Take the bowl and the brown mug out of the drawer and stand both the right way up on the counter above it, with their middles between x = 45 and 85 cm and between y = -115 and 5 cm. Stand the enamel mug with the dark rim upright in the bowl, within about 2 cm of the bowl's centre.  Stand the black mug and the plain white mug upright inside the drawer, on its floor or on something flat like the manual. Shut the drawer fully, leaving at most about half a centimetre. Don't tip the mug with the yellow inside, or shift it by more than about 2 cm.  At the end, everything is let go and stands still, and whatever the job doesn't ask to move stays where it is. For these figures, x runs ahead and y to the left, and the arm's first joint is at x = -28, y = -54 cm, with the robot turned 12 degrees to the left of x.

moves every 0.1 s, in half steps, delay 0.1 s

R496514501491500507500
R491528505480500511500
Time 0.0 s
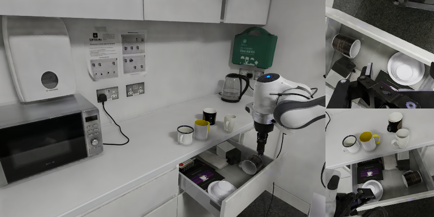C521 R611619443520596520456528415087e681514354

R481552507462498523500
R474570514449498533500
R466580521440496537500
R461584529437496539500
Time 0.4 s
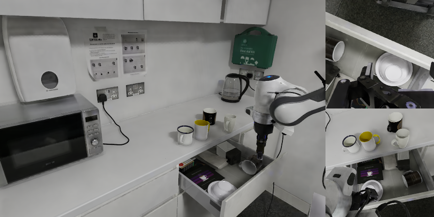C521 R610626442509600502454506412087e678514360

R456584534437496539500
R452586535437496539500
R454586534436494537500
R454588536436494537500
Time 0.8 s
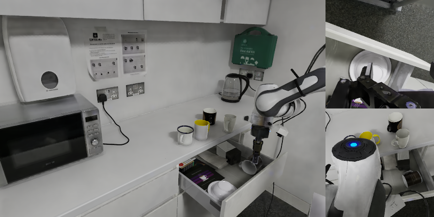C521 R606638443488595470456468416087e667515375

R461596532444494534500
R467606531451494531500
R483604518466494521500
R493596507480496513500
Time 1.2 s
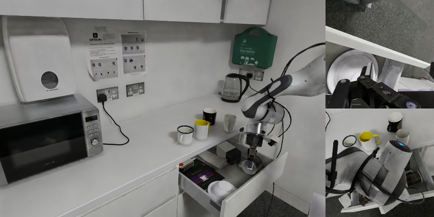C521 R603652444475580446465440428087e651521393

R503560490491496509500
R507526479497498508500
R515500470501500508500
R524488459501502508500
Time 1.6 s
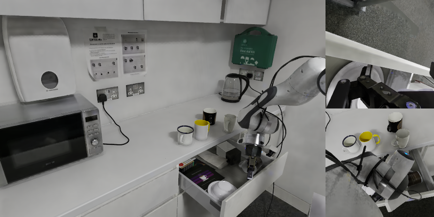C521 R604664443475576440467435432087e644528402

R542486438501502506500
R557486420
R559486416
R557486418
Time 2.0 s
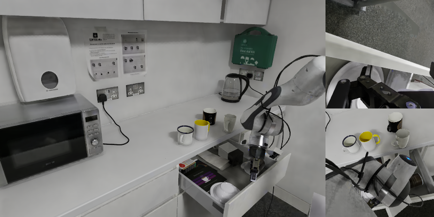C521 R608664439474576441468435431087e647526400

R542486436
R529488454
R504490488
R483492518
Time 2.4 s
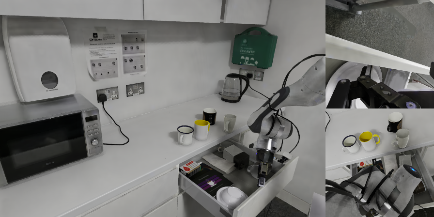C521 R612664431472575440467434433087e650523396

R453496554
R425500584
R408520601
R399540604
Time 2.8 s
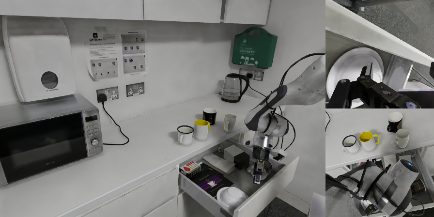C521 R607663437473576442469436430087e648524398

R423562579
R447574555492502501500
R471556532492502501500
R483532520493502503500
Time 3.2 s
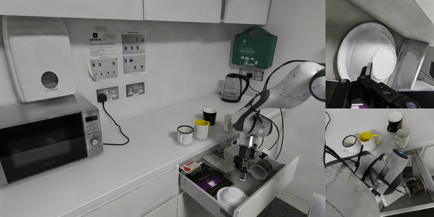C521 R597670447474577441469436430087e640532406

R485508516497502504500
R486492514497502506500
R486486510499502506500
R487486508497502506500
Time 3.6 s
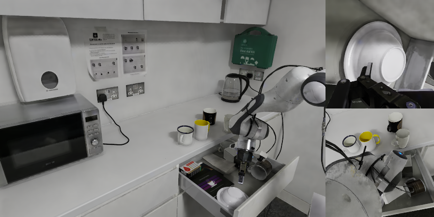C521 R597674448475576441468436431087e638536409

R491490507497502506500
R493494503
hold
hold
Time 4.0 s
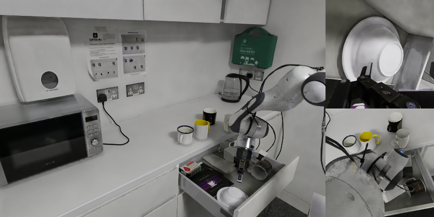C521 R595673449472575440468434432087e638536410

hold
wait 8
R504524503
R506546503
R497552493
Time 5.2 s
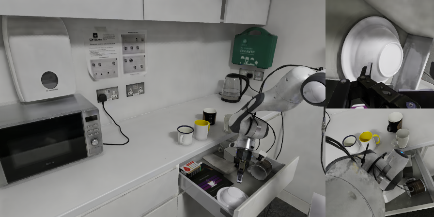C521 R595674449472575440469433432087e638537411

R486550486
R473534476
R466518471
R462506468
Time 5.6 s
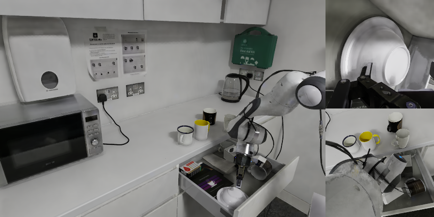C521 R594680446472574439469432433087e636540412

R463504462
R476504468505502497500
R489504476505502495500
R504506501503504494500
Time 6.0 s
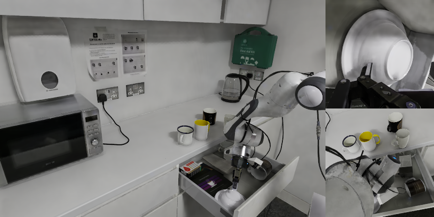C521 R588680443472574439471433432087e634540412

R509508518501504494500
R511508520501504496500
R513512534501504496500
R514514539
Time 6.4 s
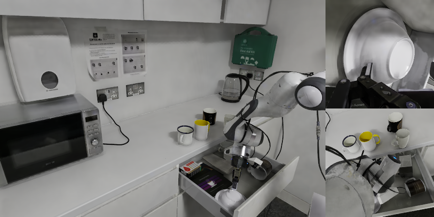C521 R589681445471574440471433432087e634540412

R514514541
R513512534
R511514524
R510516516
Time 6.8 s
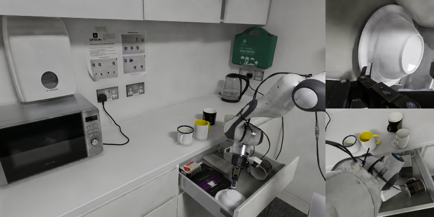C521 R590683450470575441469434432087e634543415

R510520512499496494500
R511520510
R511520510
R511516508
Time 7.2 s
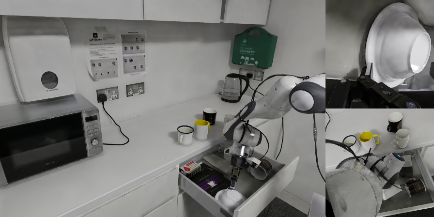C521 R590685451470575440469434432087e633545416

R511510506
R511504506
R510500503
R510498503
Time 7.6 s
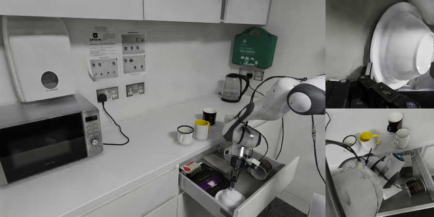C521 R590687452471575440469434432087e633546417

R510498501
R508500501
R506500499
hold
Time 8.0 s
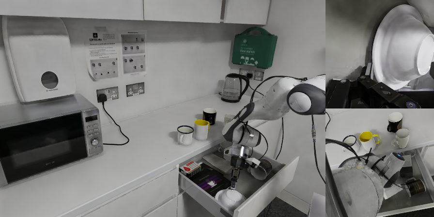C521 R591687452472575440469434431087e633546418

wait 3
R501504504
R503506509
R503510509
R501514506
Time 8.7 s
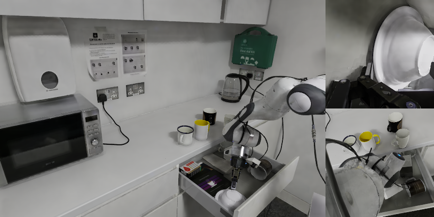C521 R591687453473575440469434432087e633547418

R501514504
R499516504
R497516504
R497516504
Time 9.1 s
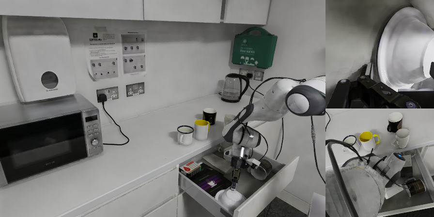C521 R592689453473575439468434432087e633548419

R495518503
R495522503
R495526503
R500500500
R500500500500500500500
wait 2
R494502485
R488504470
R484498461498500502500
R485494455496500501500
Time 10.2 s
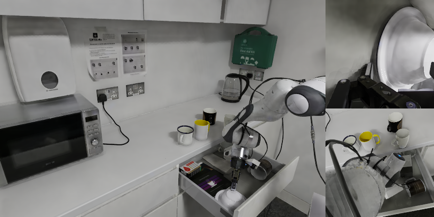C521 R591689452473574439469433432087e632548419

R487486454491502505500
R489478452487502506500
R489464450485502508500
R488452448483502507500
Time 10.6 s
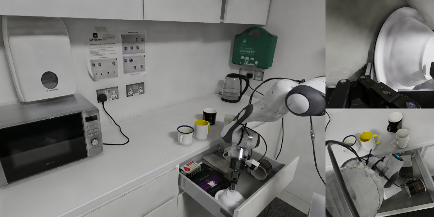C521 R591689450473573437470432433087e633548419

R478422448480502509500
R467396449480500511500
R462384442480498511491
R464388444484498510491
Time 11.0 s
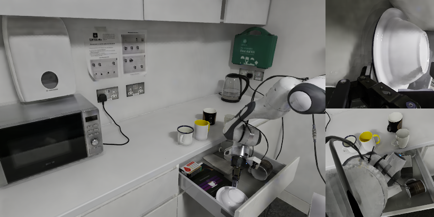C521 R589681447471567432472426439086e635546418

R476402448487498506477
R485416449487498506484
R492426446489498504471
R493434442491498505481
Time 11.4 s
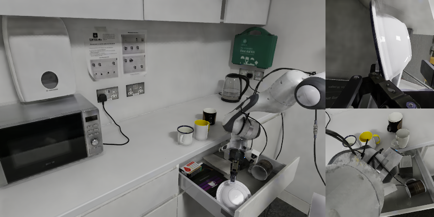C521 R585668442470561426476421444063e637541415

R497452453495500503484
R499466464498500502491
R502478472
R503484478
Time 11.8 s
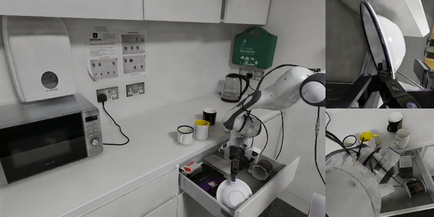C521 R584663438470558424478419446046e638538413

R505486483
R503486482
R502488486
R501490490
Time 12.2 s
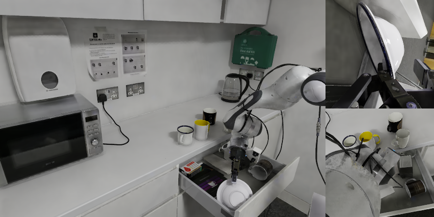C521 R584662436470558424478418447046e639537412

R501494496
hold
R497504504
R497508506
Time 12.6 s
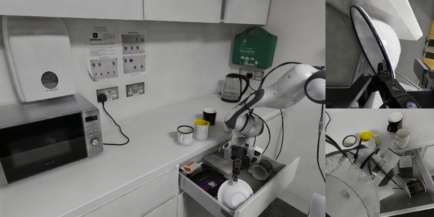C521 R584660435470558424478418447046e640535410

R497508506
R497506504
R497506504
R498504502
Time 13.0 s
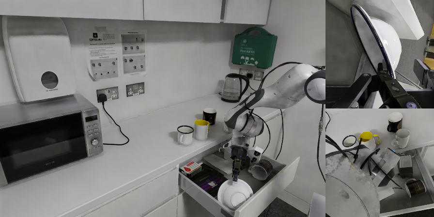C521 R584660435470558425478419446046e640535410

R498504502
R498504502
R498504502
R498504502
R498504502
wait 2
R497500504
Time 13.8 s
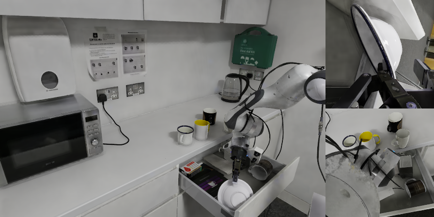C521 R584661435470558424477419446046e640535411

R497498504
R497498504
R497498504500500500460
R497498504500500500460
R498500502500500500460
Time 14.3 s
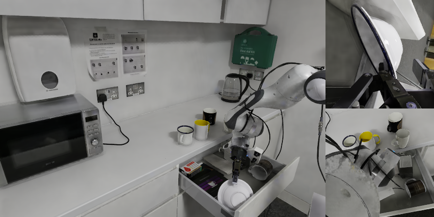C521 R584661435470558425477419446038e640536411

R498500500500500500467
R498500500498500500477
R498500498498500500487
R502474502498500500490
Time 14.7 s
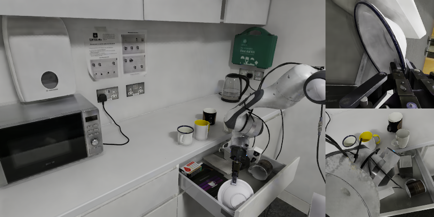C521 R584661436470559425477419446010e640536411

R505450507498500500490
R485422534504500501491
R463396559510498500492
R438374574521496497493
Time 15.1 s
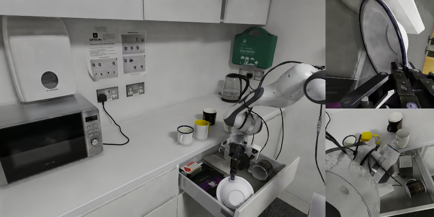C521 R581658440469560426478420445007e640535410

R421364583529492496493
R412356576537490495493
R407354567541490494493
R408352557548490493493
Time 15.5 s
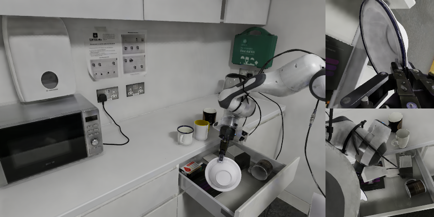C521 R569639453469569435479428434007e641532407

R409352553552490494493
R408352549555490494493
R408350545559490495493
R407348541561490495493
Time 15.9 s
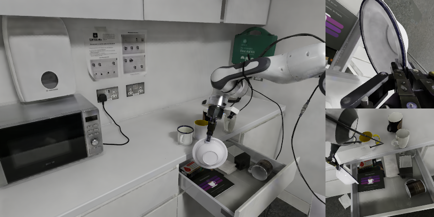C521 R553618460473583452481446418007e640529400

R406348536563492495493
R404346532565492496493
R400346529567492496493
R397346523567490496493
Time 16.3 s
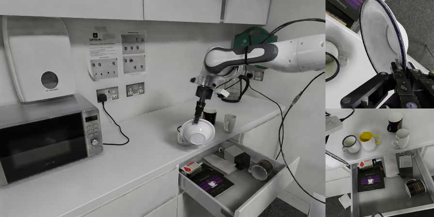C521 R538596465476595478484474405007e639526394

R394346520569490498493
R386350515569490498493
R379354514569492498493
R360376505569492498493
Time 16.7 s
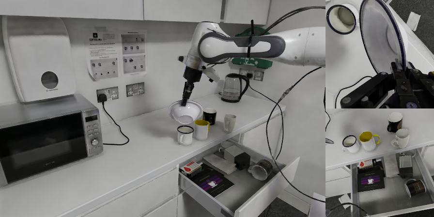C521 R523574465477597509489506401007e634527389

R342396498569492498493
R344472491567492498493
R350540487567492498493
R382606492565492498493
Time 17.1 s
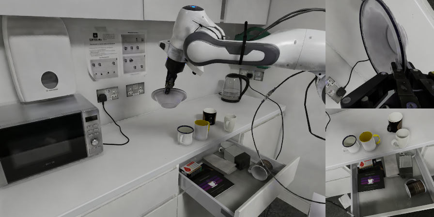C521 R503562462477590537493537407007e624533386

R416640495565490498493
R454658497561490497493
R483662495557488498493
R501660494549488497493
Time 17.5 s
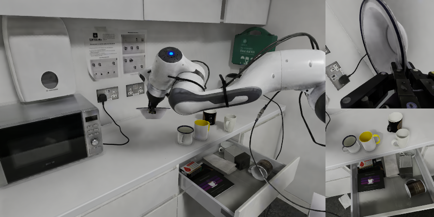C521 R488584461477574563496564423007e616538381

R507660491545488499493
R509656491541488498493
R505654493539490498493
R503628492531490499493
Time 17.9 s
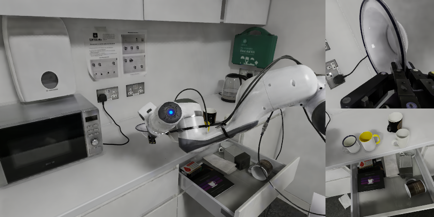C521 R487612460475559577499579439007e611541377

R499602494524492500493
R496550497516492498493
R496510499512492500493
R496482501510492500493
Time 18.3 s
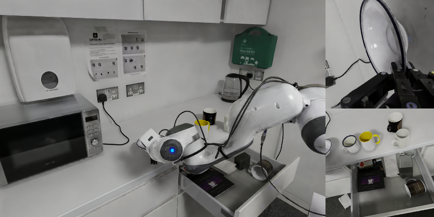C521 R488631459475552582500584446007e605548374

R496470501508494501493
R496470499506494499493
R496472497506494499493
R497476495506494499493
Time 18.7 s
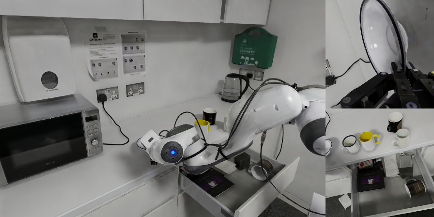C521 R488630460474551582500585448007e605549373

R499482496
R503492496
R506500499
R508504499
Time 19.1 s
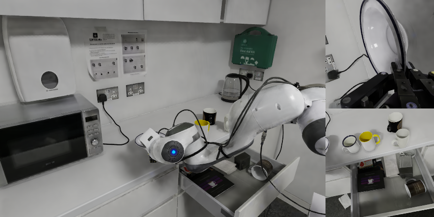C521 R486627460472548583502587450007e605548372

R508506499
R506504499
R504502499
hold
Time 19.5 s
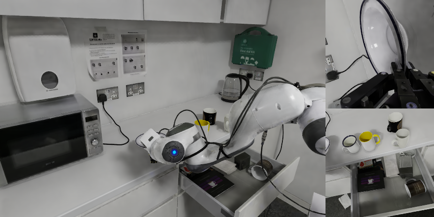C521 R487628460472549583502587450007e605548372

hold
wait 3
R492518501
R484536502504500501493
R484546502
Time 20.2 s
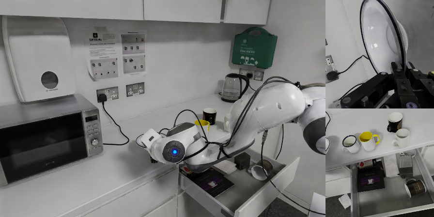C521 R488628459472549583502586450007e605548372

R483554504
R483550506
R483542507
R480526509
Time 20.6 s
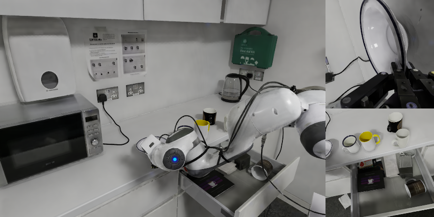C521 R488635459473549583502587450007e604550372

R478514509
R478508509504500503530
R478508509502500502530
R479508507502500500528
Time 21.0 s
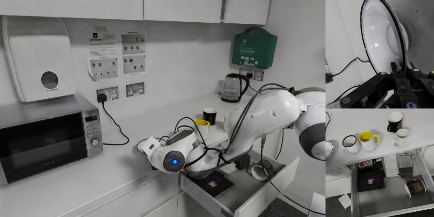C521 R488636459473548583502587450013e603551372

R483510507502500500519
R496500485502500500510
R507486465
R522462433
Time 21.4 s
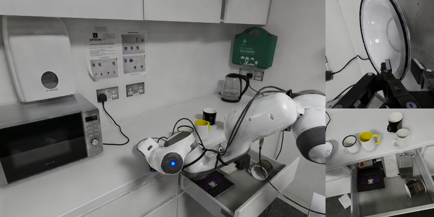C521 R486636458472547583502587451037e602552371

R538442409
R577426445486518510500
R613416491473532520500
R631426540459544528500
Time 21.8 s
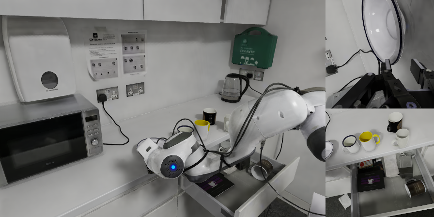C521 R486630450471546584497587451037e605548368

R636442565452550533500
R626460566448552537500
R611476555448550539500
R594488545446548538500
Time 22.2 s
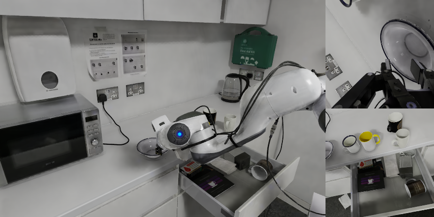C521 R500619463482557580468574440037e613538373

R585492541445548540500
R579494542447548541500
R574492546447548543500
R569494549449548543500
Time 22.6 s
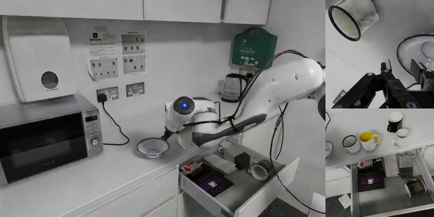C521 R511617475488571569439550438037e619535380

R567492555449548543500
R565496568449546543500
R561498580451546543500
R544512573461534532500
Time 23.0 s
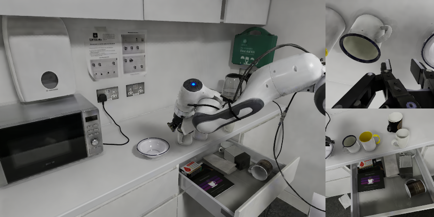C521 R521616488487583554416519450037e623533387

R527524561470522524500
R504526527482508513500
R488524502487500508500
R482514485491496505500
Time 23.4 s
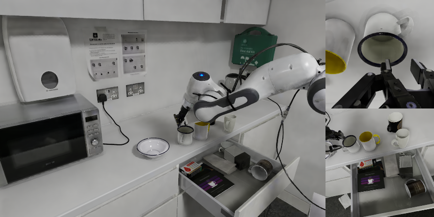C521 R528618499484588546407503462037e625535394

R483506481493494503500
R489500482494494501500
R492498485494494501500
R496500487496496501500
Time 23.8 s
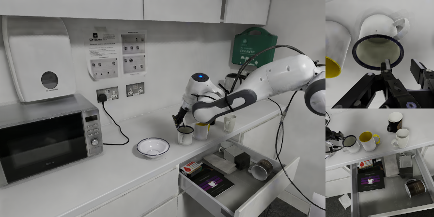C521 R526620499483588544408501462037e624536395

R501500492
R503500494
R505500495
R505500495
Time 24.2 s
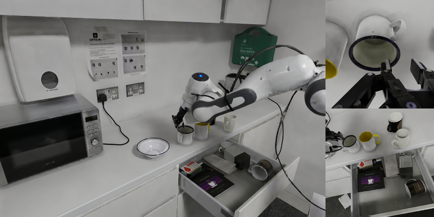C521 R525620498482589543408500461037e624536395

R505498495
R505498495
R505498497
R505498497
R505498497
R505500497
R505500497
R505502497
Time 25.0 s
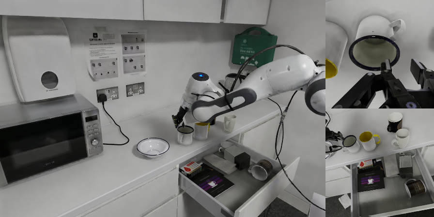C521 R525619498482589543408500460037e624536395

R505502497
R503502496
hold
hold
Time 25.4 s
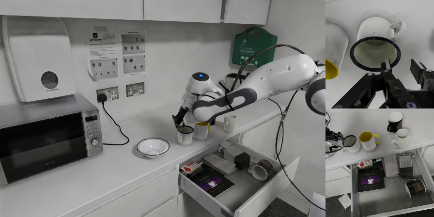C521 R526620497482589542408500461037e624535395

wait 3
R495516505
R492532511
R487552522
R481570534
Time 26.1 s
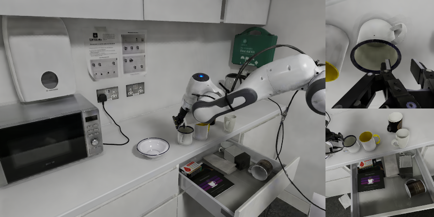C521 R526621497483589542408501461037e624536395

R476570539
R473562542
R472540536
R471520532
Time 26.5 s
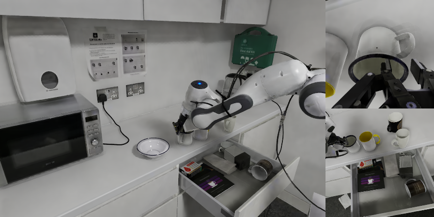C521 R527630499484590541408502461037e622539397

R472506526503498505463
R472502522503498505463
R474502522503498505467
R477506521502498502477
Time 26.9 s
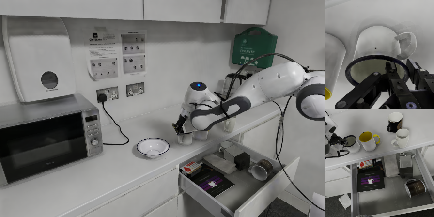C521 R526631500484590541408501461019e621540398

R481508521502498502486
R485508516502500502490
R491482509502500500490
R494456501500498500490
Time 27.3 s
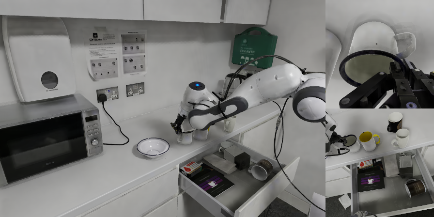C521 R524631502482589542408500460011e620542399

R468418471503488496490
R442386443503476494490
R412376410505464491490
R398380387506456487490
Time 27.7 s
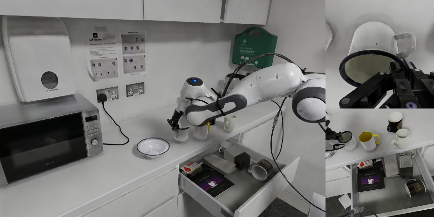C521 R516623500479588542411501454011e619543399

R387406376509450483490
R383430377511448481490
R382464385513450482490
R376492394515454484490
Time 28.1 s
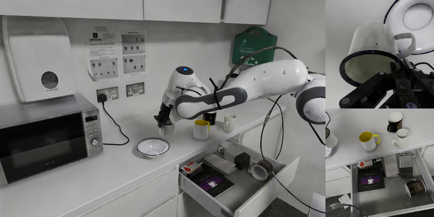C521 R497610481472589537427505432011e616543395

R404524427514468486490
R430544455512480490490
R466532485511490492490
R488510502509496493490
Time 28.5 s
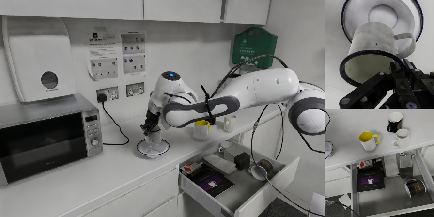C521 R482615467469589534439510421011e610550393

R499486510509498495490
R503474509509498497490
R505472505509500497490
R508478503509500495490
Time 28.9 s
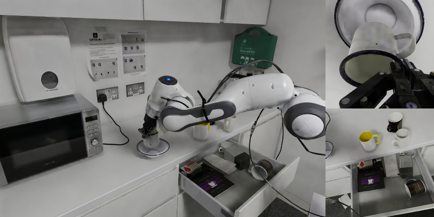C521 R481618468469589535441511420011e608553394

R508482499507500495490
R509488495
R507492493
R507494493
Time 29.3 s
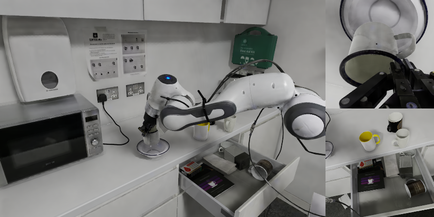C521 R481616468470588537442514420011e608553394

R507498497
R506500499
R506502501
R504504501
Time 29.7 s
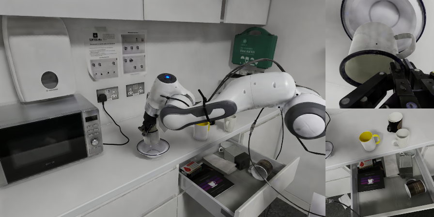C521 R481615468471588538442515420011e608552393

R504504499
R502504498
R502502498
hold
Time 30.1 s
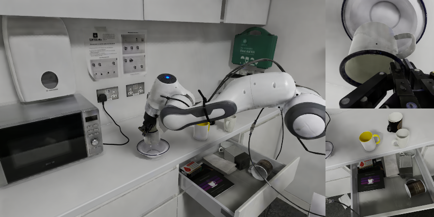C521 R481615468471588538441515421011e608552393

hold
hold
hold
hold
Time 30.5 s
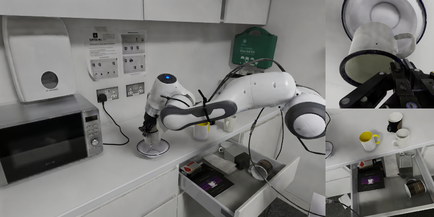C521 R482615468472588538441515421011e608552393

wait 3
R499516496493500505490
R499532492486500510490
R500552490480500513490
R500566486475500516490
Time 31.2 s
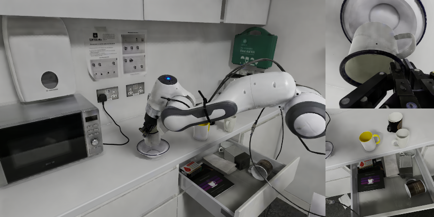C521 R482618468471588536441513421010e609552393

R500558490480500513490
R499546492486498510490
R495532491491496507490
R491524491493496507490
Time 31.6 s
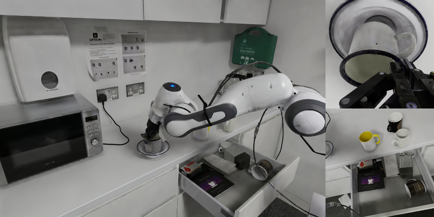C521 R483626467468589531439506421010e609552395

R491514493493496505490
R492508497493498505490
R492506497493498505526
R492506497493498505526
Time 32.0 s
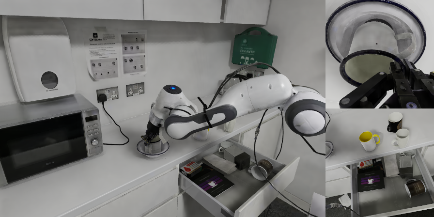C521 R483628467467589531440505420011e609552395

R492506497493498505525
R495506495493498503516
R503484490493496503507
R512460486
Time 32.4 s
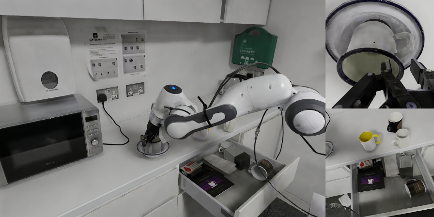C521 R482628466466589529439503421036e610551395

R528426478
R541400468
R578400481498502498500
R609410500495508493500
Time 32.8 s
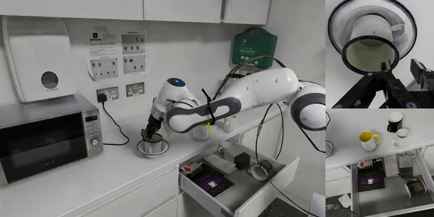C521 R484618465463588529440501420036e614546394

R647440534493516493506
R669462562491524491507
R682482578489530490510
R683492584487534490505
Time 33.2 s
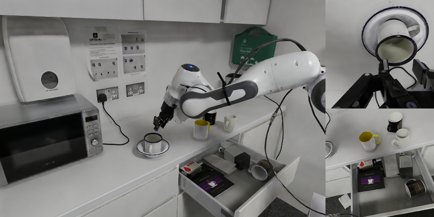C521 R501607471466589530434500425044e624535392

R678496581487538492509
R672496581487540494505
R668496580487544494512
R664496581485546494507
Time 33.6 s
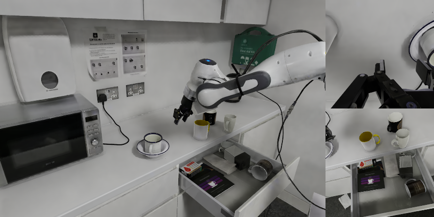C521 R527606486475592531421499438054e634528393

R661496583485548494512
R659496585485550494506
R657498588487550494510
R652500590486548496506
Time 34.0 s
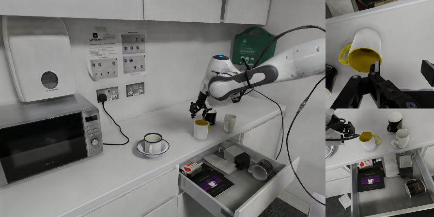C521 R552606501484594530409498458067e641525394

R650504591486548496510
R648504593486546496506
R645504599488544496508
R640506604489542494500
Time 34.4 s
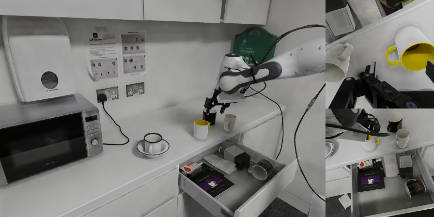C521 R577608514492596526402498479079e645525397

R633514611491538495507
R628524616491534495500
R594538601493526495505
R562548584495518495500
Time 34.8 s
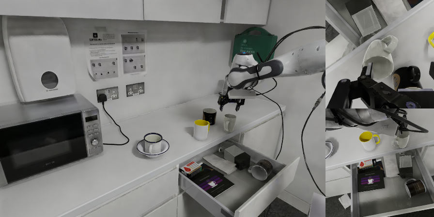C521 R600610528498597523400499497086e647527403

R524538558497510495500
R498522538
R488504528
R487494522
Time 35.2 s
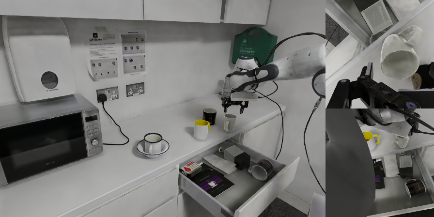C521 R607616534500598521400500503087e646531409

R489492519
R491492517
R494492515
R496494512
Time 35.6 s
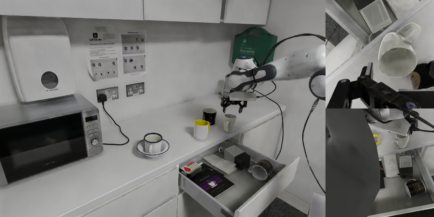C521 R606616535501598521400500503087e645533410

R497496506
hold
hold
hold
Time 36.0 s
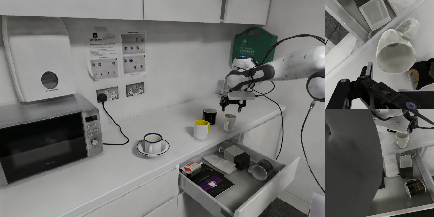C521 R605615537501598521400501503087e644534411

R503498496
R503498496
R501498496
R501498496
R501500496
R501498496
R501500496
R501500496
R501500496
R501500496
R501500496
R501500496
R501500496
R500516500
R502536502
R501560508
R499578518
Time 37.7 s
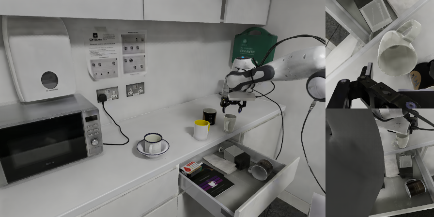C521 R606617536502598520400501503087e644534411

R496578526
R496570528
R496548526
R496528524
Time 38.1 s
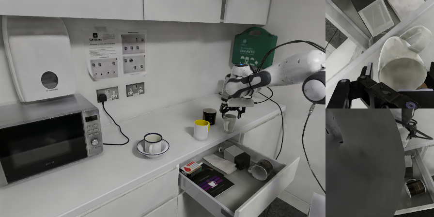C521 R606627537503598519400502504087e643536413

R495512519504498503460
R495506519506498503460
R495506519506498503460
R495506517504498503460
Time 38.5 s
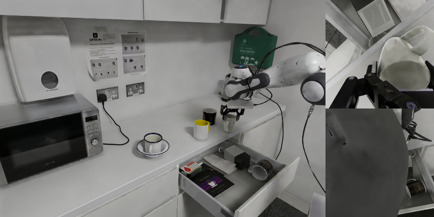C521 R606629537502598520400502504072e643537414

R498508516504498503460
R498508512502498502460
R497484508502496500460
R498460502
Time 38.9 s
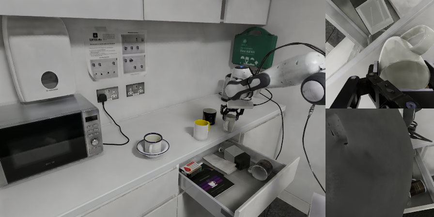C521 R606628539501598521400500504070e643537414

R491448452500488500490
R487436401500482500490
R483450348498472498490
R484466311500466498490
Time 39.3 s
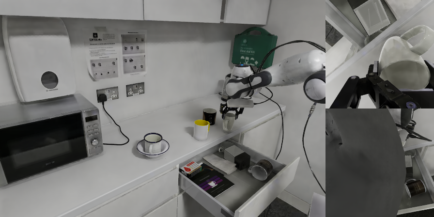C521 R603625535499598521400499500070e644534411

R489494294501460496490
R495516289503456496490
R499536294503454496490
R500548300502452498490
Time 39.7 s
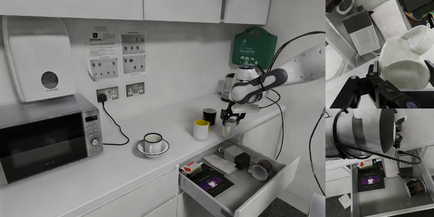C521 R597626510496598520401499483070e650523397

R500560310502450498490
R499568320504450499490
R497576330504450499490
R494582337504450499490
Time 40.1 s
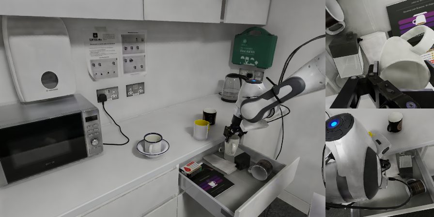C521 R594637483491598518408499462070e655518386

R491590347504454499490
R488596355504456499490
R486604366504460501490
R484612376504464501490
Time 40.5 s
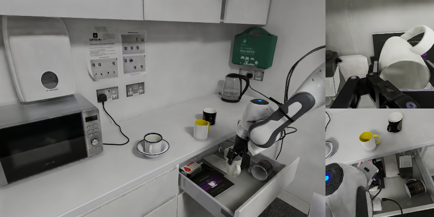C521 R591653461488598516418500443070e655517383

R487604411502472500490
R491594442502482500490
R493560477502488500490
R497530495502492500490
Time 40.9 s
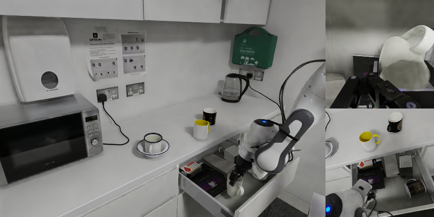C521 R590668446486598515425500433070e649519386

R497508504
R495494507
R495490507
R495490507
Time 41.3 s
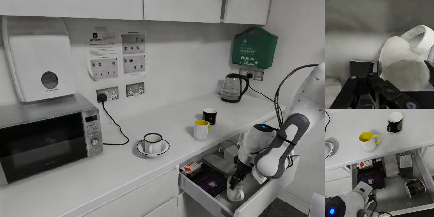C521 R590672445486598515426500432070e646521388

R495490505
R497492504
R498494502
R500496500
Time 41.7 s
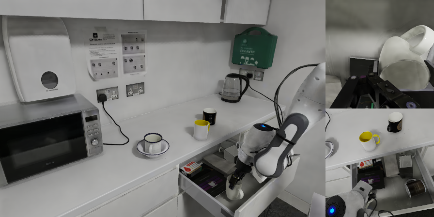C521 R589671446486598516428500431070e646521388

R500496498
hold
hold
R503500496
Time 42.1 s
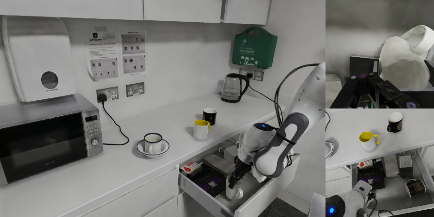C521 R589671447485598516428500431070e646521388

R503500496
R505502497
R505502497
R503500496
R503500496
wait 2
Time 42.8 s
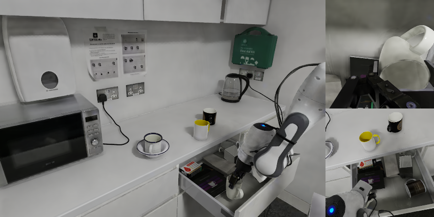C521 R589671446486598515428500431070e646521388

hold
R500516500
R500534500498500498490
R500542500
R498550502
R495550507
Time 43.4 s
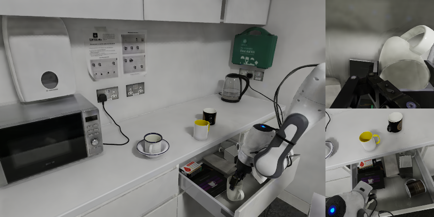C521 R590673445487598514428500431070e645522389

R490546511
R488536514
R487526516
R487518518504502503517
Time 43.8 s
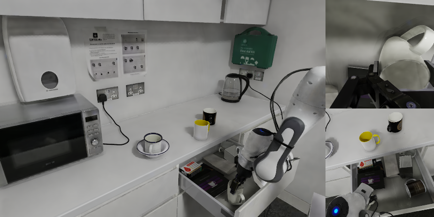C521 R591677444488598514428500431070e642523391

R487514516504502503517
R487514516504502503517
R490514515502500502511
R497492508
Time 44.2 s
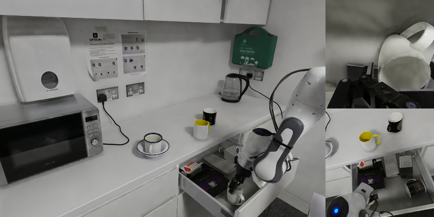C521 R590677445487598515428500431086e642524391

R502468500
R513430496500500498500
R522398491
R563396524507500479492
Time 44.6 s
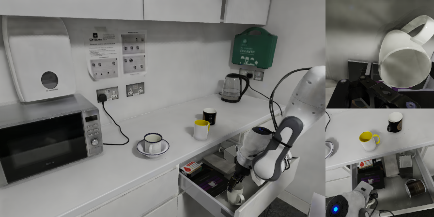C521 R589674447486598515427500431087e644523390

R601404554514500464492
R635432581520504446484
R650452606526506435490
R644470619529508430483
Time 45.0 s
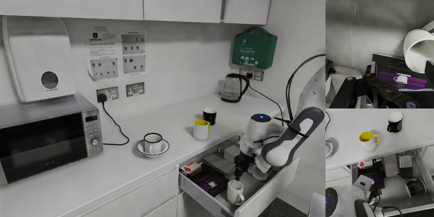C521 R601663455502598521430516430072e653518384

R631484621531506428490
R627500626531506430484
R623514634528504433492
R604528617524504449492
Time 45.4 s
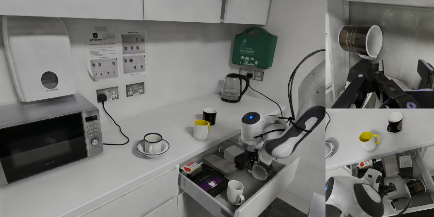C521 R622659471534588532440547436053e652519387

R582536597518502462500
R551528564514502476500
R529514539510500485500
R515500524509500491500
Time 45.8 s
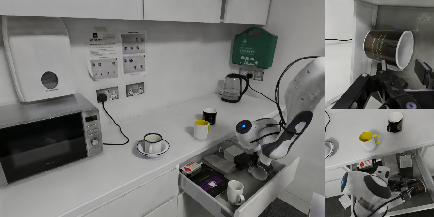C521 R633665483549579536448560439048e644524395

R509490518509500493500
R510486514509500495500
R510488512509500495500
R509490507507502495500
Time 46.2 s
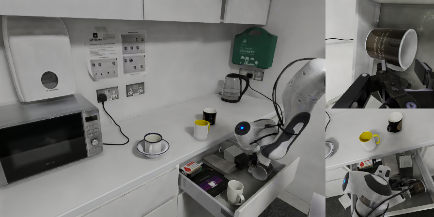C521 R633665485550578538450562440048e643526396

R506492503
R502494500
hold
hold
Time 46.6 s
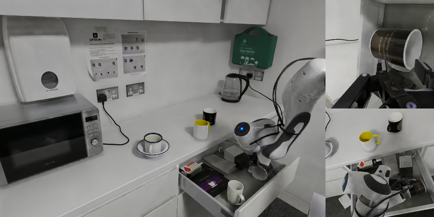C521 R634664486552576540450564442048e642526396

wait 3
R511514506
R520530513498498500500
R533550523
R540570530
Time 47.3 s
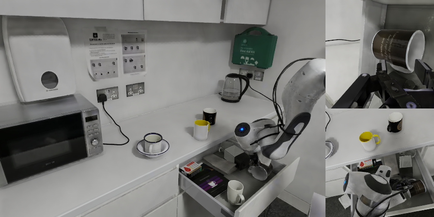C521 R636665486553575540451565442048e642526397

R536572532
R528566530
R513548524
R502532516
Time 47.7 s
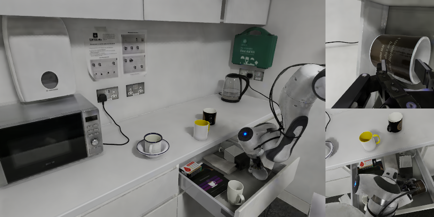C521 R642672489553575540452565442048e639530402

R496520512499498506460
R495516509499498506460
R495514507499498506460
R497514506499498506465
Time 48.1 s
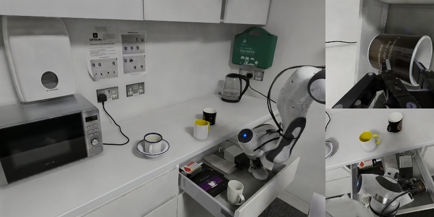C521 R642674490553575540452565441030e638531403

R501512506499500504475
R501512504499500504479
R509498495497500504479
R516484486498500502480
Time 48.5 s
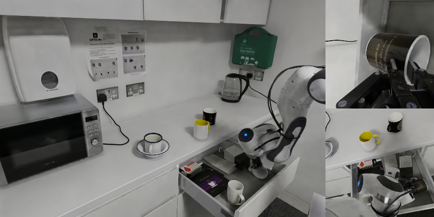C521 R643674492552575540451565442020e638532404

R522468489
R530450490
R532438501
R535428507496498501482
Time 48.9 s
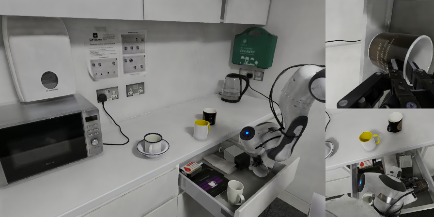C521 R645672494552575541450565443017e640530403

R524408500496498501485
R512388490496500501487
R472368459495510507491
R439348434494520511494
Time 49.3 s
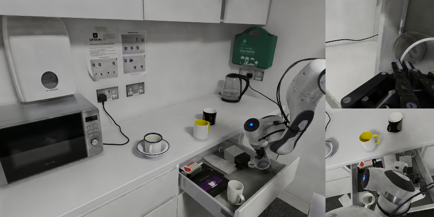C521 R648663498551576541449565444006e646526400

R405338417495532517494
R385338406495538521494
R375346406496544526494
R371354414496548528494
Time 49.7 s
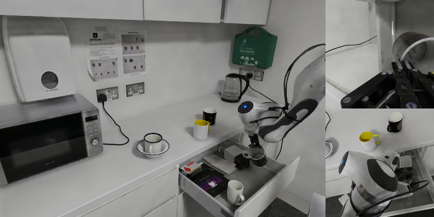C521 R634644491549580534434559454006e652520390

R368364425496554530494
R363372433497560532494
R355380442497564534494
R348386449497566536494
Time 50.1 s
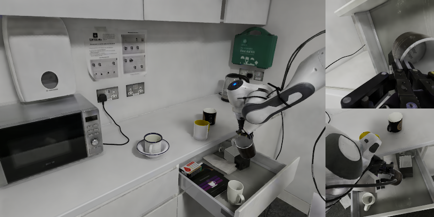C521 R614626484542588523415547476006e655517384

R339394455495566536494
R332402462495566536494
R324414473495564536494
R317422480493564535494
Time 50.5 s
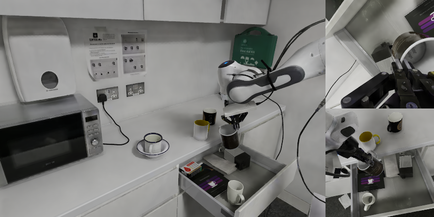C521 R592611480528595513404528508006e650519385

R311436492493562533494
R306444499493560533494
R304462509493554531494
R301478516494550529494
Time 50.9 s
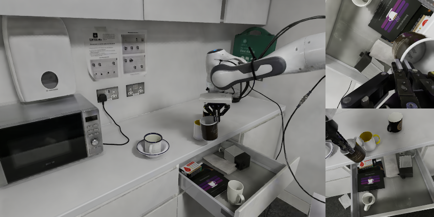C521 R567604482513599508408509539006e640524390

R315516523492544527494
R326548526492540525494
R372566515491528519494
R412570505494518515494
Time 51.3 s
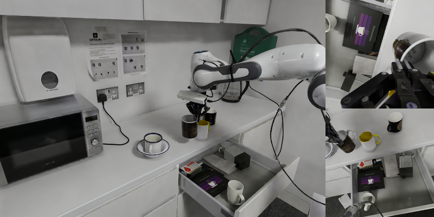C521 R544609489502600507420498560006e628535398

R447536492494508511494
R465500480493504509494
R472470473493500509494
R474458470493498509494
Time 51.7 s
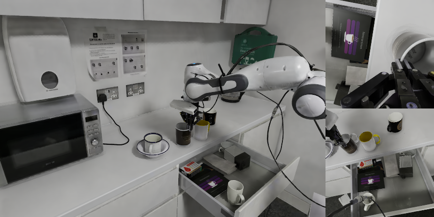C521 R538621492500600507424496565006e622542403

R475458468493498509494
R477464464491498507494
R483470465491496505494
R494478473493496503494
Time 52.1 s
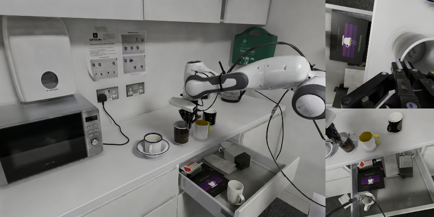C521 R535618491497600506425494565006e622542403

R501488482
R505496491
R507504495
R507506497
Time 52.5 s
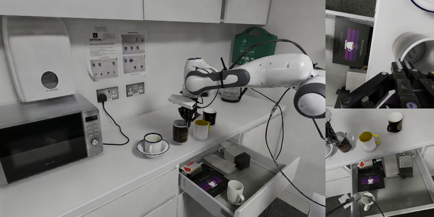C521 R534615489496600504424494565006e623541402

R504508499
R504506499
R502504500
hold
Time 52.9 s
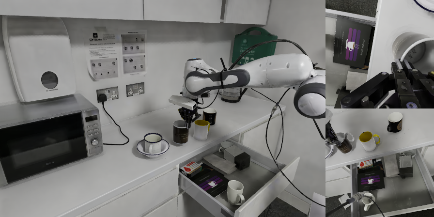C521 R535616488497600503424495564006e623541402

hold
hold
hold
hold
hold
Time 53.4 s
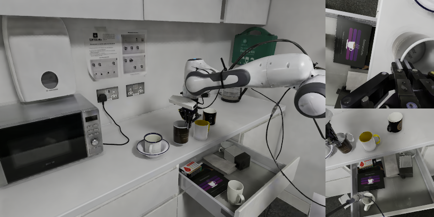C521 R535616488496600503423495564006e623541402

hold
hold
hold
hold
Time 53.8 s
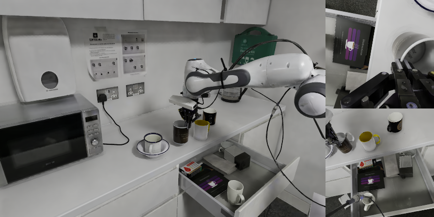C521 R535616488496600503424495564006e623541402

hold
R497516504494500501494
R497534508490500502494
R497544508490500502494
R499550510492500501494
R497548510
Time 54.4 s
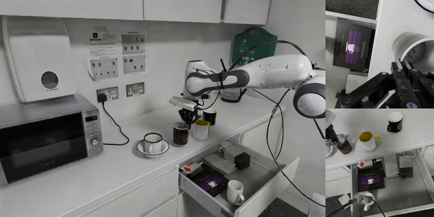C521 R535619488495600500424496564006e623542403

R493540509
R491528507
R493516507
R493512505500500502531
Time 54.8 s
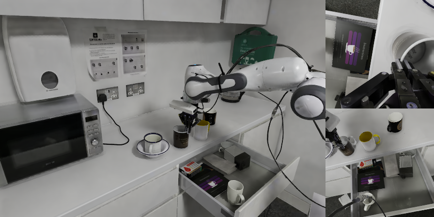C521 R535623489495600499424497565006e622543404

R493512505498500502531
R495512503498500500529
R498514500496500499519
R500488500498500500510
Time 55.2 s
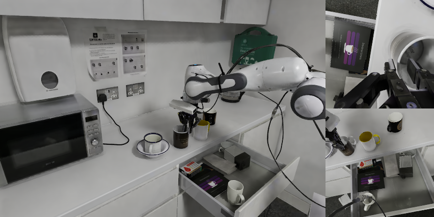C521 R534623489494600500424496565031e622543404

R502462502
R505426505498498498500
R511394506
R539404550507484495500
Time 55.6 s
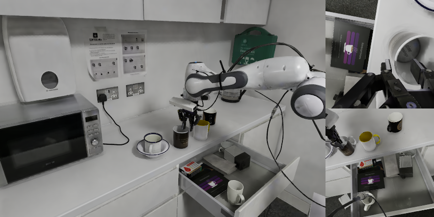C521 R534618490493600500424495565037e623543404

R565426595517470493500
R585462634528454488500
R597490650535446483500
R588504653539440482500
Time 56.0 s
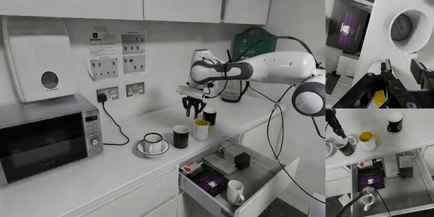C521 R542606502493600507415491551037e626542407

R581514648543438482500
R574522639543436482500
R575526635543434482500
R579528635543434482500
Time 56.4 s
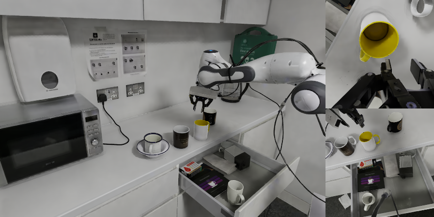C521 R554606525493597525403488520037e630542411

R580530638543434482500
R582538642539436482500
R579546645537440483500
R554554623528454486500
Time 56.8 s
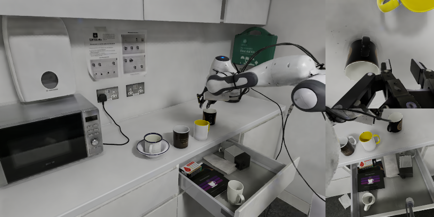C521 R567610546488590542401493486037e634544416

R531558600522468489500
R503542561513480494500
R482522536509488495500
R477506519505492497500
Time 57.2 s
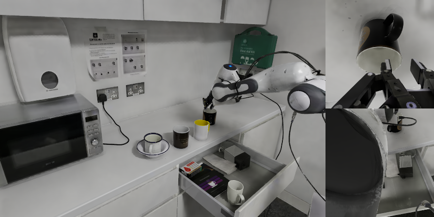C521 R575618559484586548404499471037e638549423

R480498513505496497500
R486498510
R490502511
R493504509
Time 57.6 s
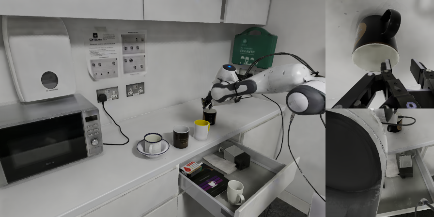C521 R573617560483586549405499469037e637551424

R495506505
R499504504
hold
hold
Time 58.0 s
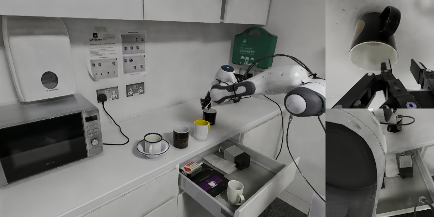C521 R572618562484585550405501468037e636552425

R505498497
R505498497
R505500497
R505500497
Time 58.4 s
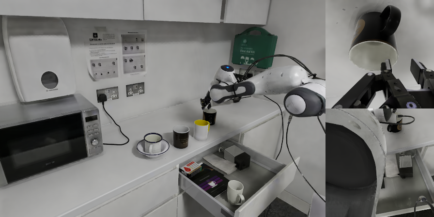C521 R572618562484585550405501468037e636553425

R505498497
R503498496
R503498496
R501498496
R501498496
R501498496
R501498496
R501498496
hold
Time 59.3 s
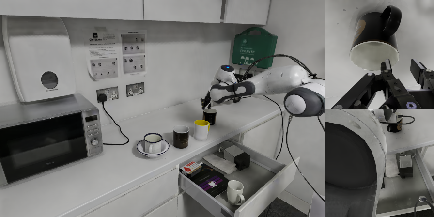C521 R572618562484585550405501469037e636553425

hold
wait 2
R502502498
R499518504
R496532512
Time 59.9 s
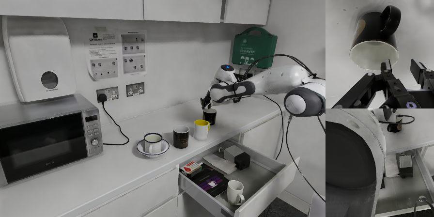C521 R572618562485585550405501469037e636553425

R490552523
R484566536
R484566542
R481556548
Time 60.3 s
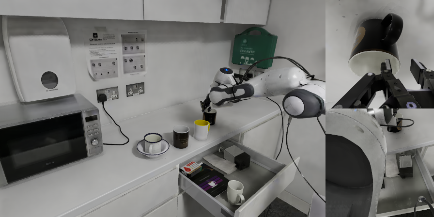C521 R572624561486587548405502469037e636555426

R483534544503498505500
R486516540505498505500
R489504535505498505463
R488502528503498505463
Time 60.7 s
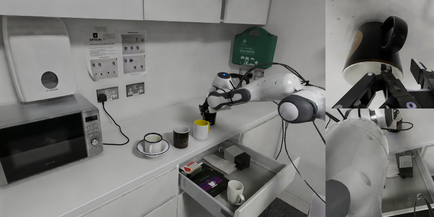C521 R572629564486587548405502469035e634560428

R488502525503498505467
R489504523501498504477
R489504519501498504486
R490504515501498504493
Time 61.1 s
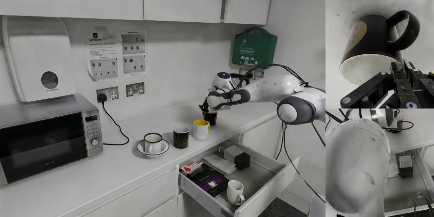C521 R571629566486586549405502469007e634562429

R493478507501498504493
R498452500502500502493
R525434465502506502493
R531432458502506502493
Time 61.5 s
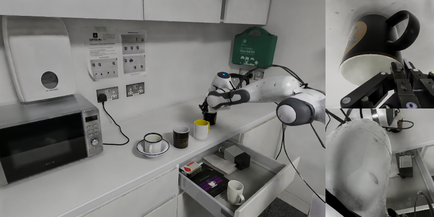C521 R571629567486586549405501470007e635562430

R561414418502514502493
R587414378504522501493
R609420341504530501493
R622444306502534500493
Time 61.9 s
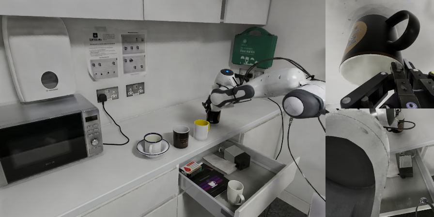C521 R577622561489585551403501476007e637552423

R633484277496538501493
R642542258490542500493
R641588250488544502493
R628612256489544504493
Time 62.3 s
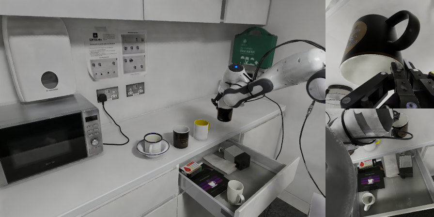C521 R591614541501584555400504496007e641532406

R605602275497542510493
R583592298500540512493
R568590316502540514493
R553606338502538514493
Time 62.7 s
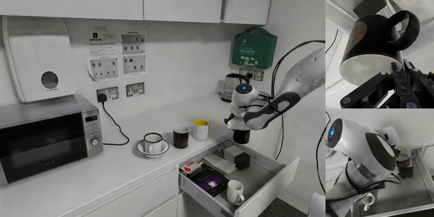C521 R607634513517585551402508519007e646523393

R544620357502536514493
R529638385500532514493
R522652408500530512493
R511638443500522510493
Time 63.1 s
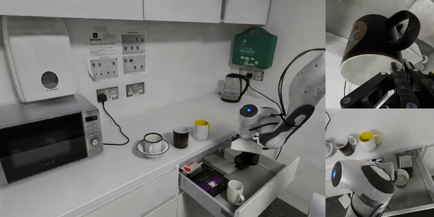C521 R615654493524585547407505537007e645523391

R503620470501514506493
R496572489503508507493
R490530502503502507493
R486498510505500507493
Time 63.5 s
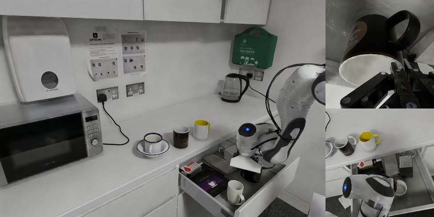C521 R617673487527586544411505545007e634530396

R487482508505498507493
R487478504503500507493
R490480500503500507493
R490484497501500506493
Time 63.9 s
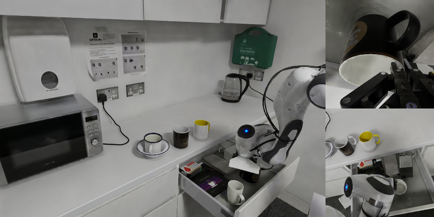C521 R616674489527585545411504545007e632531397

R495486493
R499490492
R503494490
R505498491
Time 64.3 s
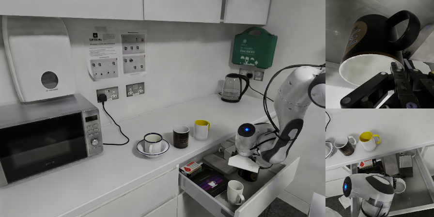C521 R615672489525585546411501545007e632531396

R505502491
R503502492
R501502496
hold
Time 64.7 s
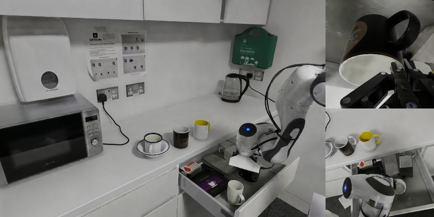C521 R615672488525586546411501545007e633530396

hold
hold
R495514505497498504493
R493528507495498507493
R497538508495500505493
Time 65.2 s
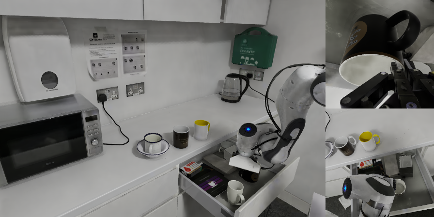C521 R615672488523586546411500545007e633530396

R501546508
R501548508
R497546510
R494536511
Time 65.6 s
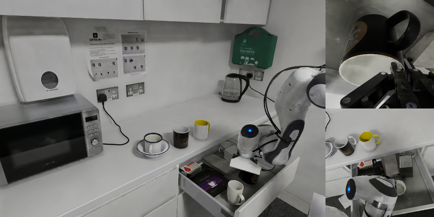C521 R615675487522587544410500544007e632531397

R494526515
R493518517500502500529
R491514517502502500529
R493514517502502500528
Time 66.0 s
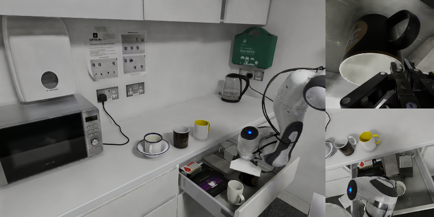C521 R615677487521587544410500544013e631533398

R496516512500502500519
R495498495498502500510
R491476482
R483438465
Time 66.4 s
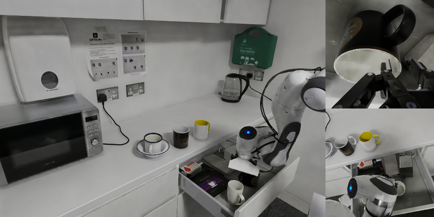C521 R614678488521587544411499545037e630533398

R483406451
R516388434494488497500
R551386417488476496500
R603402408480458497491
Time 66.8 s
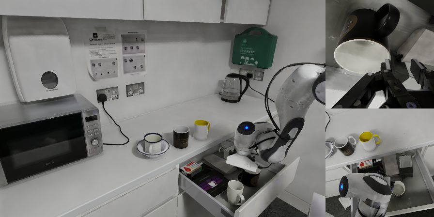C521 R611668486521587545410499544037e637528394

R641418408474444496491
R655434412470434497488
R647446413470428499494
R630456416469424501490
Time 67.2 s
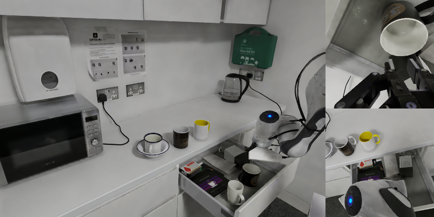C521 R630658480515590540402506521024e657518387

R616464416469424503494
R609472419469422503490e679496412
R611478422467416503494e688512409
R621492421465414503490e689526415
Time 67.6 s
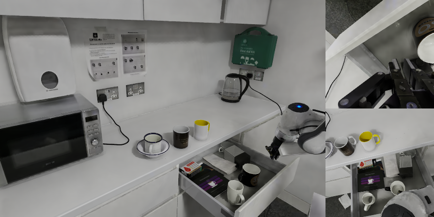C521 R650652475506595532401509491012e677515379

R621504419463410505495e686538421
R598550424465414507492e633534478
R571594432466418509500
R526610445474440510495
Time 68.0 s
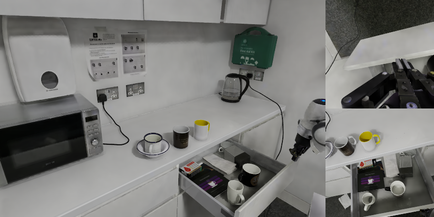C521 R672653470499598519410508456002e695517373

R496612461483462506500
R485576481492478501500
R487542492497486495500
R493518495499490496500
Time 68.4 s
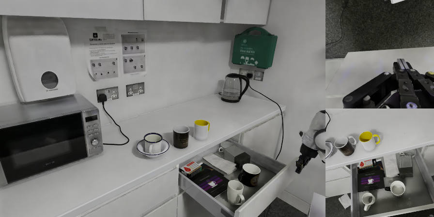C521 R674667465492599510419499441000e700520382

R497512491499492496500
R496512487498494498500
R494512483496494499500
R492510485496494501500
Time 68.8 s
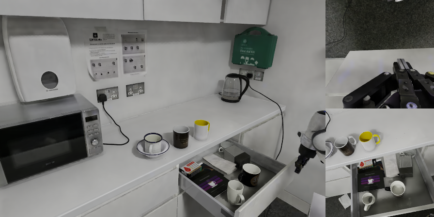C521 R675668466494599510420501440000e697520385

R492508485
R494508487
R496506489
R497502493
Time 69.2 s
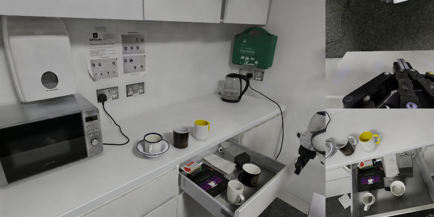C521 R674668464493599509422500438000e697520385

hold
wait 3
R487500516
R475500531
R467498544502500500500
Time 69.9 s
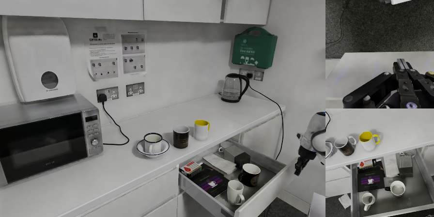C521 R673669464493599508422500437000e696520386

R462498553504502503500
R456498562505504505500
R453500568507506507500
R441502584512506512500
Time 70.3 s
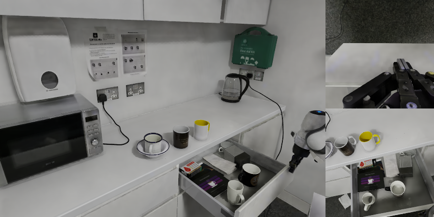C521 R669669469494599509423501436000e695521390

R424500602518504517500
R404498627525504522500
R389500647530502529500
R377500659534502531500
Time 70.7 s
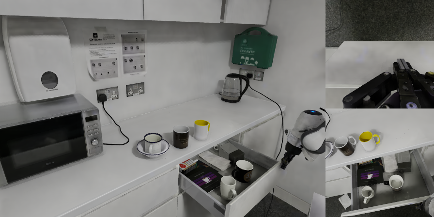C521 R662669479490598516422502437000e696524397

R372500667533502533500
R371502669533502533500
R372504667534502531500
R376506663534502531500
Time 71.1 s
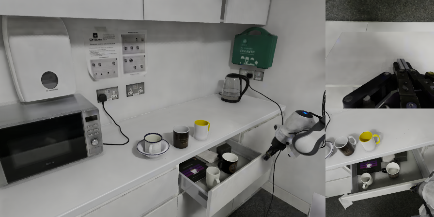C521 R647669498478593530422502437000e695532410

R379508658534502529500
R389508643530500527500
R399510630527500524500e432584587
R417510611519500519500
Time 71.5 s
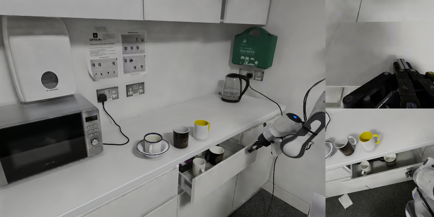C521 R631669517467583544422501438000e686541424

R431510595516502517500
R444512578510502512500
R451512569508502511500
R461510557505502507500
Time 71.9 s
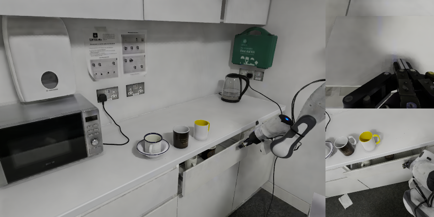C521 R622669529461578550422501437000e681548431

R469510546503502507500
R472510538501504506500
R475510535
R475510533
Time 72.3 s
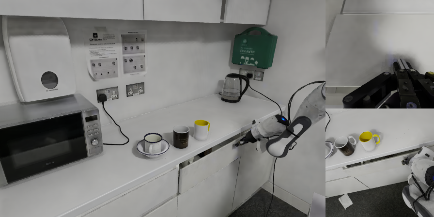C521 R619669533460576551422502437000e680552433

R475510533
R475510533
R475510535
R477510529
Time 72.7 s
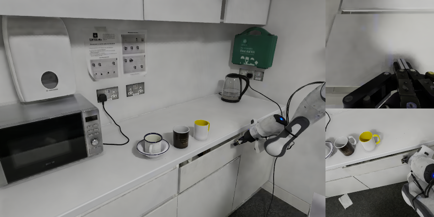C521 R617669536459575552422501437000e680553434

R482510524
R485510520
R487510516
R490510515
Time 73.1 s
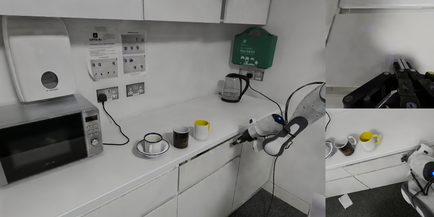C521 R616669537459575552422501437000e680555435

R490510515
R490510515
R488506514
R488504512
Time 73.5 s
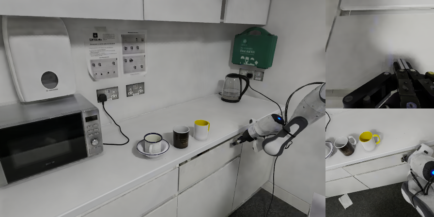C521 R616670537460576551421500438000e680555435

R486504512
R486502512
R486502512
R499498496
R513494478
R536476447502498500515
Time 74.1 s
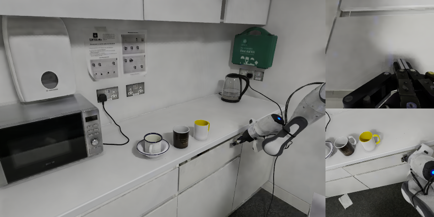C521 R616670537460576551421500439000e680555435

R561456416502498500515
R574438398500498498535
R580422387498498498525e556392409
R575420392497500495537e559396406
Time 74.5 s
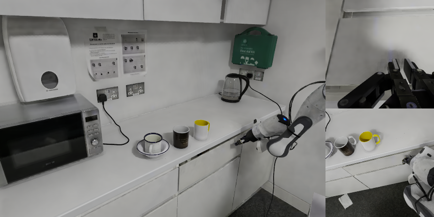C521 R621666533458574553421499439019e682551432

R564426396497498495530
R548456410497496491521
R532482424495496491512
R519500440495496491500
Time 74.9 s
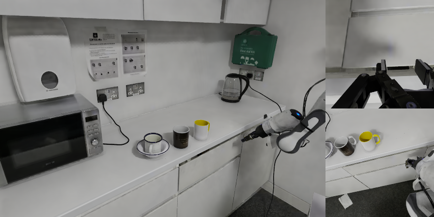C521 R628655526458573554420498440051e690542423

R511506451495496491500
R513506457497496491500
R514506462497496491500
R516504464497496493500
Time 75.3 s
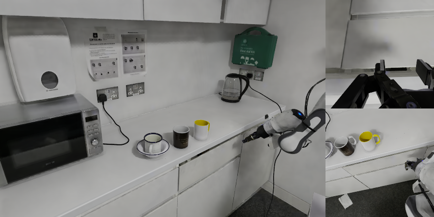C521 R628655523458573553421499439053e691540421

R512504472497498495500
R509502481
R501502490
R496502497
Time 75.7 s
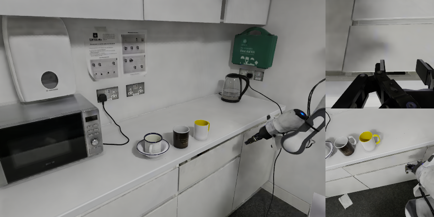C521 R631655519460575552421500438053e691537419

R493502503
R495502505
R497502506
R497502506
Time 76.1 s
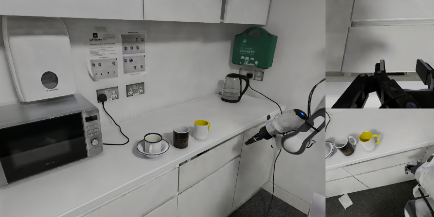C521 R630655519459575552422500438053e691537419

R497502506
R497502506
R499502506
R497502506
R497502506
R497502506
R497502506
R497502504
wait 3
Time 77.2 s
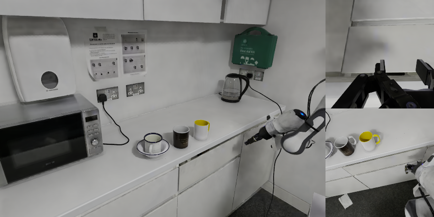C521 R630656519459575552421500438053e691538419

hold
hold
hold
hold
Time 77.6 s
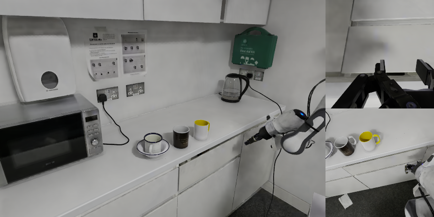C521 R630656520459575552421500438053e691538419

hold
hold
hold
hold
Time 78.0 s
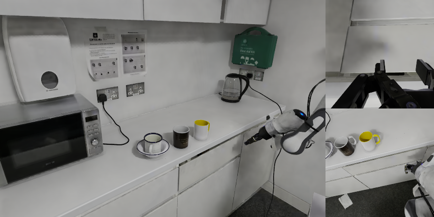C521 R630656519459575552422500438053e691538420

hold
hold
hold
hold
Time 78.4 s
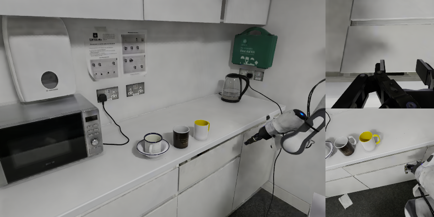C521 R630656519459575552422500438053e691538420

done
